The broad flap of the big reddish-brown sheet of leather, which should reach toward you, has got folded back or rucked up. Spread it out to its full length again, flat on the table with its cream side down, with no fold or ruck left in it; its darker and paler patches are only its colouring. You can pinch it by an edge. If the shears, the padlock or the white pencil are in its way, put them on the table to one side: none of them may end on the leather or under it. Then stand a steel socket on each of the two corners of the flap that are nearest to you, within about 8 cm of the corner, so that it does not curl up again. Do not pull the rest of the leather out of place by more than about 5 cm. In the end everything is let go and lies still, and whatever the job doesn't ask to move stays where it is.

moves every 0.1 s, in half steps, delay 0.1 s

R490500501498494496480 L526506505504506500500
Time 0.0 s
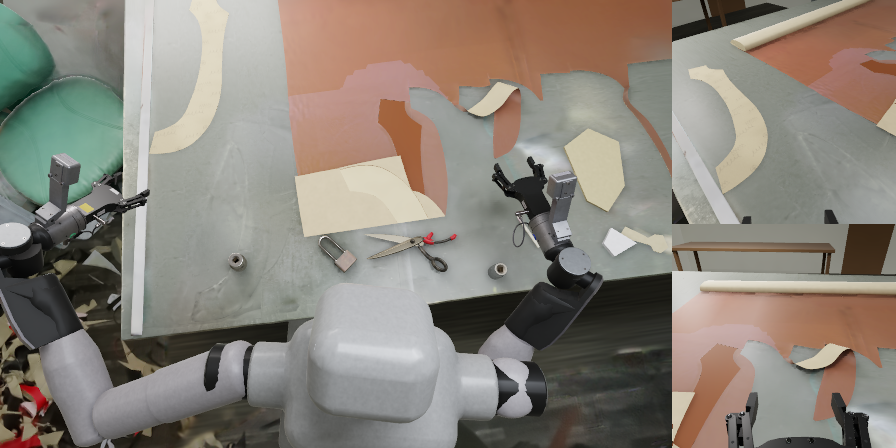C573 R598734358478524595597502522071e581765238 L386736345543557570584502446071e394719227

R480500501494488494480 L551512509510514497500
R476500501491484490486 L569518512512518495500
R476498501491484490500 L571518512514518495500e500494492
R474498501491484490500 L575518512514520495500e498488492
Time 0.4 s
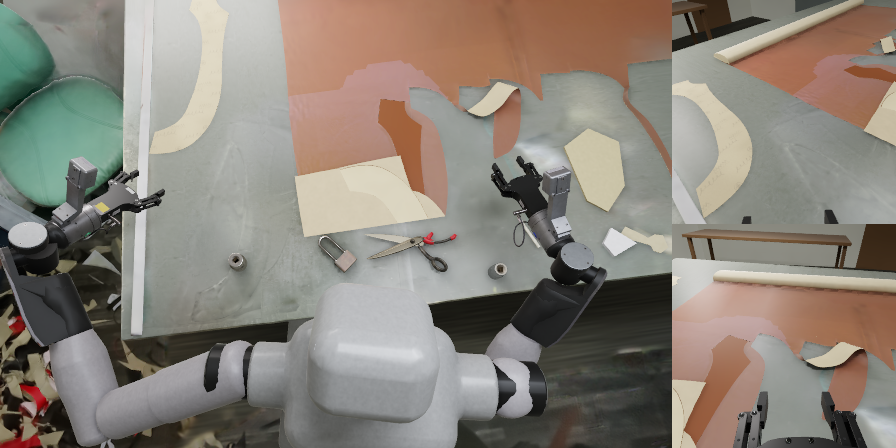C573 R594734357471529591595499530051e586763239 L396738347550551570579505439071e394721227

R482498501496488492500 L548522503506514500500
R484498501496488492500 L550518505506514498500
R478500501492486492500 L563516511512516497500
R476498501491484490500 L575518512514520497500
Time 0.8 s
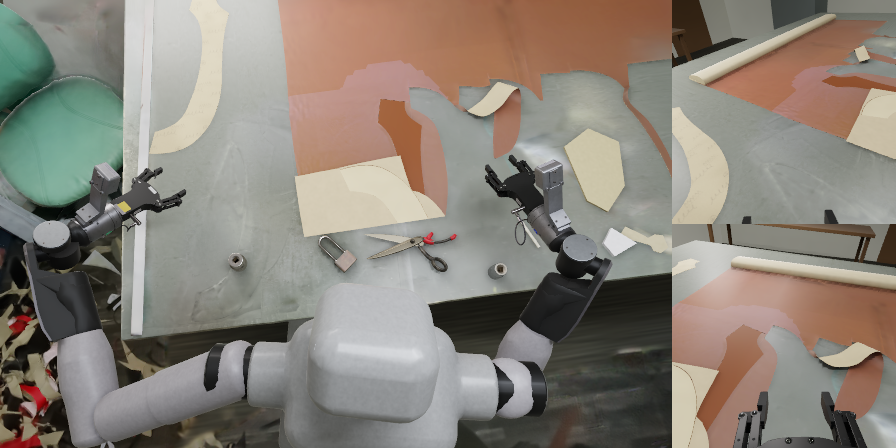C573 R590734357464535587592495539051e594761240 L407741349559545567572509431071e394720227

R484498501496488492500 L552512507508514498500e492488506
R484500499496490492500 L550512503508514496500e492484506
R478502497492486492500 L564518503510518497500
R476500499491482490500e558466507 L574524500512520497500
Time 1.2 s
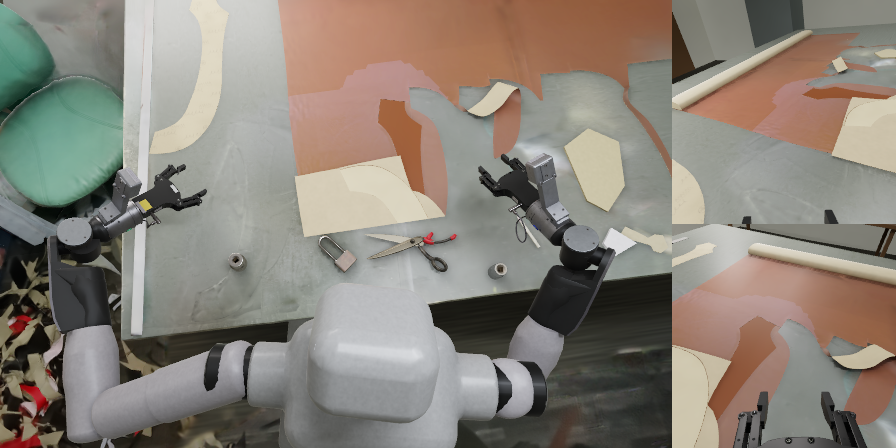C573 R586734357459541581587493548051e601758242 L419743350567538564564513424071e393719228

R488500501496488492500e548470501 L552512501510514497500
R490504499494490492500 L552512499510514497500
R482506495492486492500 L564514499512518497500
R478502497491484490500 L576518494514522495500
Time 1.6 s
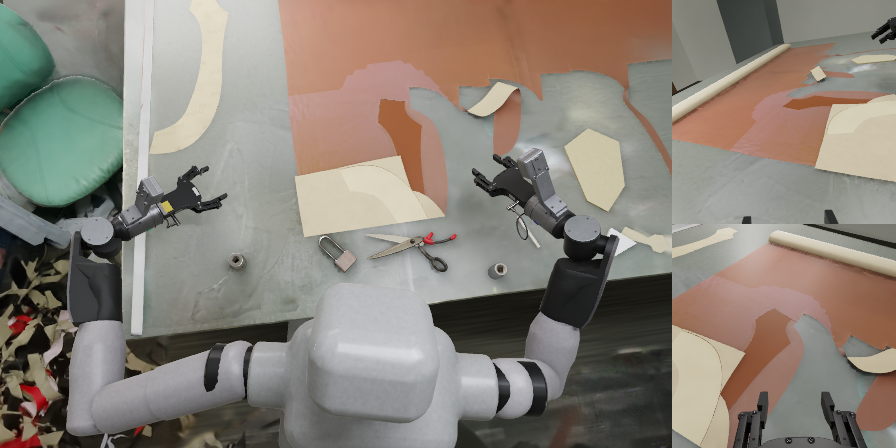C573 R582735356453547575582491557051e609752243 L431747350575532558556518419071e393720231

R488500499496490492500e540468504 L548510497508514498500
R488502499496488492500e544462502 L546512494508514498500e493492518
R486510495491486488500 L560512491514518497500e495496522
R482508495489484489500 L571520484514522495500
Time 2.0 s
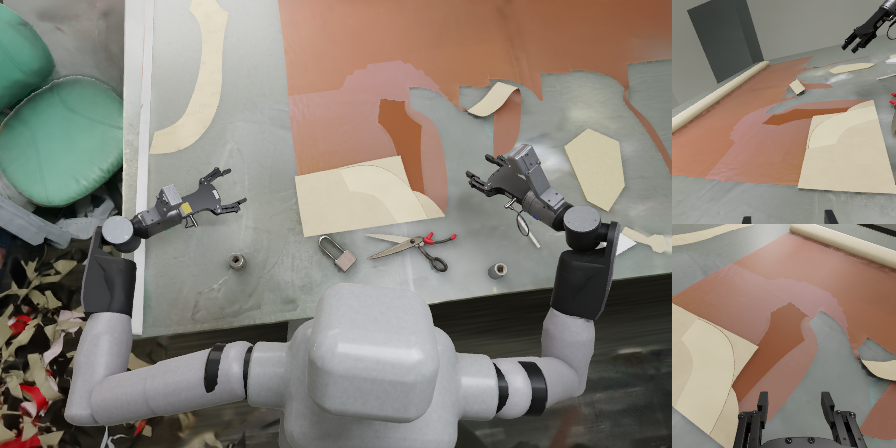C573 R578735356449552568576490565051e617746245 L443749349582526551546524414071e392720234

R488500497494490494500 L544512492508512498500
R488502497494486492500e537456510 L543512490502516506500
R477508491489480489500e547440515 L559514483499524514500
R490508495491486488500 L549508485501520512500
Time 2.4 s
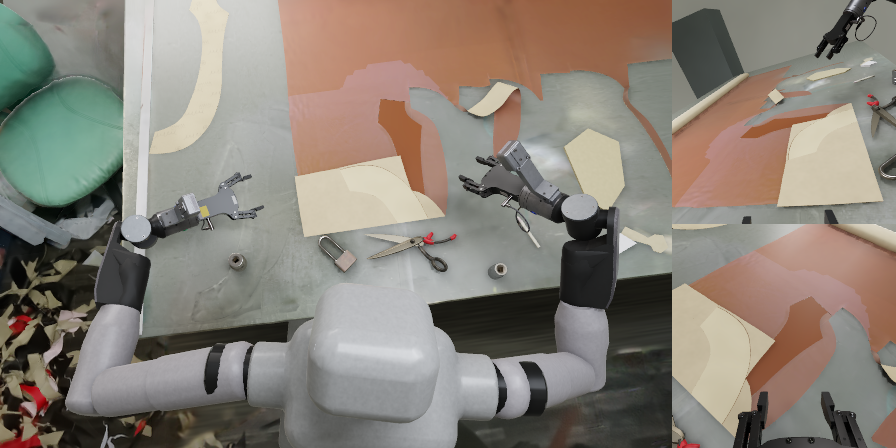C573 R574737354445561557566490575051e624738249 L455753345588526539532528410071e392720239

R484506493493482490500 L547508481497520514500
R473512487491476488500 L557516475493526520500
R465518480491472490500e531444516 L568514468493532526500
R459522474494470494500e527448511 L566512468493532526500
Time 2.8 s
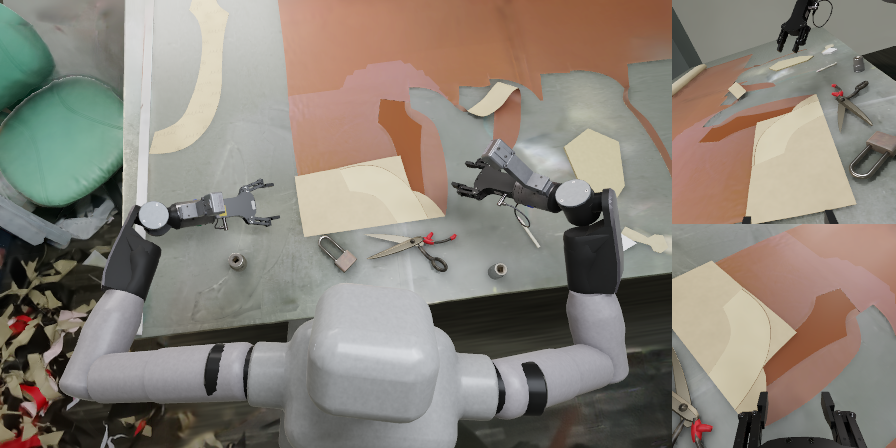C573 R569739351441566546554491583051e628731252 L464756341589537526516528405071e390718245

R466534468494470492500 L566508466493532524500
R466536462494468494500 L566506466495530522500
R481522477498482498500 L543498480499518512500e504500534
R483526475498484498500e514472497 L541500478499520512500e504498536
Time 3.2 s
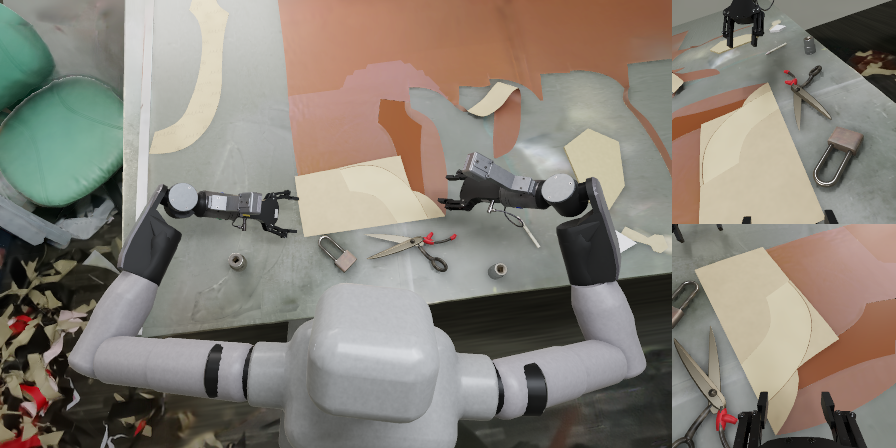C573 R561745345435570530535493593051e631725254 L476759334585553505492523403071e392720254

R478536461496474496500e516466499 L546512465495526522500
R488530471496482494500 L543502474497520512500
R488530471496482496500 L543498474497518510500
R484540459496476496500 L546510461493524520500e515504551
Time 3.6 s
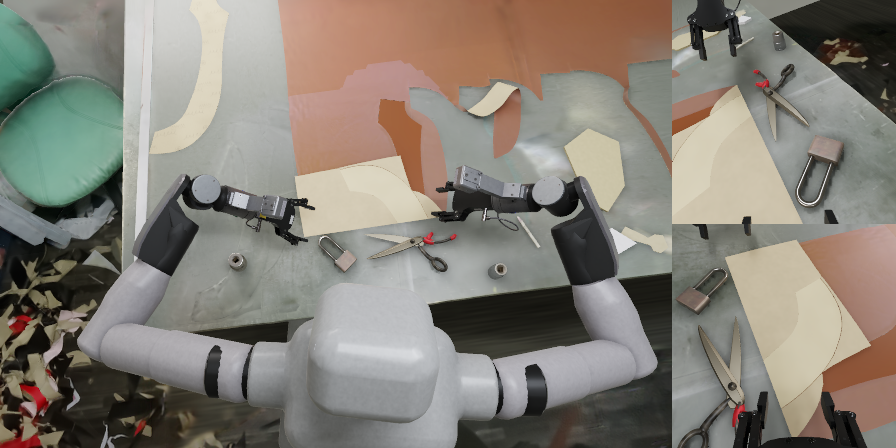C573 R557751339433571519522494597051e633721254 L483761328578562492476518405071e394721261

R486532469496482498500e508478504 L542502470497520514500e508490544
R486530469496482498500e508476506 L537502472499518512500
R492532468496480496500 L534508468497518516500
R488532467496482498500 L540506464497520514500
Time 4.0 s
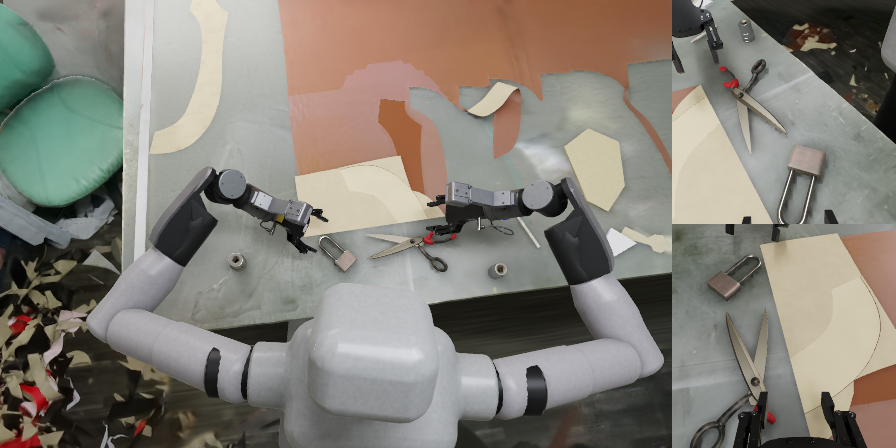C573 R554757331432573507507496600051e634719255 L491763321568570480462510408071e396721269

R491518482498490498500 L523500481498512508500
R491516484498492498500e504482508 L517502485498510506500e504478530
R489514483498490500500e506478508 L517504485498510508500e506478532
R497516484498490498500 L517504485498510508500
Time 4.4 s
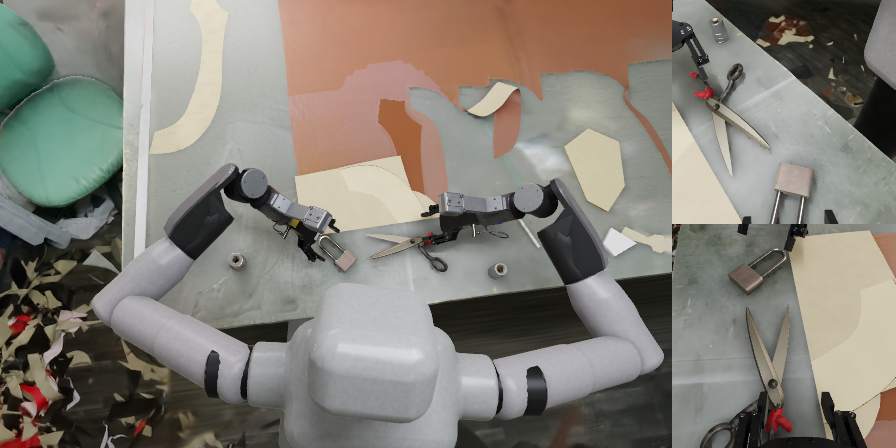C573 R552762327432573500498498600051e634718256 L496764317561574472453505412071e398720276

R497512488498492498500 L515500487498510506500
R497510490500494498500 L513502489498508504500
R496508492500494500500e504486506 L510502491498506504500
R495508490e504482506 L510502491498504504500e503478518
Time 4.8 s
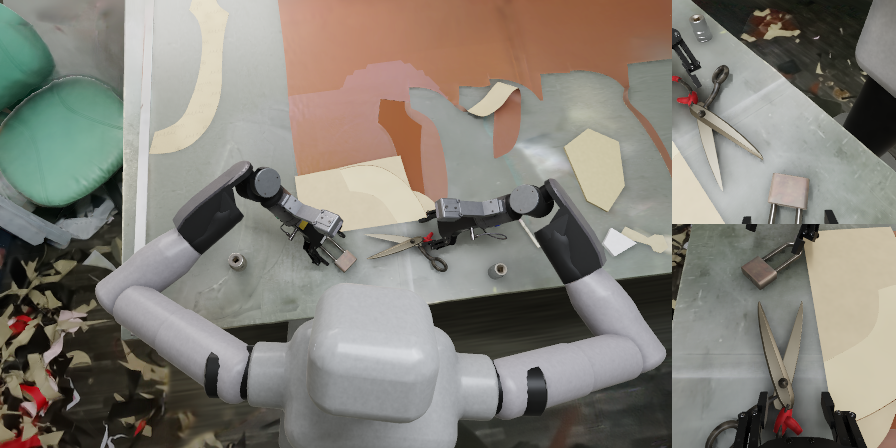C573 R551764324433574496493499600051e634717257 L498765314557576468448502415071e400717281

R500508494500496498500 L510502491500504504500e503476520
R498506492500494498500 L506502494500504506500
R496504494 L506500494
Re502488504 L504498498
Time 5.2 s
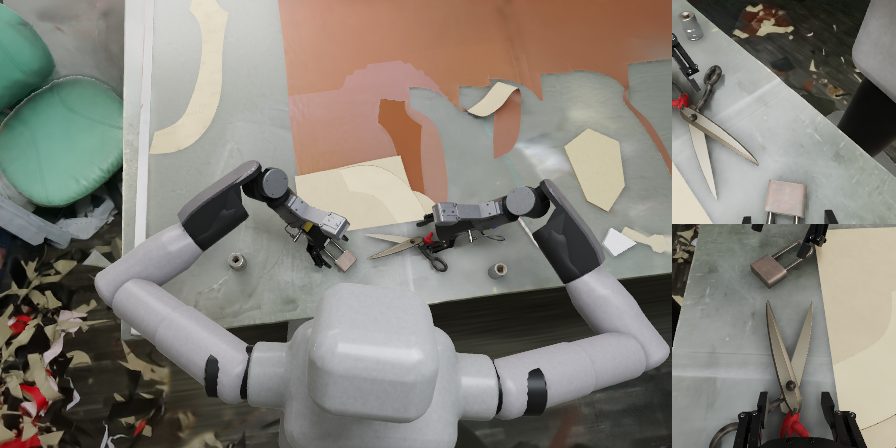C573 R551766322434574493489500599051e634715257 L500766312554577466446500416071e400714284

Re502488504 Le498486506
R504500502 Le498486506
hold
hold
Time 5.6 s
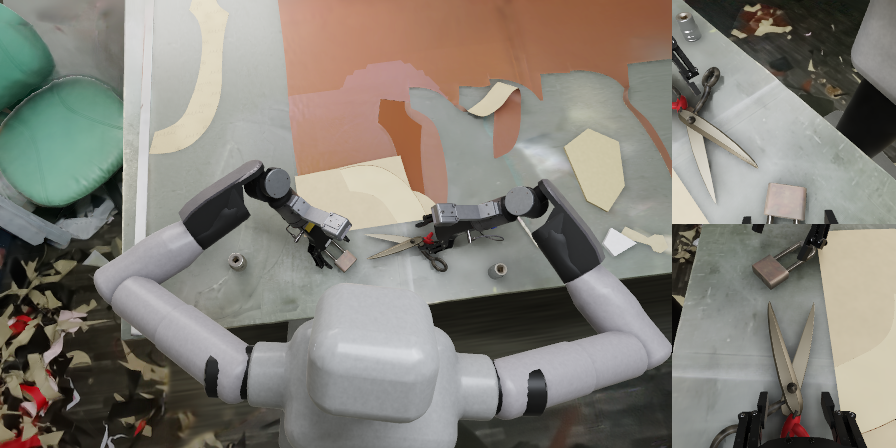C573 R550766322433574493489500599051e635714258 L501765312553577465446500416071e401713285

hold
hold
hold
hold
hold
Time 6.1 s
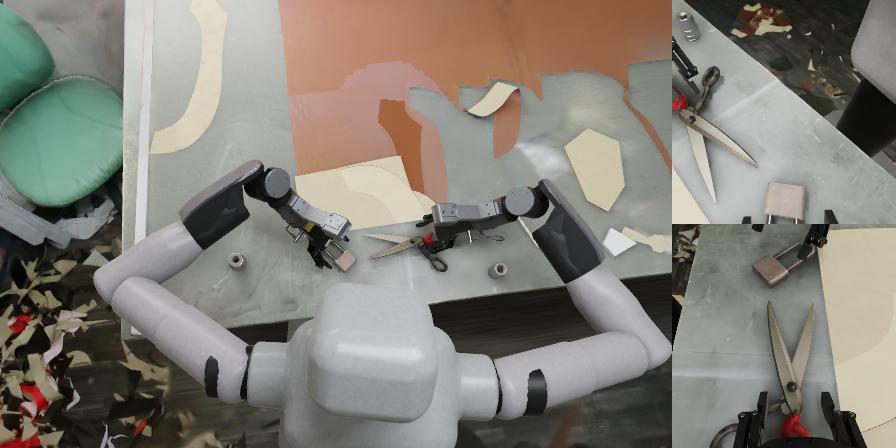C573 R550766322434574493489500599051e635714258 L500765312553577465446500416071e401713285

R496502500 L504504498
R492504498 L508506496
R492504496 L508506494
R490506495 L510506491e501480510
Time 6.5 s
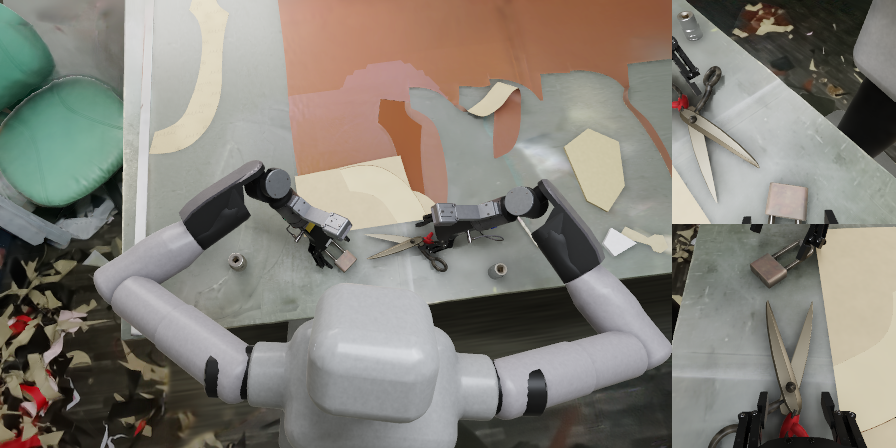C573 R550766323434574493489499599051e635714258 L501766312553577466446500416071e401713285

R488508495 L510508491e501474512
R486508495e500490508 L506508494
R486508495e501488510 L506506494
R492504498 L506504494
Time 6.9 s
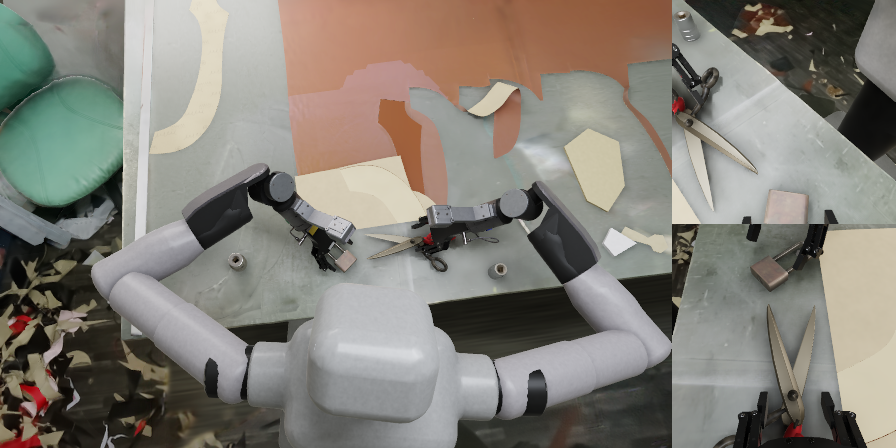C573 R548768322433574493489500599051e635714258 L503767311553577466446500416071e401710286

R492504498 L508506494
R492508496 L508510494e503482512
R490510495 L508512492e503480512
R490510495 L504508496
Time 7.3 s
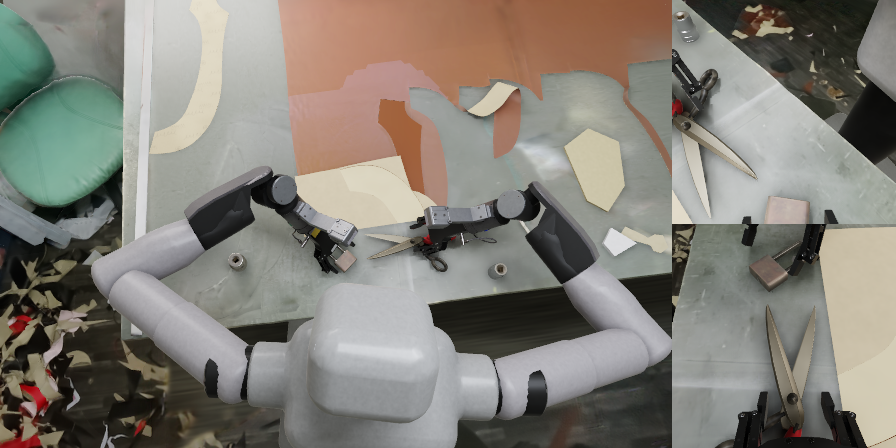C573 R547769322434575493490499599051e635713259 L504769310554577466446500416071e401709287

R492510496 L504508496
R492512496e500492508 L506510496
R494510496e500490508 L506510496
R498508500 L504512494e505488510
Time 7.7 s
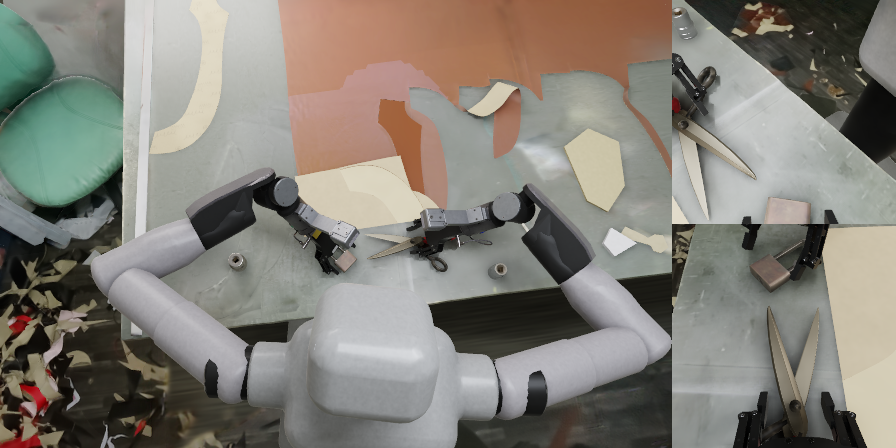C573 R545771321433574493489500599051e634713260 L505770310553577466446500416071e401708288

R498510502 L502514496e503486510
R498510498 L500512500
R496512496 L502510500
R496514498 L504512500
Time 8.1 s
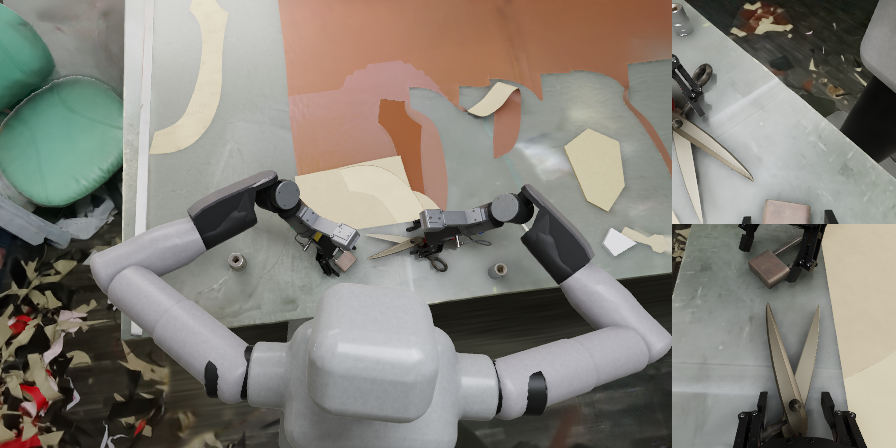C573 R545773321434574493489499599051e634713260 L505772309553577466446500416071e401706289

R496512498 L502512498
R494510498 L502512496
R494512498 L502514498e504492508
R496512496 L502512498e505490510
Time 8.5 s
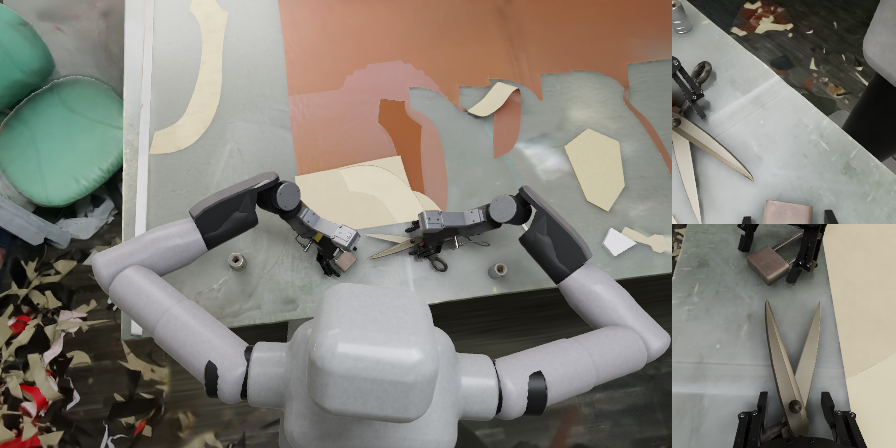C573 R545775322434574493489499599051e634713260 L505774309553577466446500416071e402707289

R496514496e500494506 L502510500
R500500500 L500500500
R500500500500500500500 L500500500
R500500500
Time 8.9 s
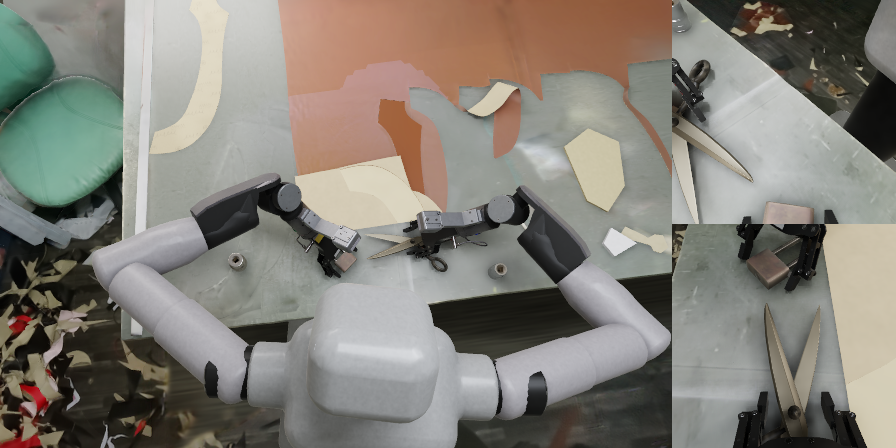C573 R544775322433574493489499599051e634713261 L506775309554577466446500416071e402706290

hold
hold
hold
R498500498500500500460 L500500500500500500461
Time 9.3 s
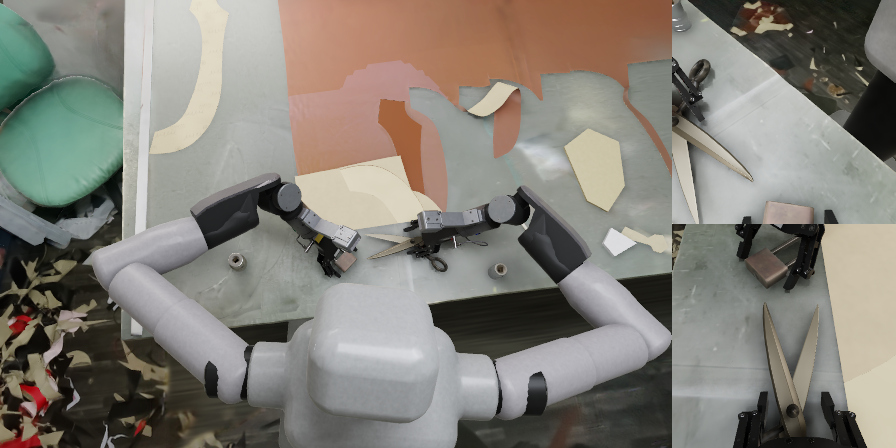C573 R544775322433574494489499599051e634712261 L506775309553577466446500416071e402705290

R498500498500500500460 L500500500500500500461
R500500500500500500470 L500502498500500500472
R502500500500500500483 L500502498500500500481
R500500500500500500486 L500502498500500500481
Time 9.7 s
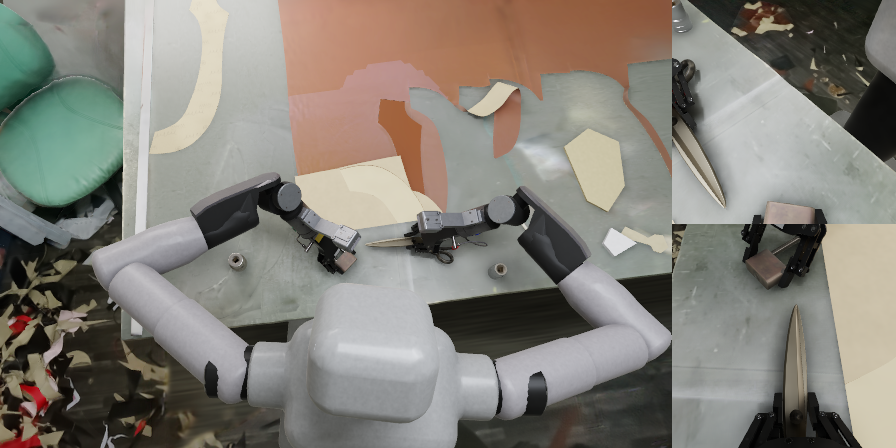C573 R544775322433574494489498599023e634712261 L506775309554577466446500416051e402705290

R500500500500500500486 L500502498500500500481
R500500500500500500486
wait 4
R502482502500504500490 L498490498
R504464502500508500490 L498478500500498500490
R517452517502520500490 L490460509500492500490
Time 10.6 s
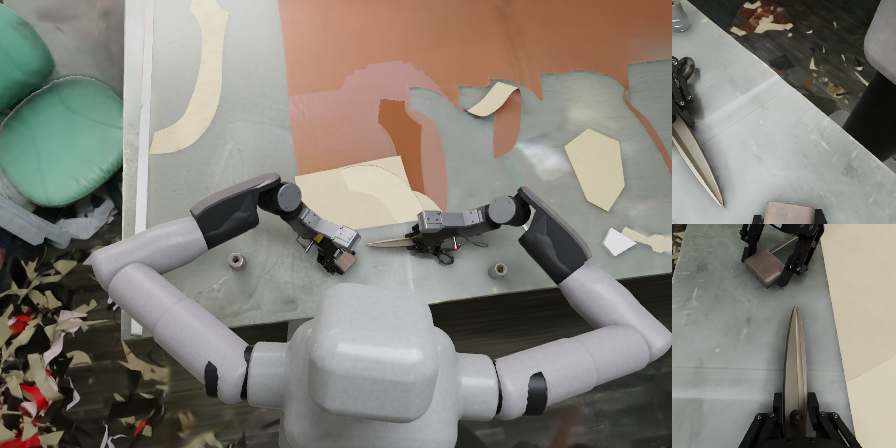C573 R544773321433574494491500600023e635711260 L505775308553577465446499416051e402705289

R530452530502530500490 L485448519502488498490
R548470537502536500490 L468460532504482498490
R556484543502538500490 L454474541502478498490
R562496543502538500490 L442486547502474498490
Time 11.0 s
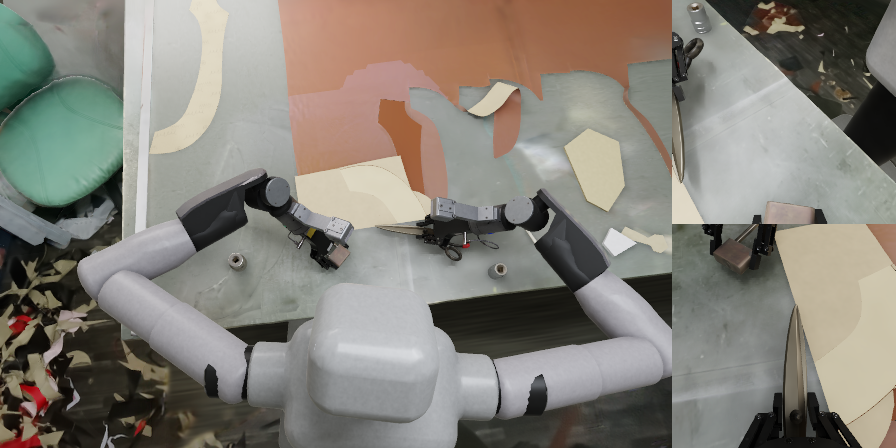C573 R551767327433574509513499599023e637706254 L500768312556577470454499411051e398702284

R560496543502538500490 L441490551502474498490
R537498524500522500490 L464494534502484500490
R537498526500522500490 L464494532502486500490
R546496538500532500490 L452492539502482498490
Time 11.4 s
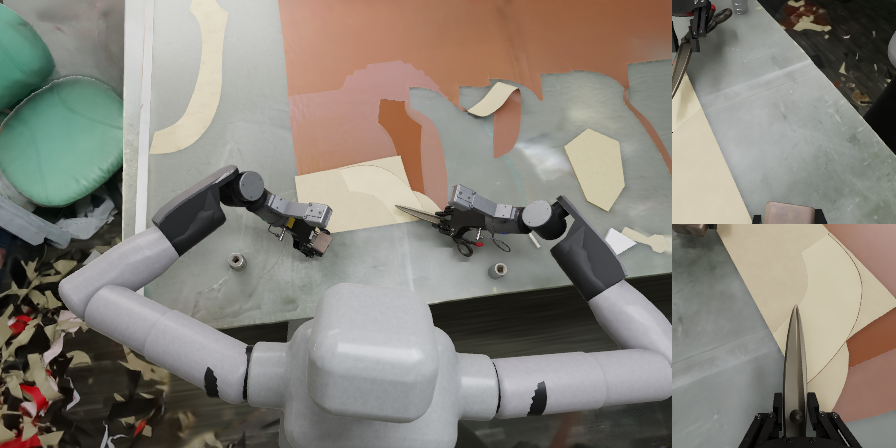C573 R561767334437574524534499594023e639702248 L491767319559577478467499406051e393700277

R540496530502524498490 L462494534502484498490
R538496528502522500490 L462494534502484498490
R548496537502532502490 L454494539502480498490
R540496528502522500490 L462494534502484500490
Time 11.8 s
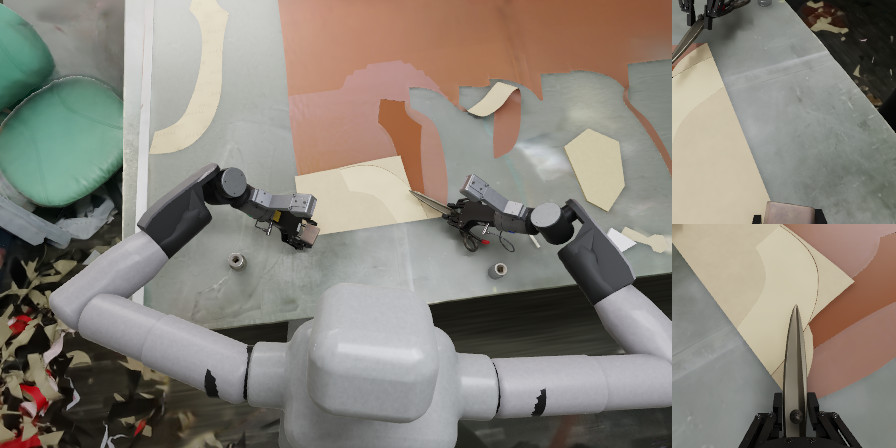C573 R569767341442574536552500585023e639700245 L482767325562577485478499402051e391699273

R537496526500522498490 L464494532502484500490
R548494537500532500490 L454492539502480498490
R538494528502522500490 L460494534502484500490
R538496528502522500490 L462494534502484500490
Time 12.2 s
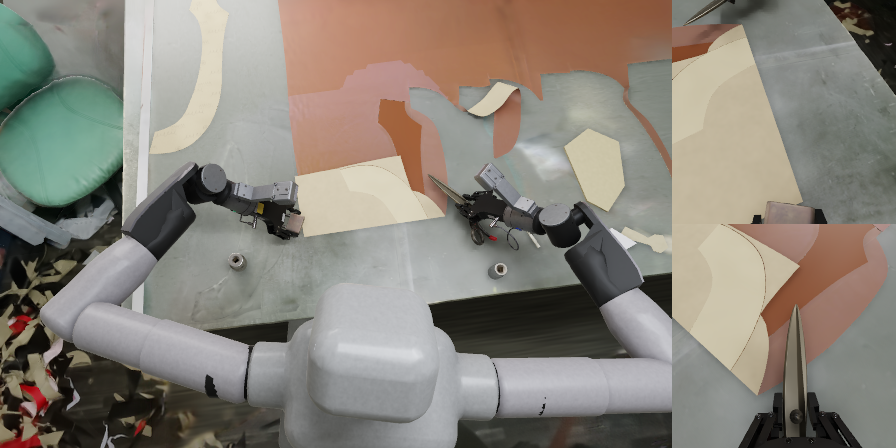C573 R578767346450574545567500574023e640698244 L474767332563578493490500401051e390698268

R548496539502532500490 L452494541502480498490
R538496528502524500490 L460494534502484498490
R533496524502522500490 L465500528502484500490
R536498530502526500490 L468504530502482498490
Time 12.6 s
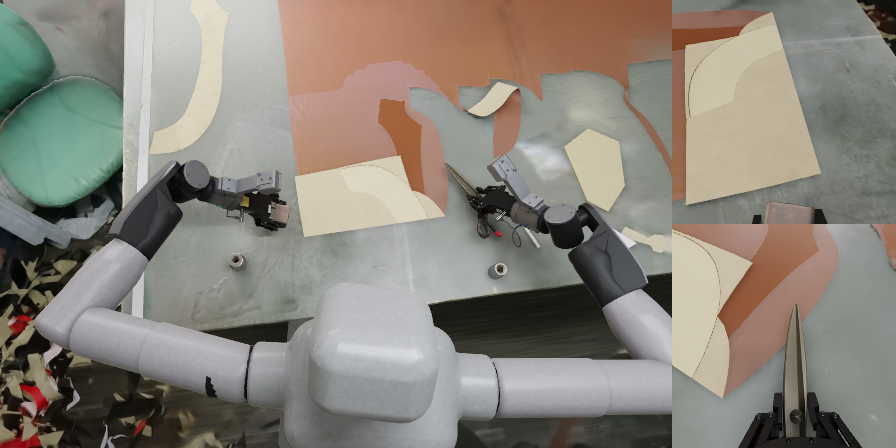C573 R586767352459574554579499561023e640698243 L466767337563578500501500400051e389697266

R531498526502522500490 L465504528502484500490
R517510517502516500490 L481512515500492500490
R509518512500512500490 L492518508500494498490
R504522508500508502490 L496520506
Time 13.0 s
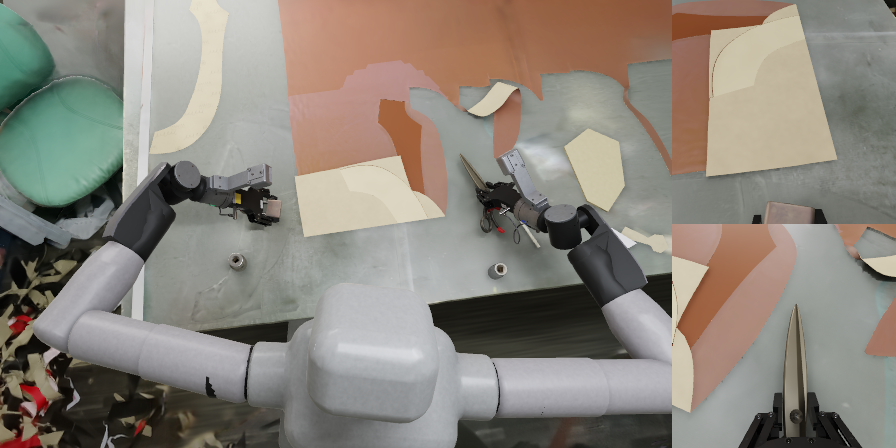C573 R592769356468574559587498549023e640698243 L461770341563578506509500400051e388697264

R504518508502506502490 L498514504
R504514508500506500490 L500510506502498500490
R500510506500506500490 L500508506
R500508506 L500506504
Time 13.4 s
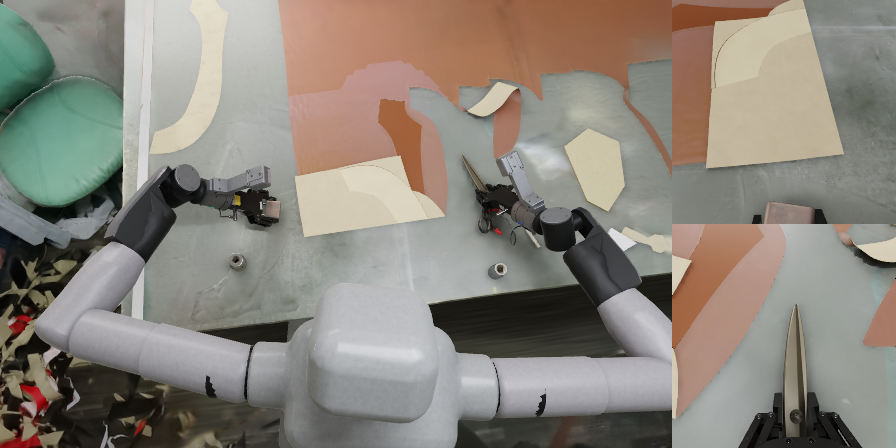C573 R593773357471574560590499544023e640700244 L460773342563577507511500401051e389698265

R500508506502504502490 L500506504
R500508506 L498506506502498500490
R500506506502504500490 L500506506
R500502504
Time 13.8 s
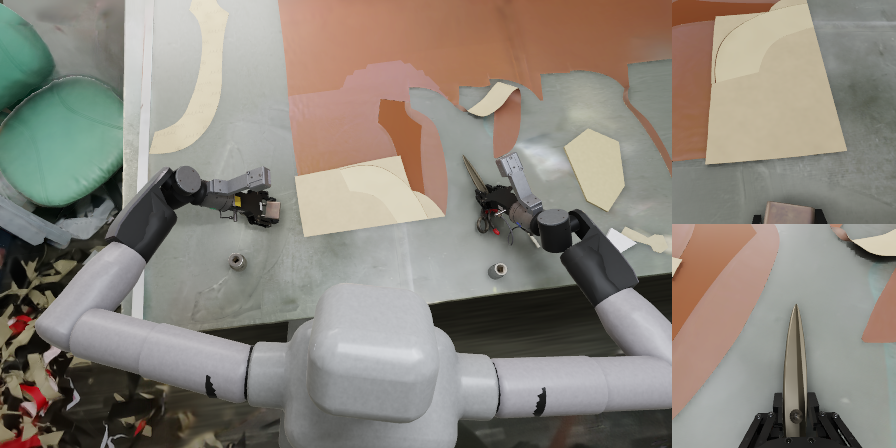C573 R594775357473574562591499542023e639700245 L460775342563578507512500401051e389698265

R496500502
R496500502
R496500502
R496498500
R496498500
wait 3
R498498500500500502540 L500498500500498498516
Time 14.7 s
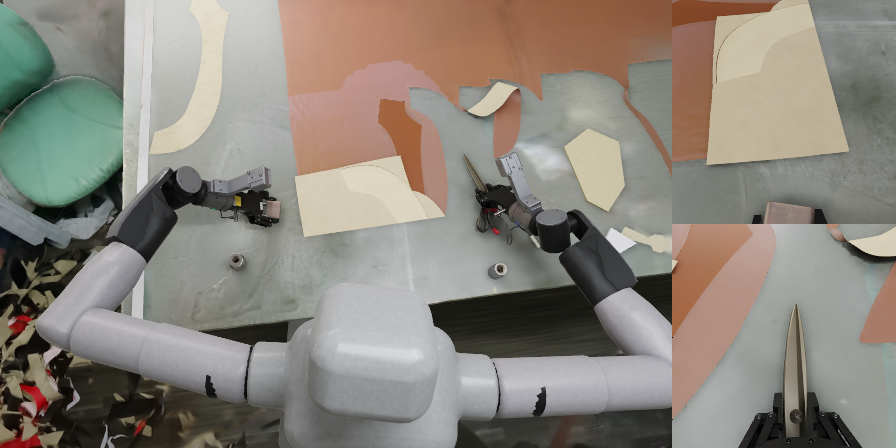C573 R594775358474574562591498541023e639701245 L460775342563578508512500401051e389698265

R498498500500500500540 L500496500500498498516
R503476490500492500540 L496482498500500500514
R505454478500484500520 L492468498
R516428463502474500507 L501450512504498500500
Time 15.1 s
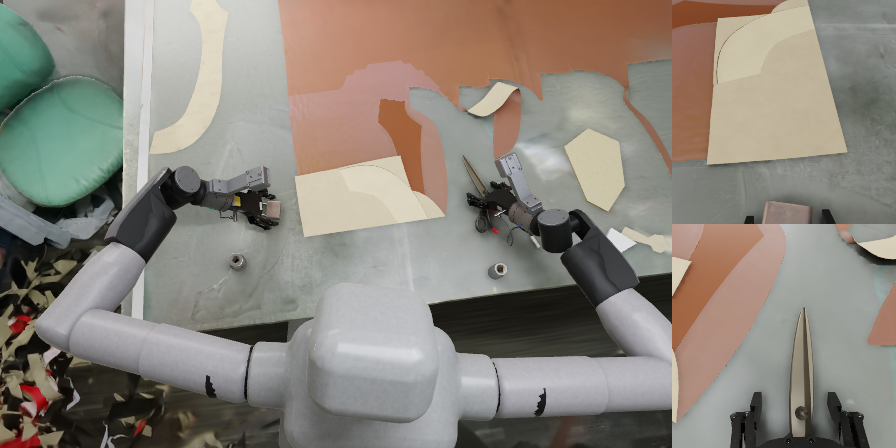C573 R593772356470574560589500545066e640699243 L459773342563577508512500401066e389698265

R517418449502466500500 L509442522
R525438441502468500500 L528458531504498500500
R522462435502470500500 L540480540506498500500
R519484451500480500500 L536494530
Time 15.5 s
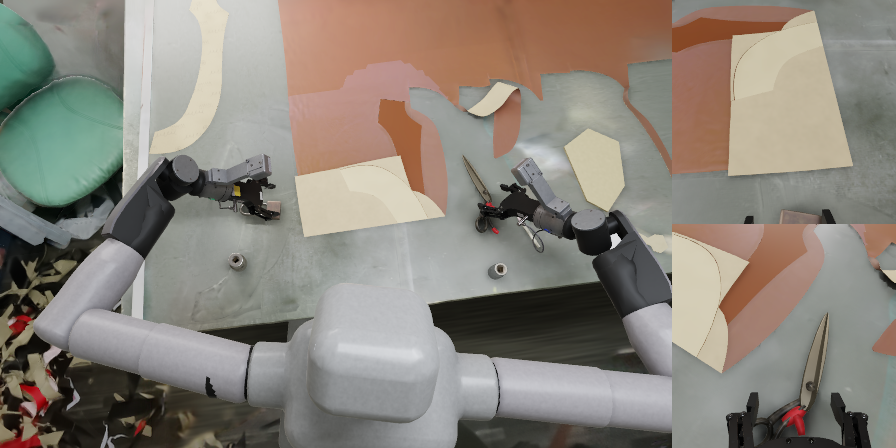C573 R594759345455572552576500565069e640689235 L462765347562577511514502401066e389697266

R521498447500482498500 L532500528
R516504435500476500500 L534502534502498498500
R520508435498480500500 L536502530
R521508437498480500500 L534502530502498500500
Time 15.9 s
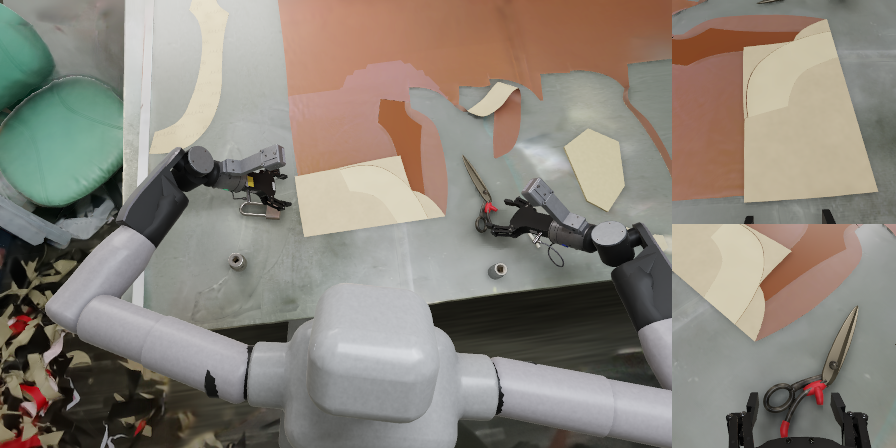C573 R596758334446572544563500577069e638683229 L469766353563577512515504401066e391699273

R520506429500476500500 L538504534
R521506437500480500500 L536502530502500498500
R521508437498478498500 L536502530504500498500e518522529
R516506435498476500500 L534504532e518522527
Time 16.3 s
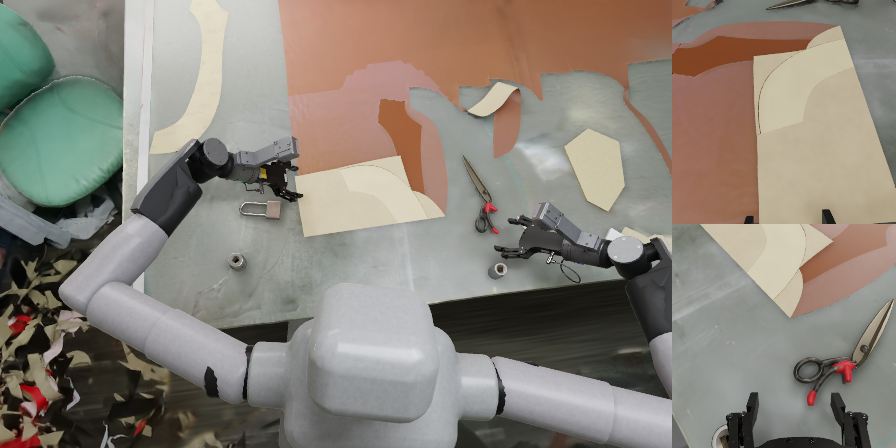C573 R598758321439571535549500587069e637678224 L476766359563577514516505401066e395701279

R517504441500480500500e491476490 L535506526502498500500
R514504465500490498500e494482494 L519504517
R512506469498492498500 L517502513
R510502469500488500500 L515502515
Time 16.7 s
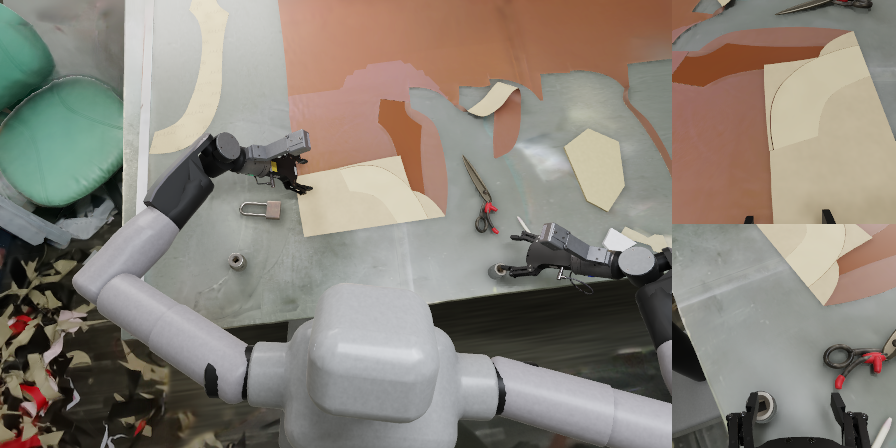C573 R600759311434571526538500593069e635675223 L481767364563576516517507402066e398704284

R512504469498490500500 L517502515
R511502475498492500500 L513500513
R507502480 L511500511502498500500
R507502484500496498500 L509498510
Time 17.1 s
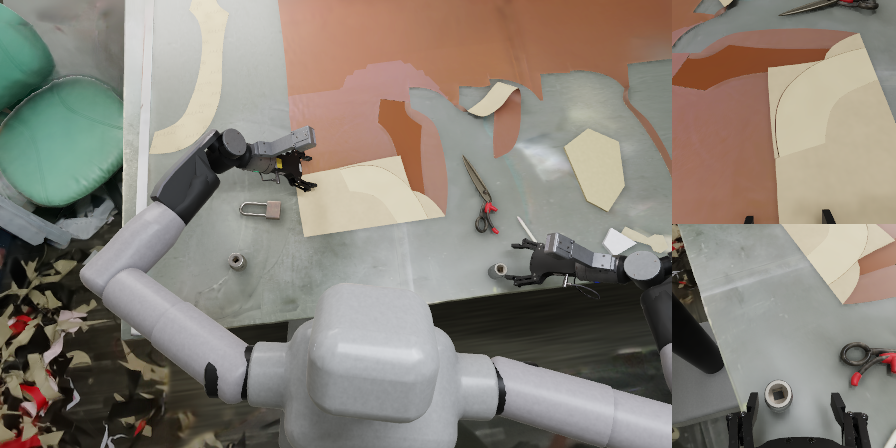C573 R601759306432570521531501595069e635674222 L484768366563576516517507402066e400704287

R507502484500496500500 L506498506
R505502484500496500500 L508500506
R507502486500496500500 L506500508
R505502486500496500500 L506500508
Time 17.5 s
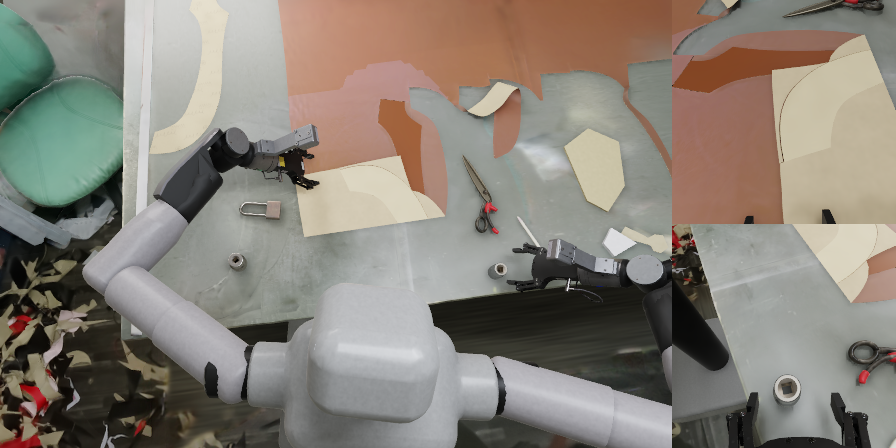C573 R601759303431570519527500596069e635673222 L485768368563576517517507402066e400705288

R505502490 L504500504
R506502494
R504500498
R504500498
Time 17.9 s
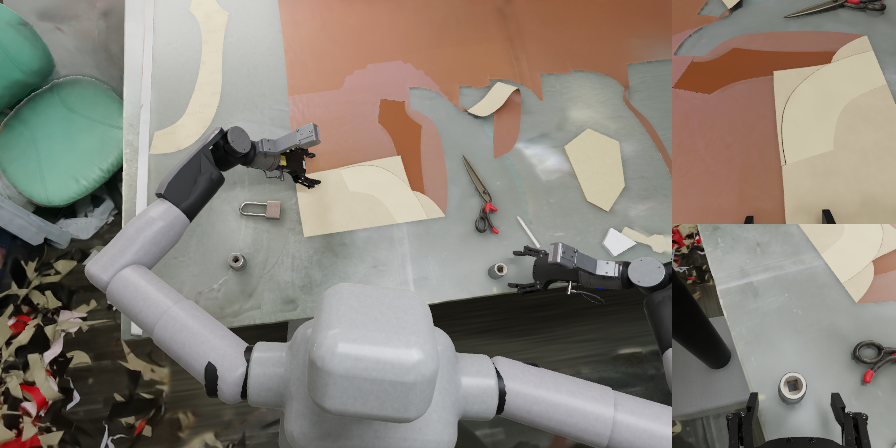C573 R602759301431570519526500597069e635673221 L486768368562576517517507402066e401705289

R504502498
R504502498
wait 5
L500504500500500498460
L500508500500500498460
L498514500500500500463
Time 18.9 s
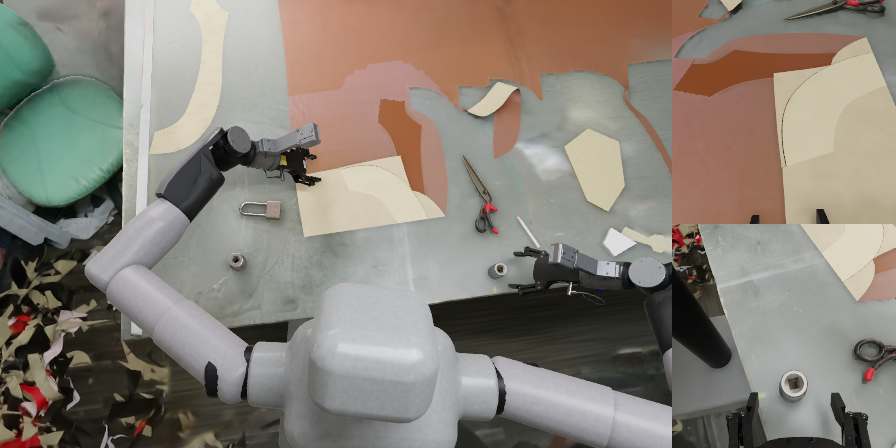C573 R602760301431570519526500597069e634673221 L486768368563576517517508402045e401705289

L498516500500500500483
L498518498500500502493
L498518498
L498518498
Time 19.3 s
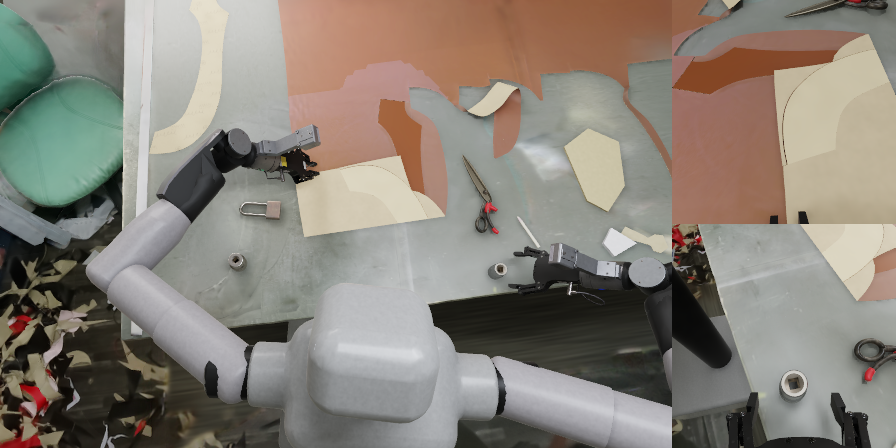C573 R602760301431570519526500597069e634673221 L486770369563576518517508402019e401706289

L498514498
L496514498
L498514500
L498518500
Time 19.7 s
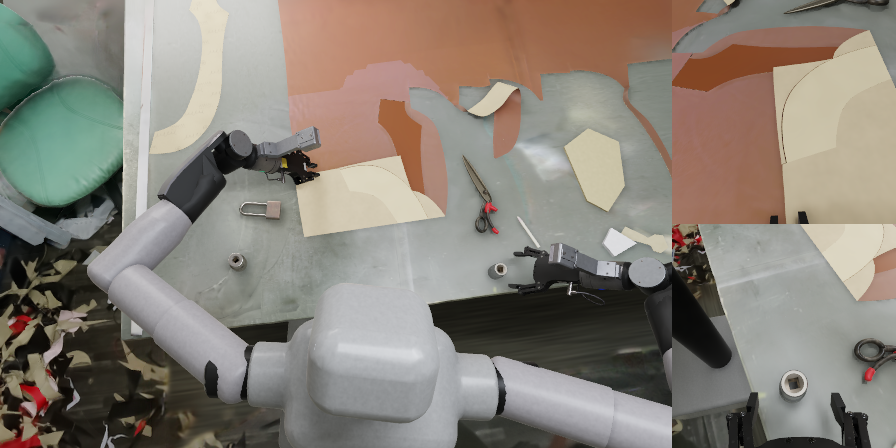C573 R602760301431570519526500597069e634673221 L486772369563576518517508402019e402706289

L498518500
L498518498
L498518498
L498518498
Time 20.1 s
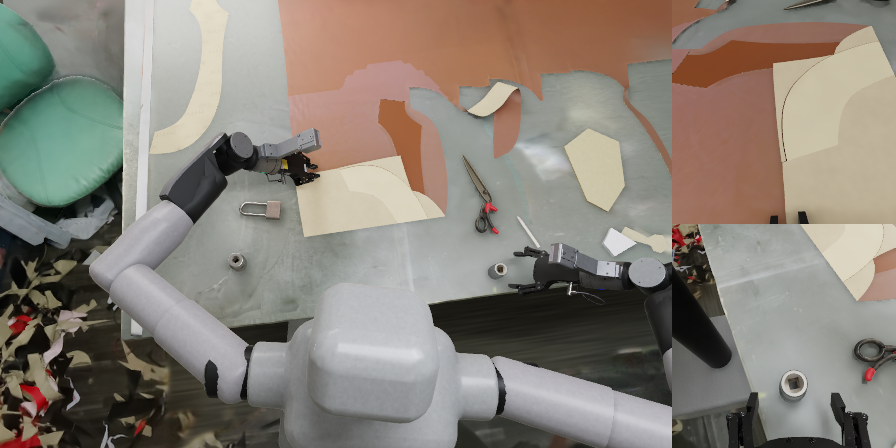C573 R602760301431570519526500597069e634673221 L486774369563576518517508402019e402707289

L496518500
L496514500
L500500500500500500500
hold
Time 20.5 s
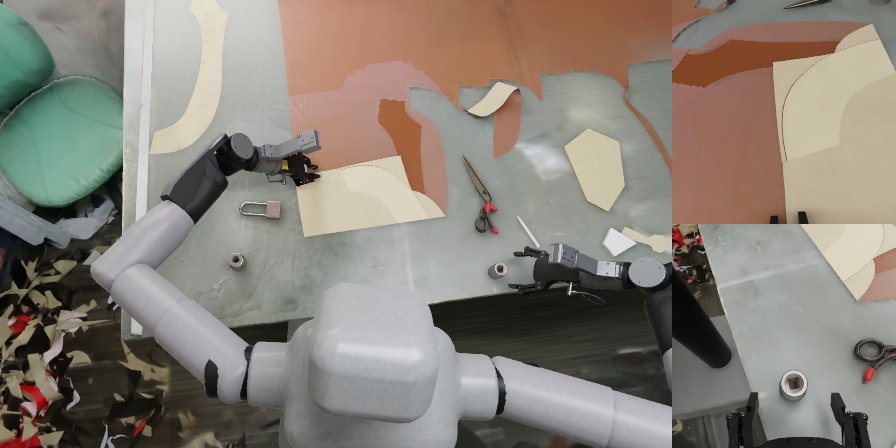C573 R602760301431570519526500597069e634673221 L486775369563575518517509402018e402708289

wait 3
L498500500500500500482
L498500500500500500482
L496500504500498500490
L496500504500498500490
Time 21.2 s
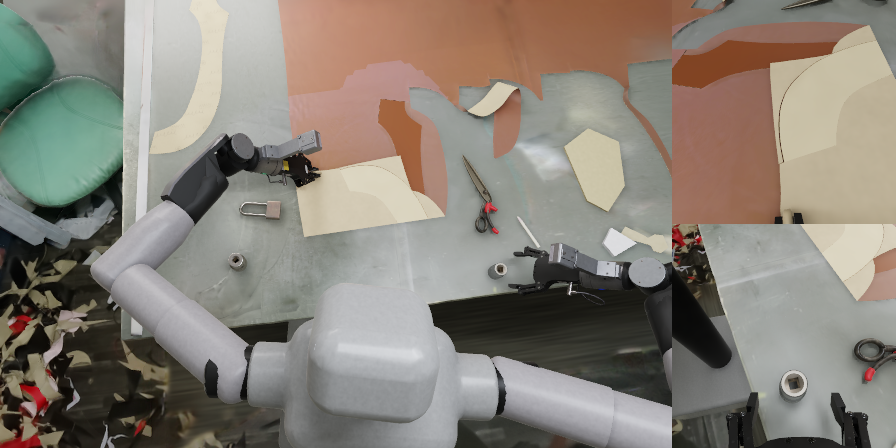C573 R602760301431570519526500597069e634673221 L487775368564575517517508402010e402708289

L496500504502500500490
L496500504
L496500504
L496500502
L496500502
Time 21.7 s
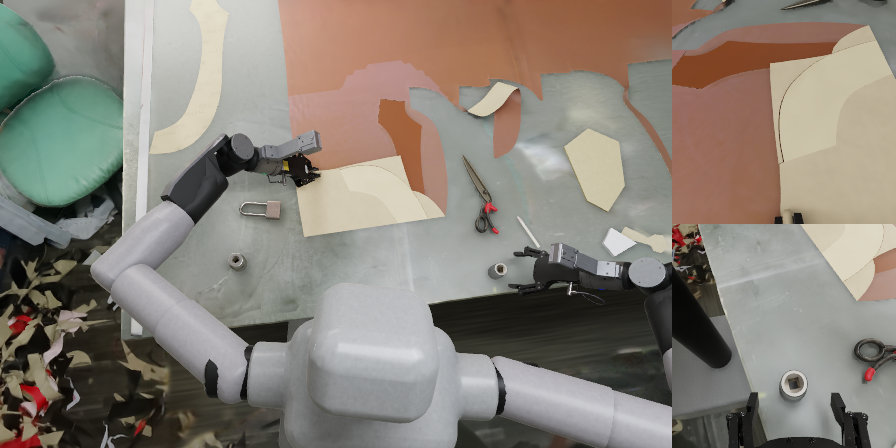C573 R602760301431570519526500597069e634673221 L487775368564575517516508402010e402707289

L496500502
L496500504
L496500504
L496500502
L496482500498498500490
L498462498494498500490
L498436494492500498490
L499422488490500499490
L501416478488500499490
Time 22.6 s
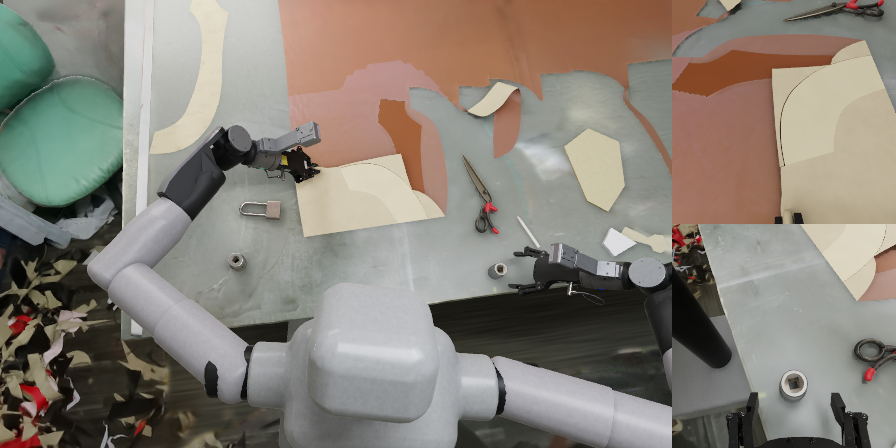C573 R602760301431570519526500597069e634673221 L487766368564575514517504402010e402705289

L503416474488502499490
L501450482494502498491
L500482494e498506496
Le500510498
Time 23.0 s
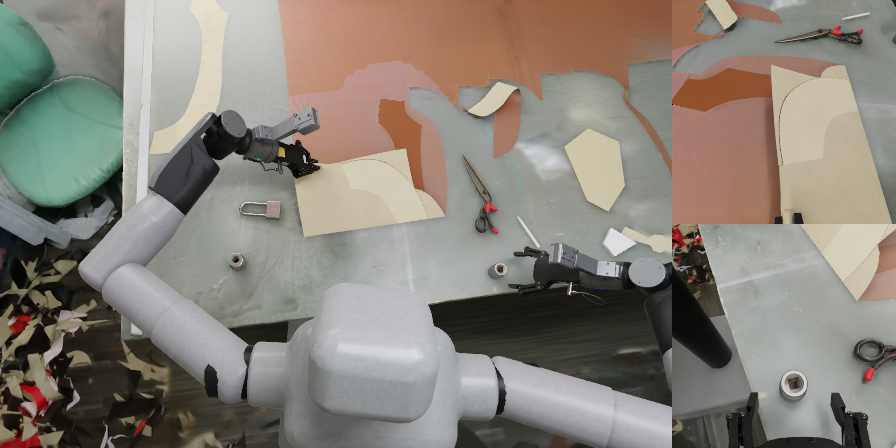C573 R602760301431570519526500597069e634673221 L487754364565576509517498401010e401701289

hold
hold
hold
L503478486496500500491
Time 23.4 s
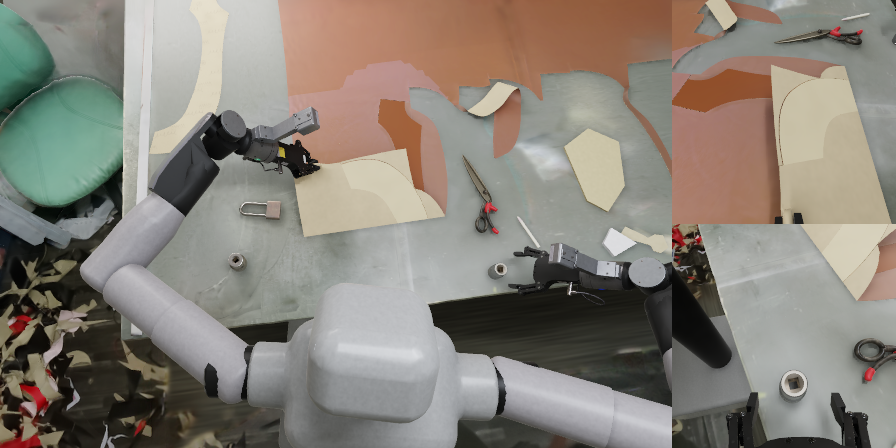C573 R602760301431570519526500597069e634673221 L487754364565575509517498401010e400702288

L506456472492500500491
L511430443488500499491
L514420423486502497491
L516434421488504497491
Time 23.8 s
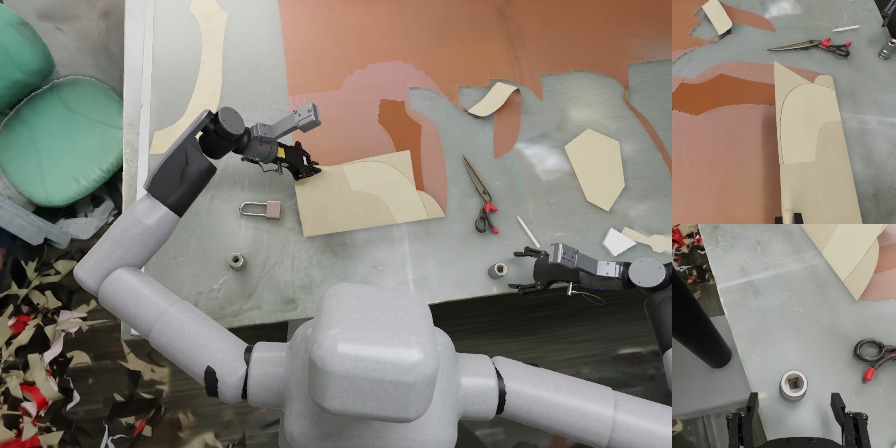C573 R602760301431570519526500597069e634673221 L488745357565576505518491402010e399699287

L514452429490502497491
L516462429490502497491
L511474453494502498491
L511482451494502498491
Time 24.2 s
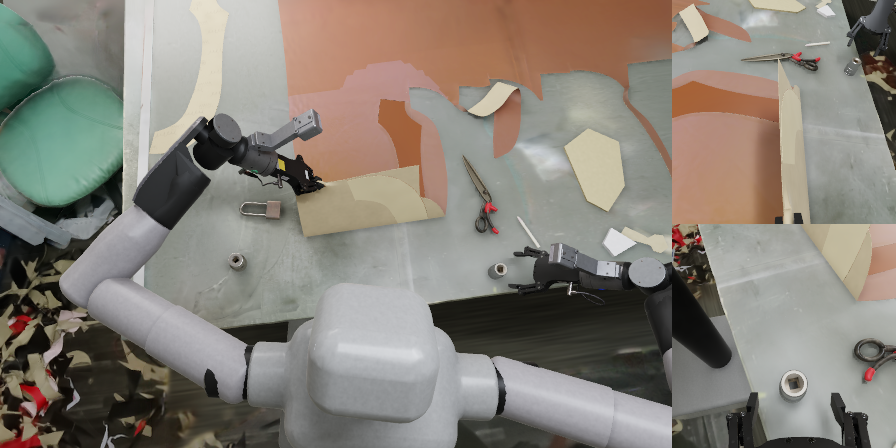C573 R602760301431570519526500597069e634673221 L490736344567575500518483403010e395697281

L514484433490502499491
L518482421490504499491
L513490447494504498491
L513498447494502498491
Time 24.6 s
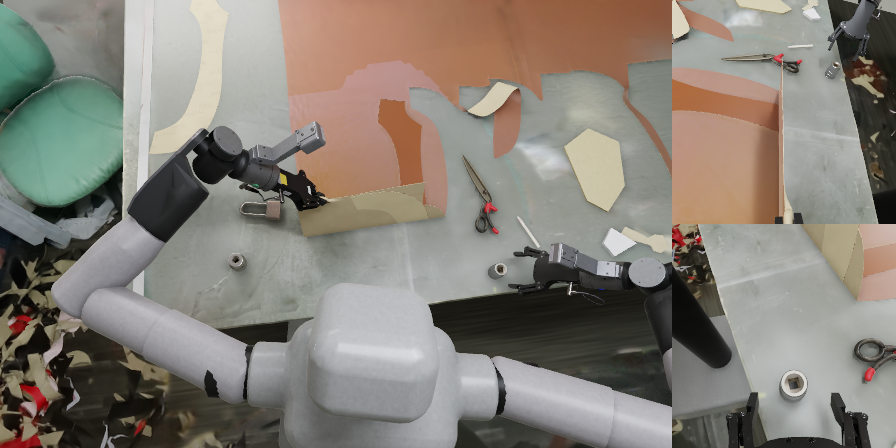C573 R602760301431570519526500597069e634673221 L492733333567574495518478404010e393696277

L516504431490502497491
L520504417488504497491
L513502443492504498491
L513510447494504498491
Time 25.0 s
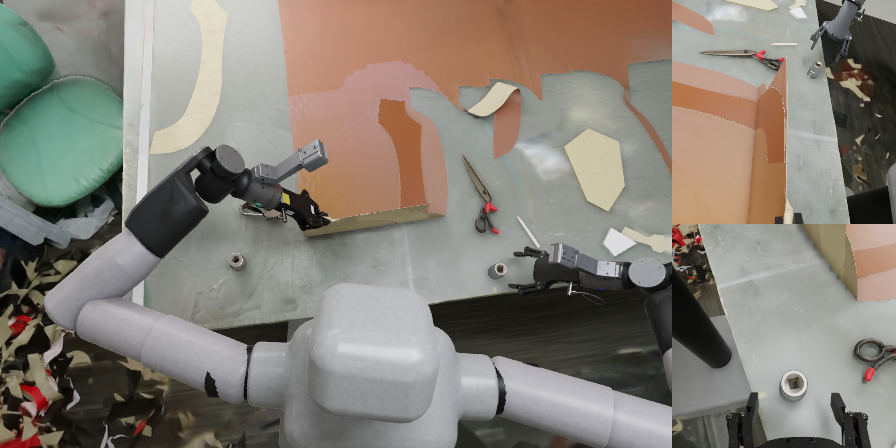C573 R602760301431570519526500597069e634673221 L494733322568573491518472406010e391696272

L516520435492502496491
L518526421488504497490
L513516445492504496490
L513524451492504496490
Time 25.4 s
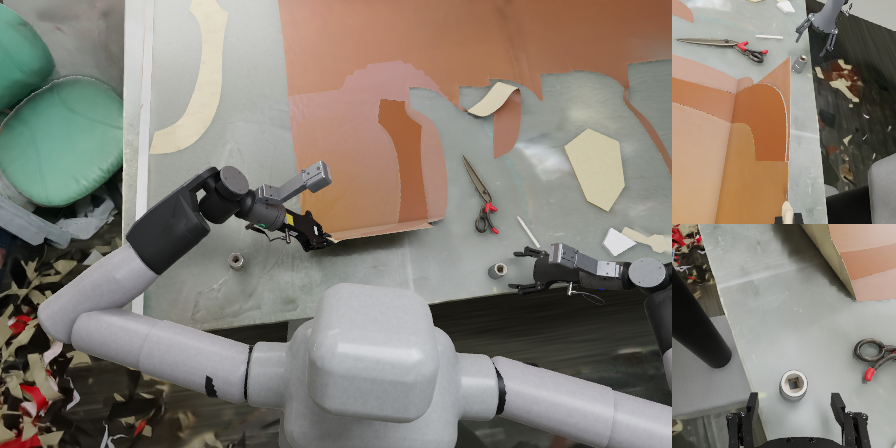C573 R602760301431570519526500597069e634673221 L496737311568572487518467407010e389696267

L515536443490502497490
L516544431488502497490
L512528455494502496490
L512534461494502496490
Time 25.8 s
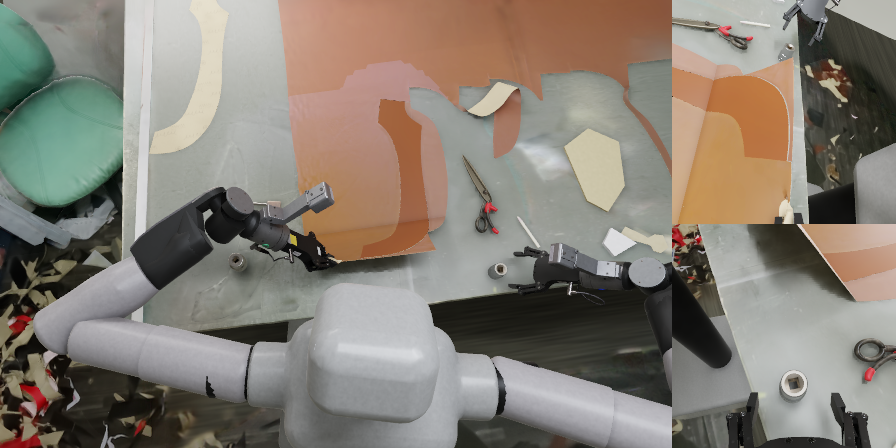C573 R602760301431570519526500597069e634673221 L498744301569570483517461410010e388697263

L514546459492502496490
L513558451488502497490
L510536469492502496490
L511538475494502496490
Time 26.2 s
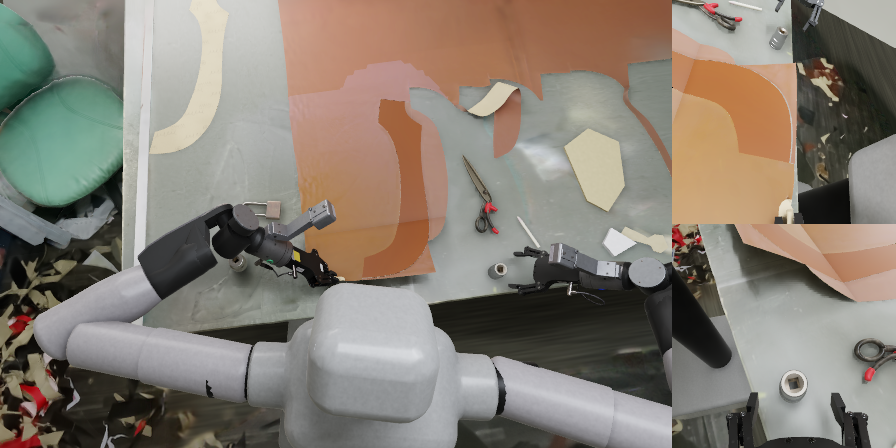C573 R602760301431570519526500597069e634673221 L499753294570568478516455412010e388697261

L511546475492502496490
L511548475492502496490
L509538479492502496490
L509518485496500496490
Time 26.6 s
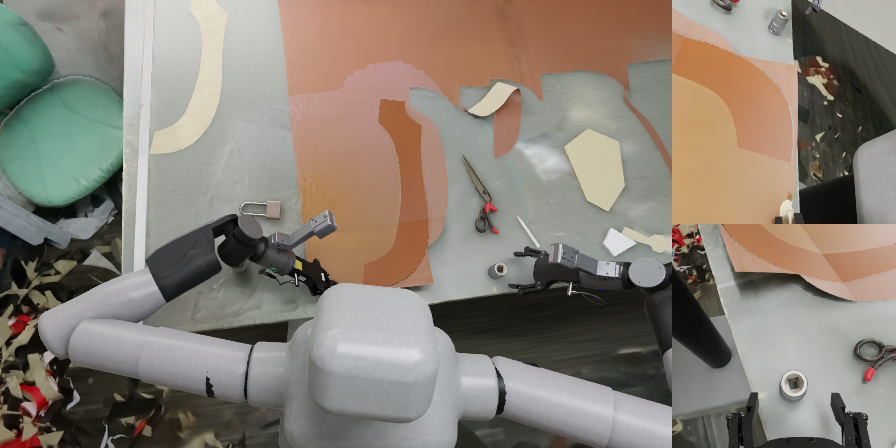C573 R602760301431570519526500597069e634673221 L500762291570567475516452414010e388699262

L507514488496500496490
L507516490496502496490
L507518488494502496490
L507514490
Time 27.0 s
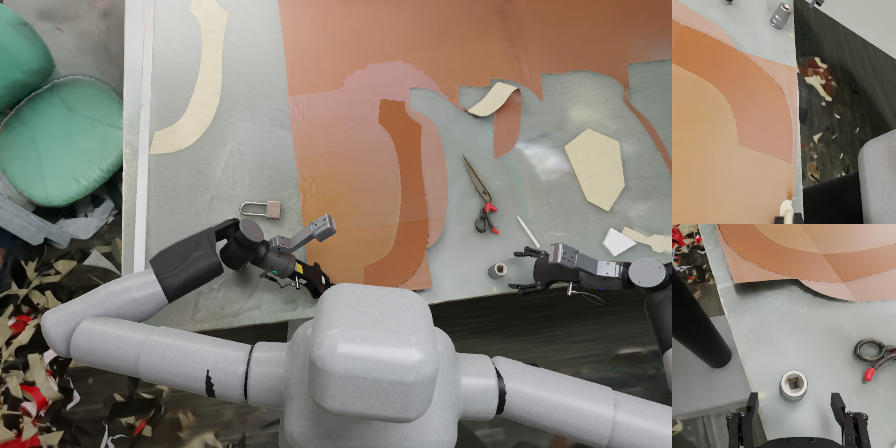C573 R602760301431570519526500597069e634673221 L500767289571566474516449415010e388700262

L507510490
L507510490
L507510490496502496490
L507508490496502496490
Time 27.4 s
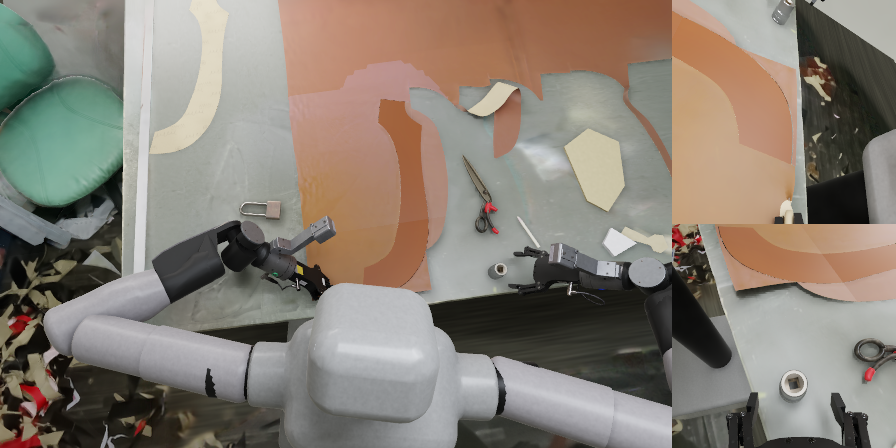C573 R602760301431570519526500597069e634673221 L500769289571565474516449416010e389701263

L507508490
L507502490
L508498492
L508496492
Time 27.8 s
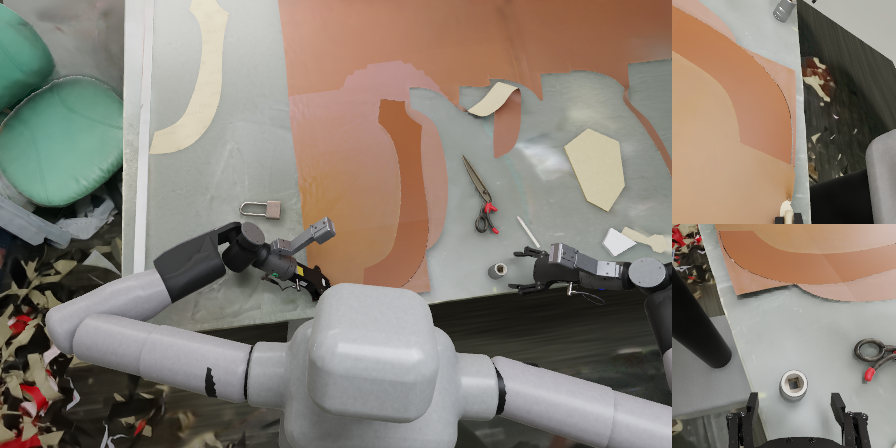C573 R602760301431570519526500597069e634673221 L500771289571565473516448416010e389702263

L508496492
L508496492
L508496492
L508496492
L508496492
L508494492498502498540
L508492492498502498540
L490474497504504498540
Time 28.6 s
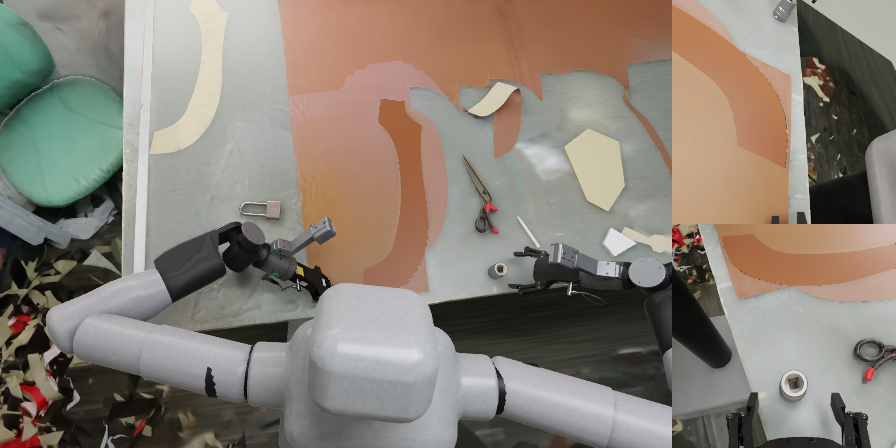C573 R602760301431570519526500597069e634673221 L500771289571565473516448416026e389701263

L472458504510504499533
L443442517520502503520
L423434522528504502510
L417456527526502503500
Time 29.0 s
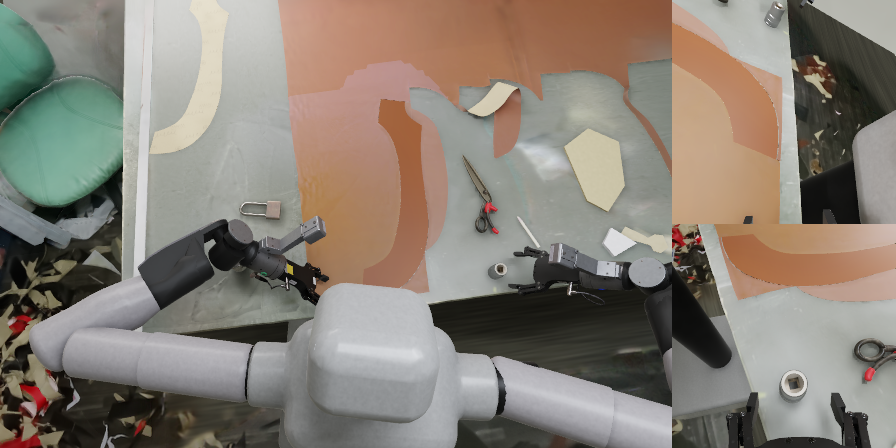C573 R602760301431570519526500597069e634673221 L493762290571567477513455412068e387696255

L423480524518500503500
L427492522514500501500
L453496515510500501500
L453500515508500502500
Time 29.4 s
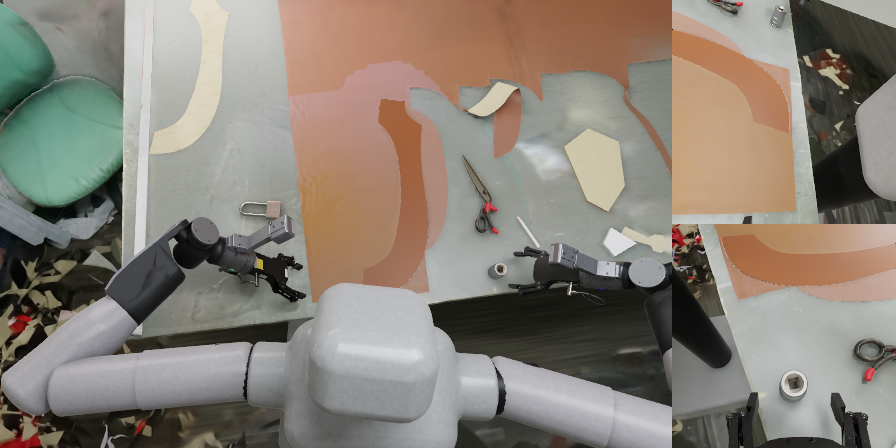C573 R602760301431570519526500597069e634673221 L478758294570570485512468406069e386688241

L441500515512502501500
L425504522514500503500e508464466
L453502511508500502500e507472482
L450504509506500502500
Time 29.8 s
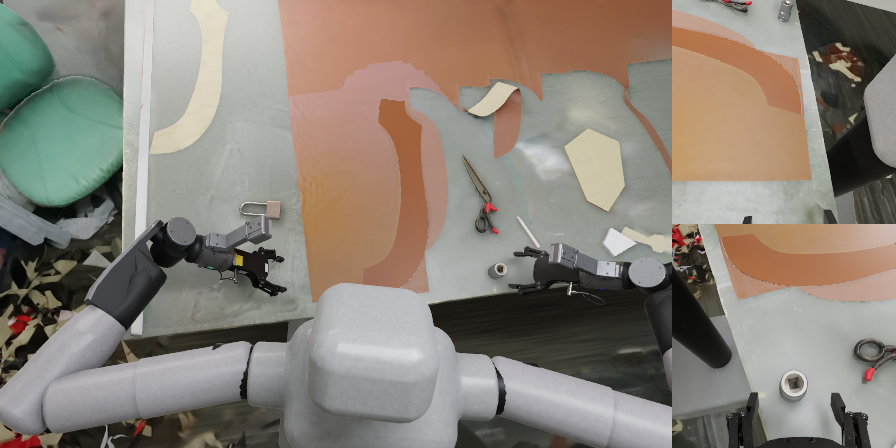C573 R602760301431570519526500597069e634673221 L468758298569571491511476403069e388683235

L441504511510502501500
L425506518512500503500
L452504509506500502500
L451504511506500502500
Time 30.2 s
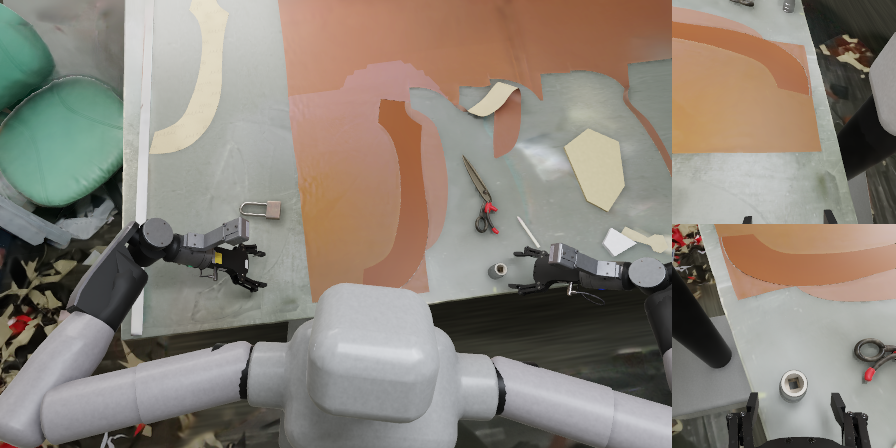C573 R602760301431570519526500597069e634673221 L456759301569573495510484402069e389680231

L441504513510502501500
L429504518512500501500e506476496
L453502511508500502500e504478500
L460504506504500502500
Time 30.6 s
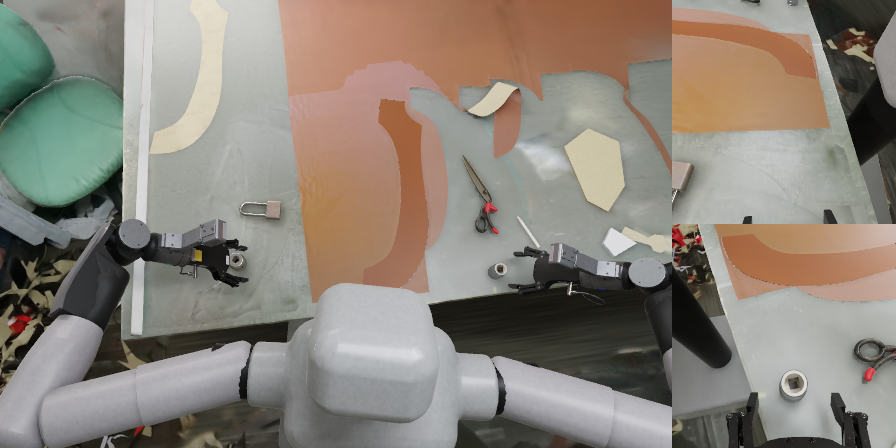C573 R602760301431570519526500597069e634673221 L445759304568573500509492401069e389678230

L464502506506502502500
L462504506506500502500
L470502504
L476502503502500500500
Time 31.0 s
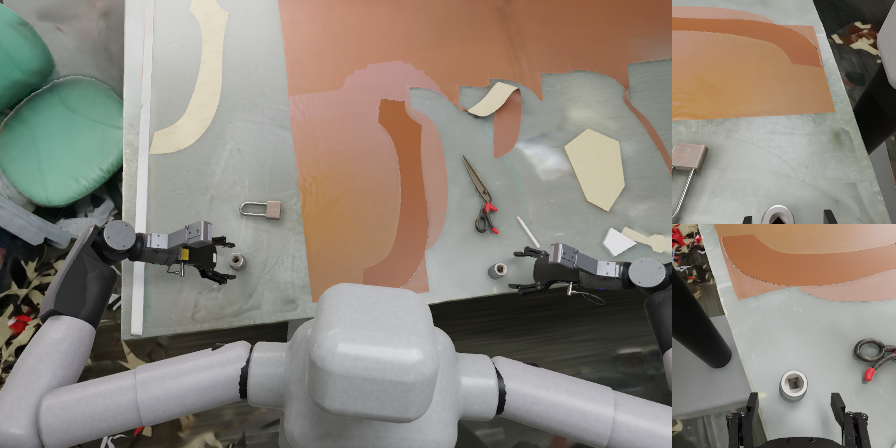C573 R602760301431570519526500597069e634673221 L439759306568573503509496400069e390677230

L482502503504502500500e500488506
L486502503e502486508
L488502501
L488500501502500502500
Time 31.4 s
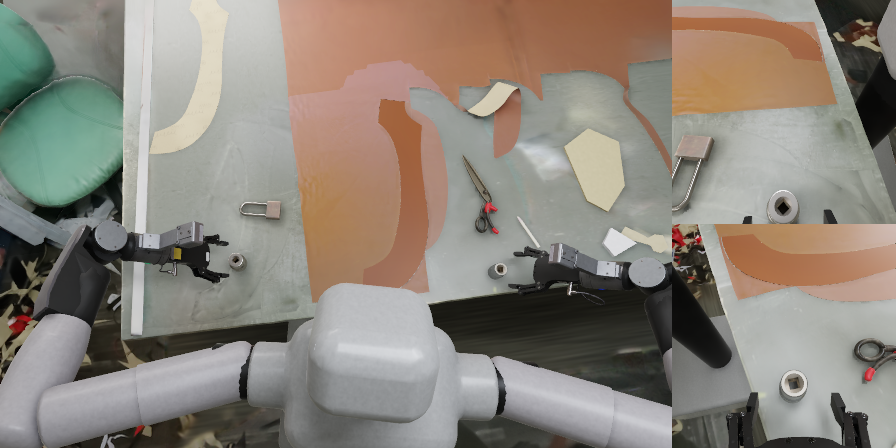C573 R602760301431570519526500597069e634673221 L435759307568573505508499400069e390675230

L490500501
L488502501
L492502498
hold
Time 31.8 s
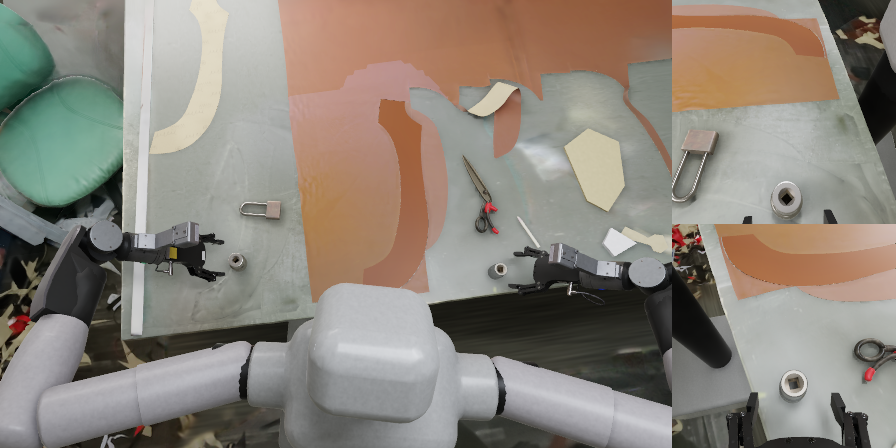C573 R602760301431570519526500597069e634673221 L433759307567574506509500400069e390675230

hold
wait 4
R490514503498494494500 L512516501
R482528505497490488500 L524530503
R478520507498492494500 L522522499
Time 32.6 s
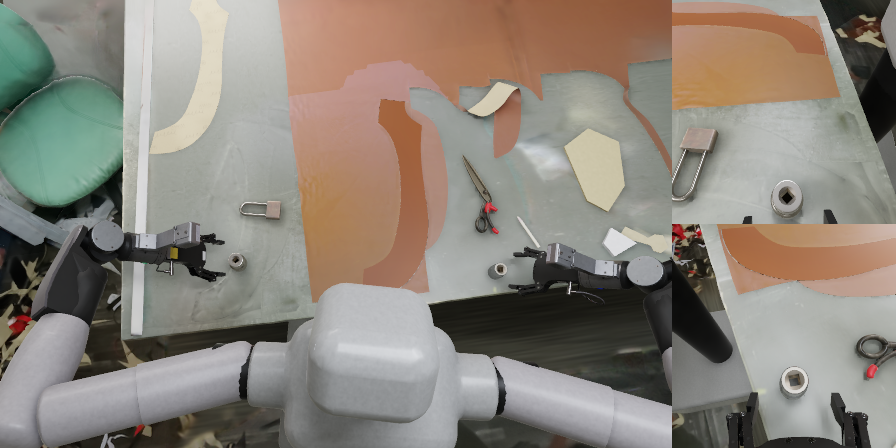C573 R602762301434573516524500597069e635673222 L433761308567574506509500400069e390675231

R480518505 L518520497
R482522505500498498500 L514522501
R482524503 L518524499
R484520501 L514518499
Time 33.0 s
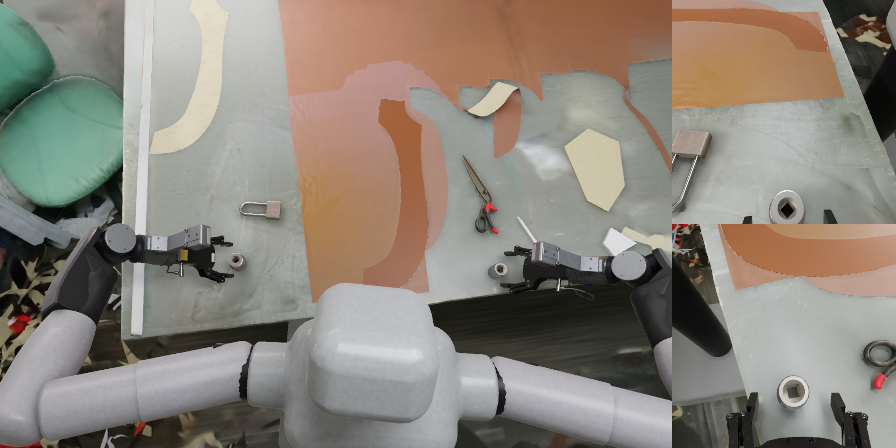C573 R599766303435575515522500598069e636676224 L437766308567574506508500400069e389677233

R488516499498498500500 L512514499
R488514499 L510512499
R488512501 L510512499
R488512501500498498500 L508510500
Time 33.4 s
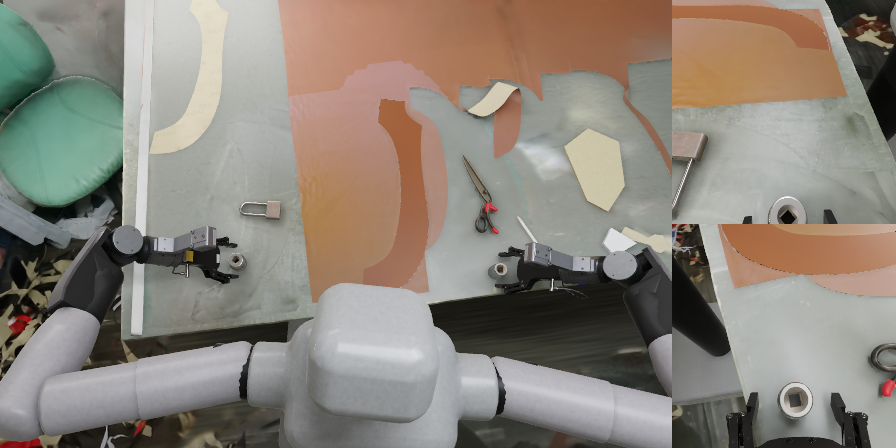C573 R597769303436575514521500598069e637677226 L439769308567574505508500400069e388678235

R490512501 L508510500
R490508501 L508510502
R494504500 L506506500
R496502500
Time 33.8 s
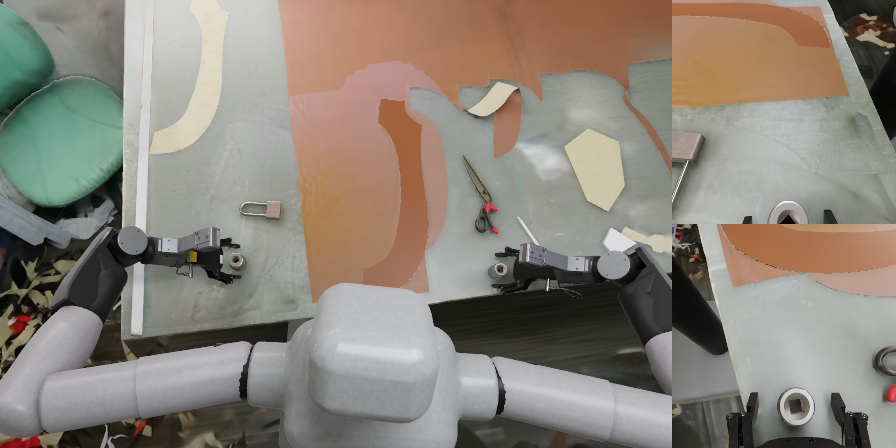C573 R596770303436576513521500598069e637678226 L440771308567574505508500400069e388679236

R496502500
R496502500
hold
hold
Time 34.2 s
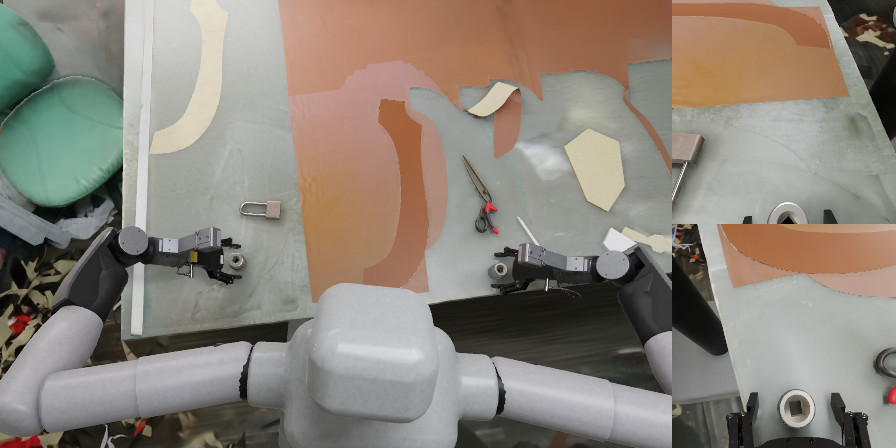C573 R595771303436576513521500598069e637678226 L440771308567574505508500400069e388679236

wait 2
R500500500500500500460 L500500500500500500460
R500500500500500500460 L500500500500500500460
R500500500500500500461 L500500500500500500462
R500500500500500500480 L500500500500500500480
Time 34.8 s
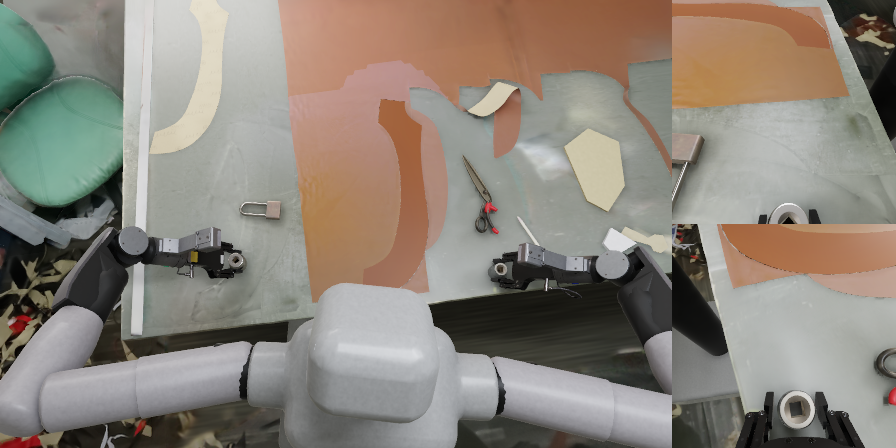C573 R595771303436576513520500598037e637678226 L440771308568574505508500400040e388679236

R500500500500500500486 L500500500500500500480
R500500500500500500486 L500500500500500500480
R500500500500500500486
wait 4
R498484500 L502482500
R496470500500498500490 L504466500500504500490
R476460501502494500490 L530458496502512500490
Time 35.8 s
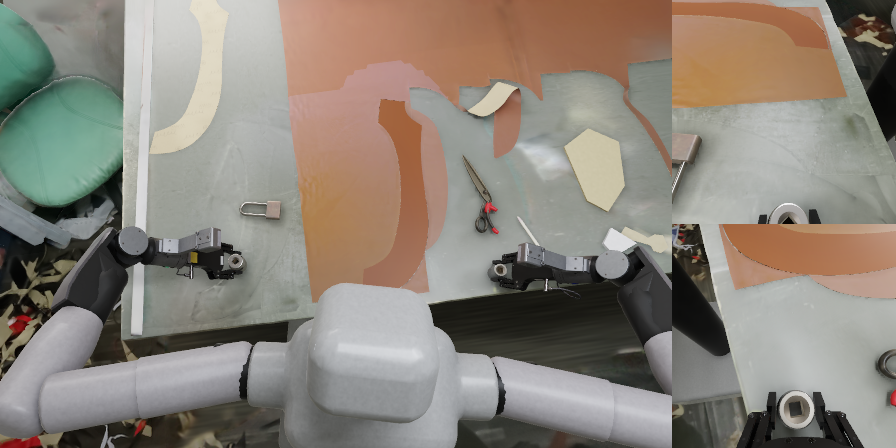C573 R594770303436576512520501598034e637678226 L440770307567574504508498400040e388678235

R456458500502492500490 L554458493504516500490
R456466498502494500490 L552468493504514498490
R452482499502494500490 L554482493502514498490
R442492497502492500490 L563492489502516500490
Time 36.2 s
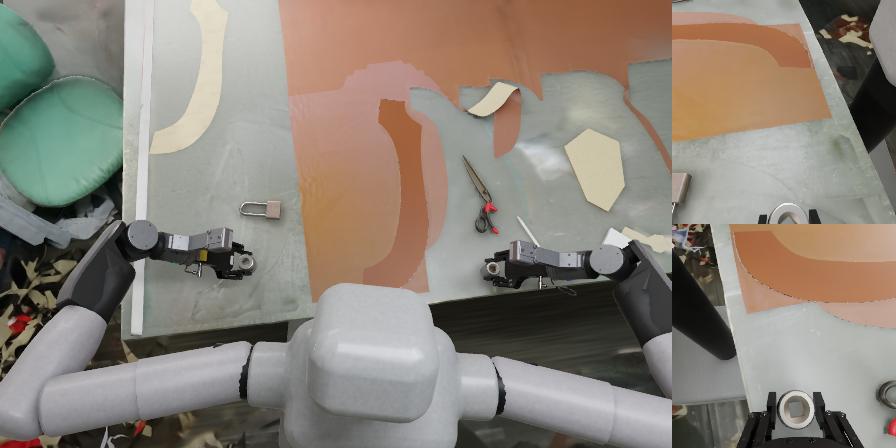C573 R587764302436576510516501599034e636677225 L449764305567574499499499400040e388678235

R436494497502490502490 L573492484502518498490
R434494498502490502490 L571492486502516498490
R432496498500492500490 L573494486502518498490e494516534
R432494496500492500490 L571494486502518498490e494518536
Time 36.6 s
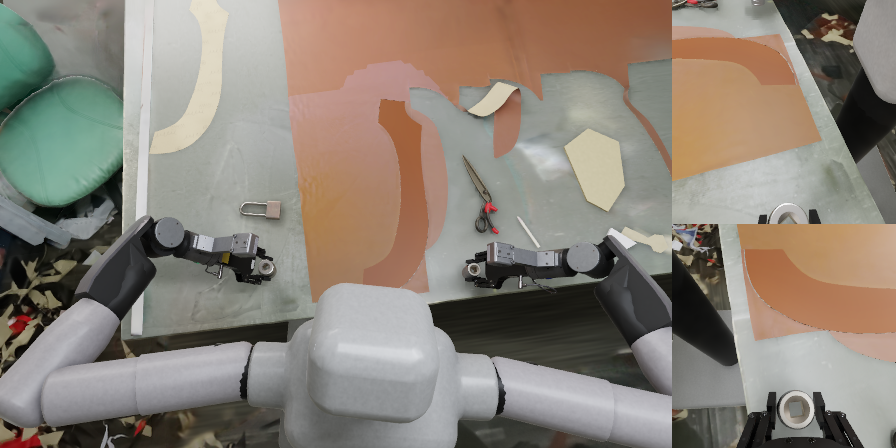C573 R575763301436576506511501599034e637679227 L462763302567574491488499401040e387682239

R432494496502490502490 L571498482500518500490
R430494498502490502490 L575496482502518498490
R434494498502490502490 L573492484502516496490
R432494498502490502490 L571494484502516498490
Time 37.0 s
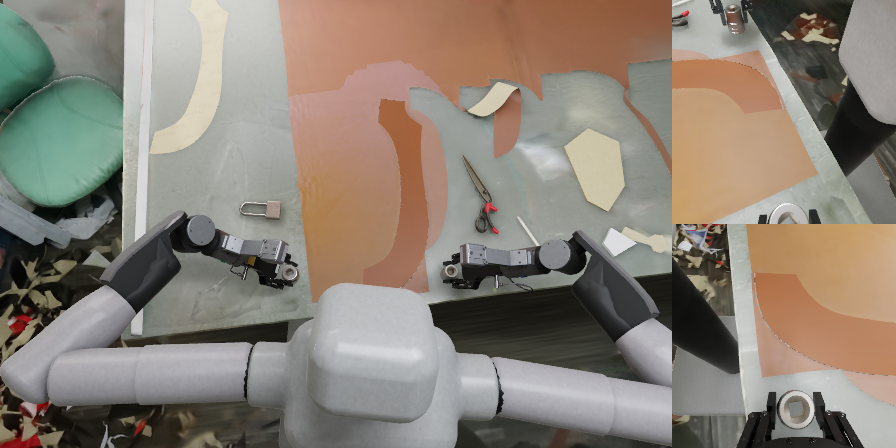C573 R562763300435576502505501600034e639684231 L475763298565574484477499403040e386688247

R434496498502492502490 L569494486502518498490
R438496495502492502490 L567492486502516498490
R460496496502494502490 L546494494502510498490
R474506499502494502490 L532506494502508498490
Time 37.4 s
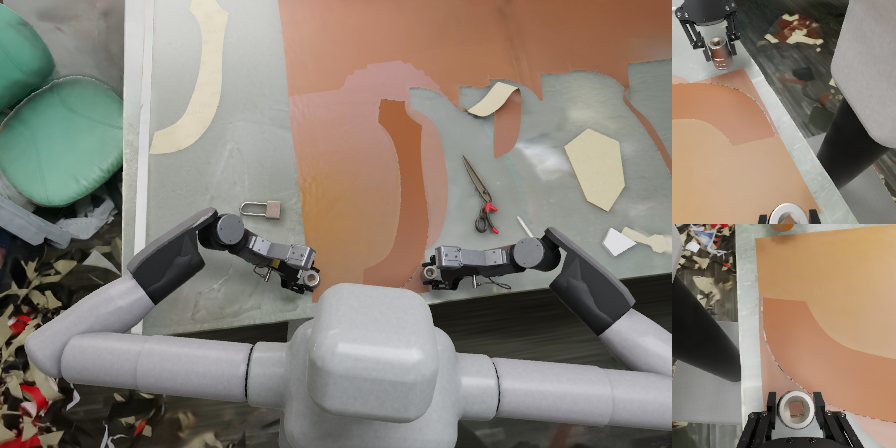C573 R551763299435576499500501600034e640691237 L487763295563574477467499405040e387697255

R482518503 L520518499502508498490
R484522501 L520520497500506498490
R488518499498498500490 L516516497498504498490
R490514499 L514512497500504498490
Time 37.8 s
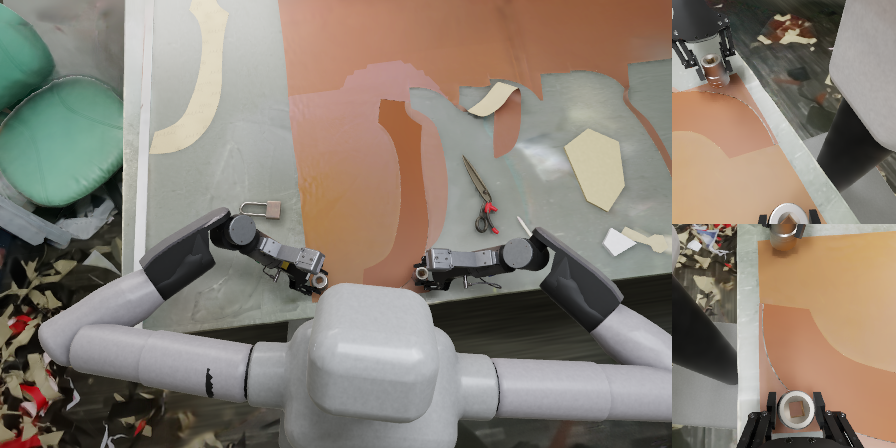C573 R547766299435576499498500600034e640695240 L491766294563574475463500407040e388702259

R492510500 L510510499
R494510500 L510510497500504500490
R494510500500498502490 L508510500
R494510498 L508508500
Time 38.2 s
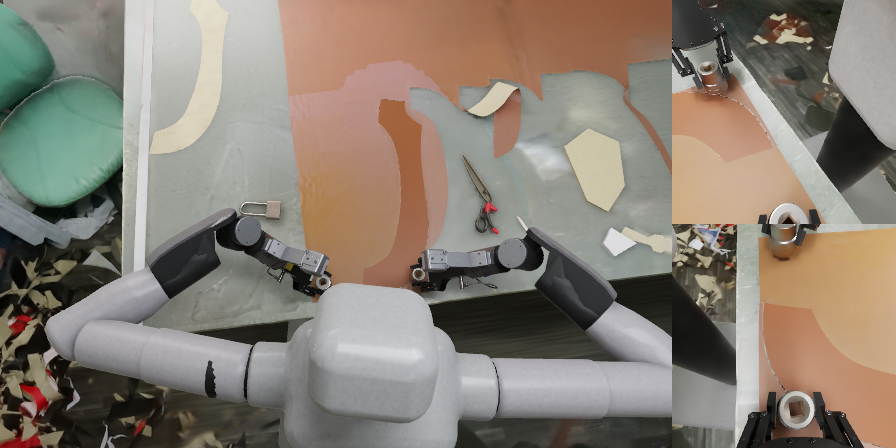C573 R546769299435576498497501600034e640697242 L493769294562574474461500408040e389704261

R494510500 L508508500500502498490
R496506500 L506504500
hold
hold
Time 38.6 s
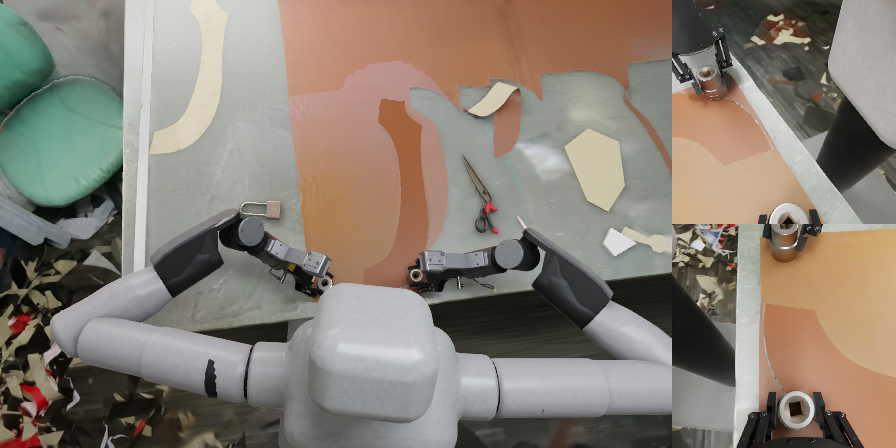C573 R545770299435576497496501600034e640699243 L494770294562574473460500408040e389706262

hold
R500498502500500500536 L502498500500500500531
R500498502500500500536 L502498500500500500531
R514484501500500500529 L488484507500500500525
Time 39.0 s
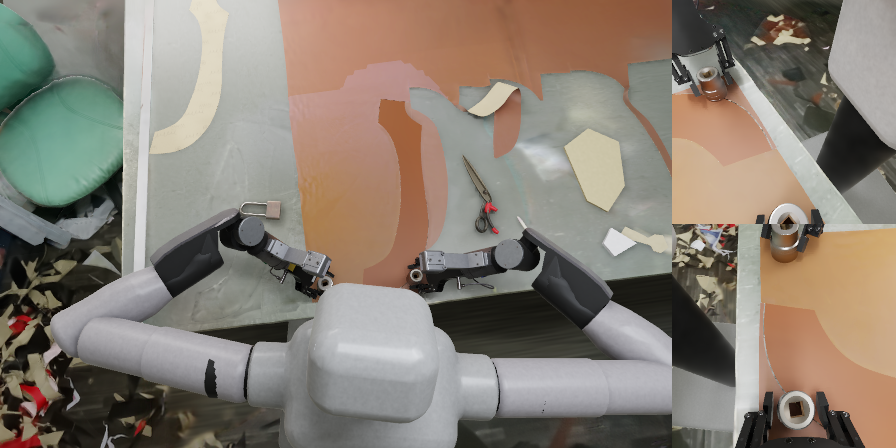C573 R545770299435576497496501600060e640698242 L494770294562573473460500408063e389705262

R528470502500500500510 L475470511500500500507
R546450505 L457452522
R554436507 L451438527
R553426509 L453426529
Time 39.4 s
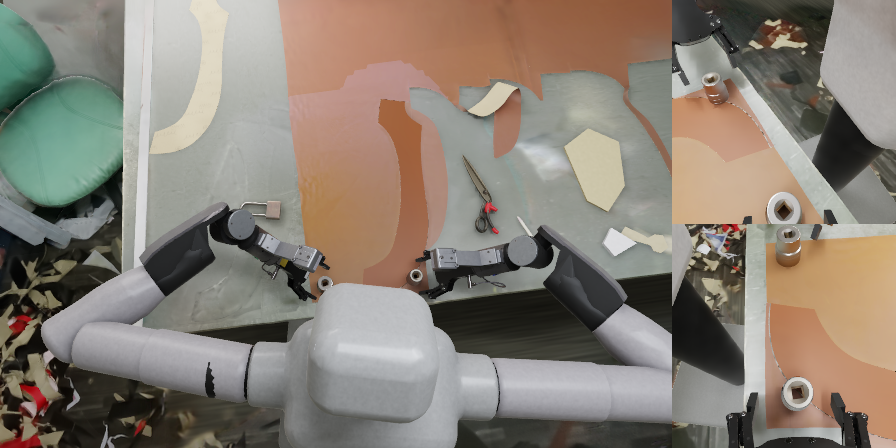C573 R550763298434575495495502600069e640693238 L489763295563573471459499409069e388702260

R547422509 L459422526
R529452508 L475454517
R513484509 L489486511
L496498502
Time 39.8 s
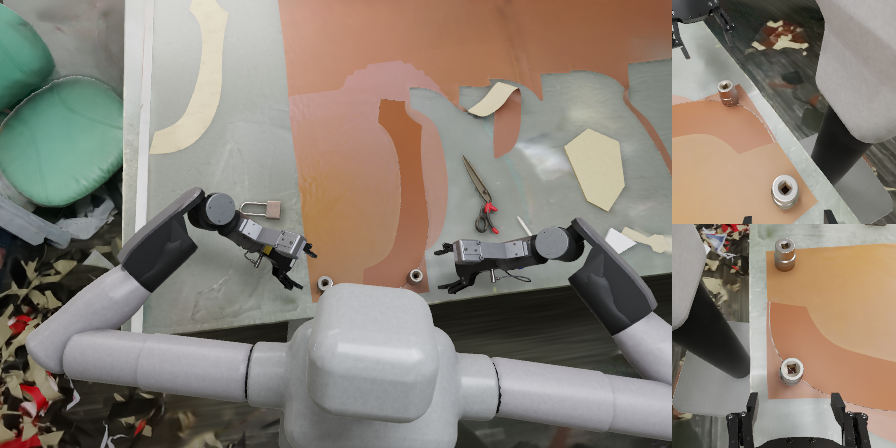C573 R557752299434575497496501600069e639687233 L483752298562573472459500409069e387697256

hold
hold
hold
hold
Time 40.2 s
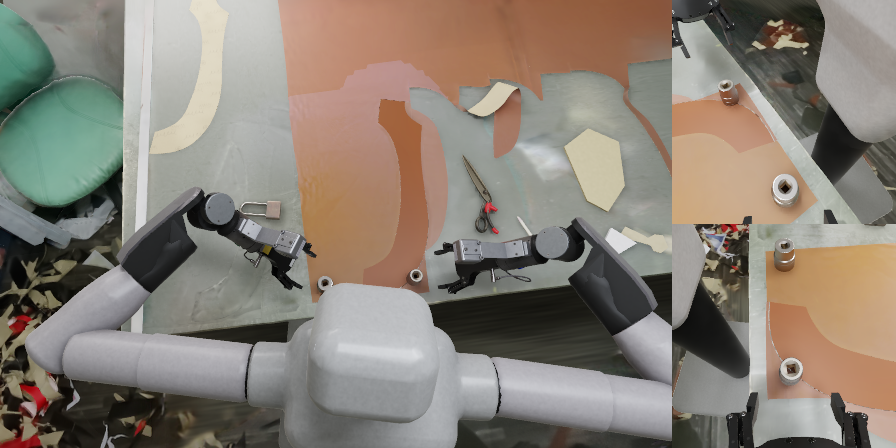C573 R557752299434575497496501600069e639687233 L483752299562573473460500409069e387696256

hold
hold
hold
hold
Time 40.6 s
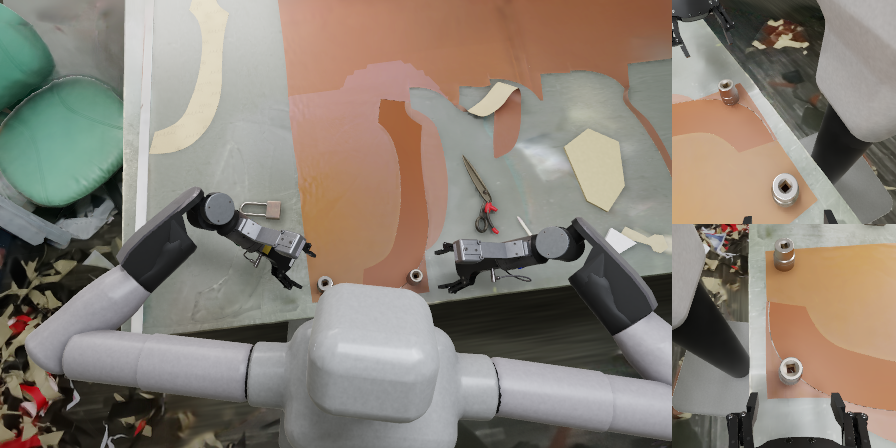C573 R557751299434575497496501600069e639687233 L483751299562573473460500409069e387696256

hold
hold
hold
hold
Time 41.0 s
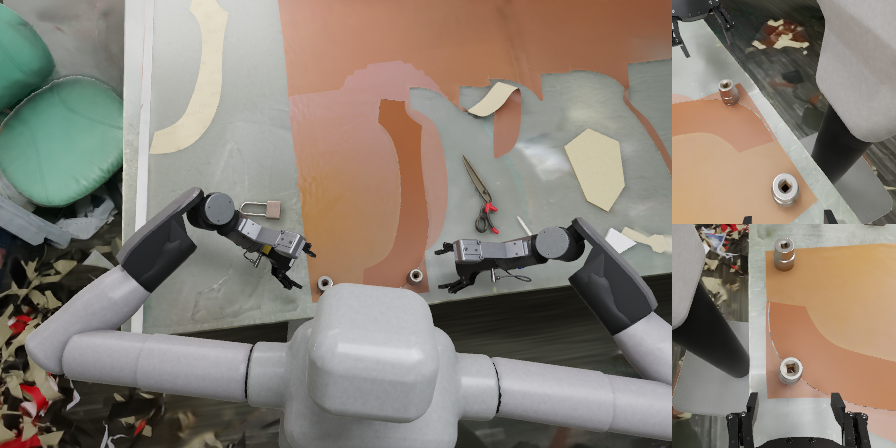C573 R557751299435576497496501600069e639687233 L483751299562573473460500409069e387696256

done
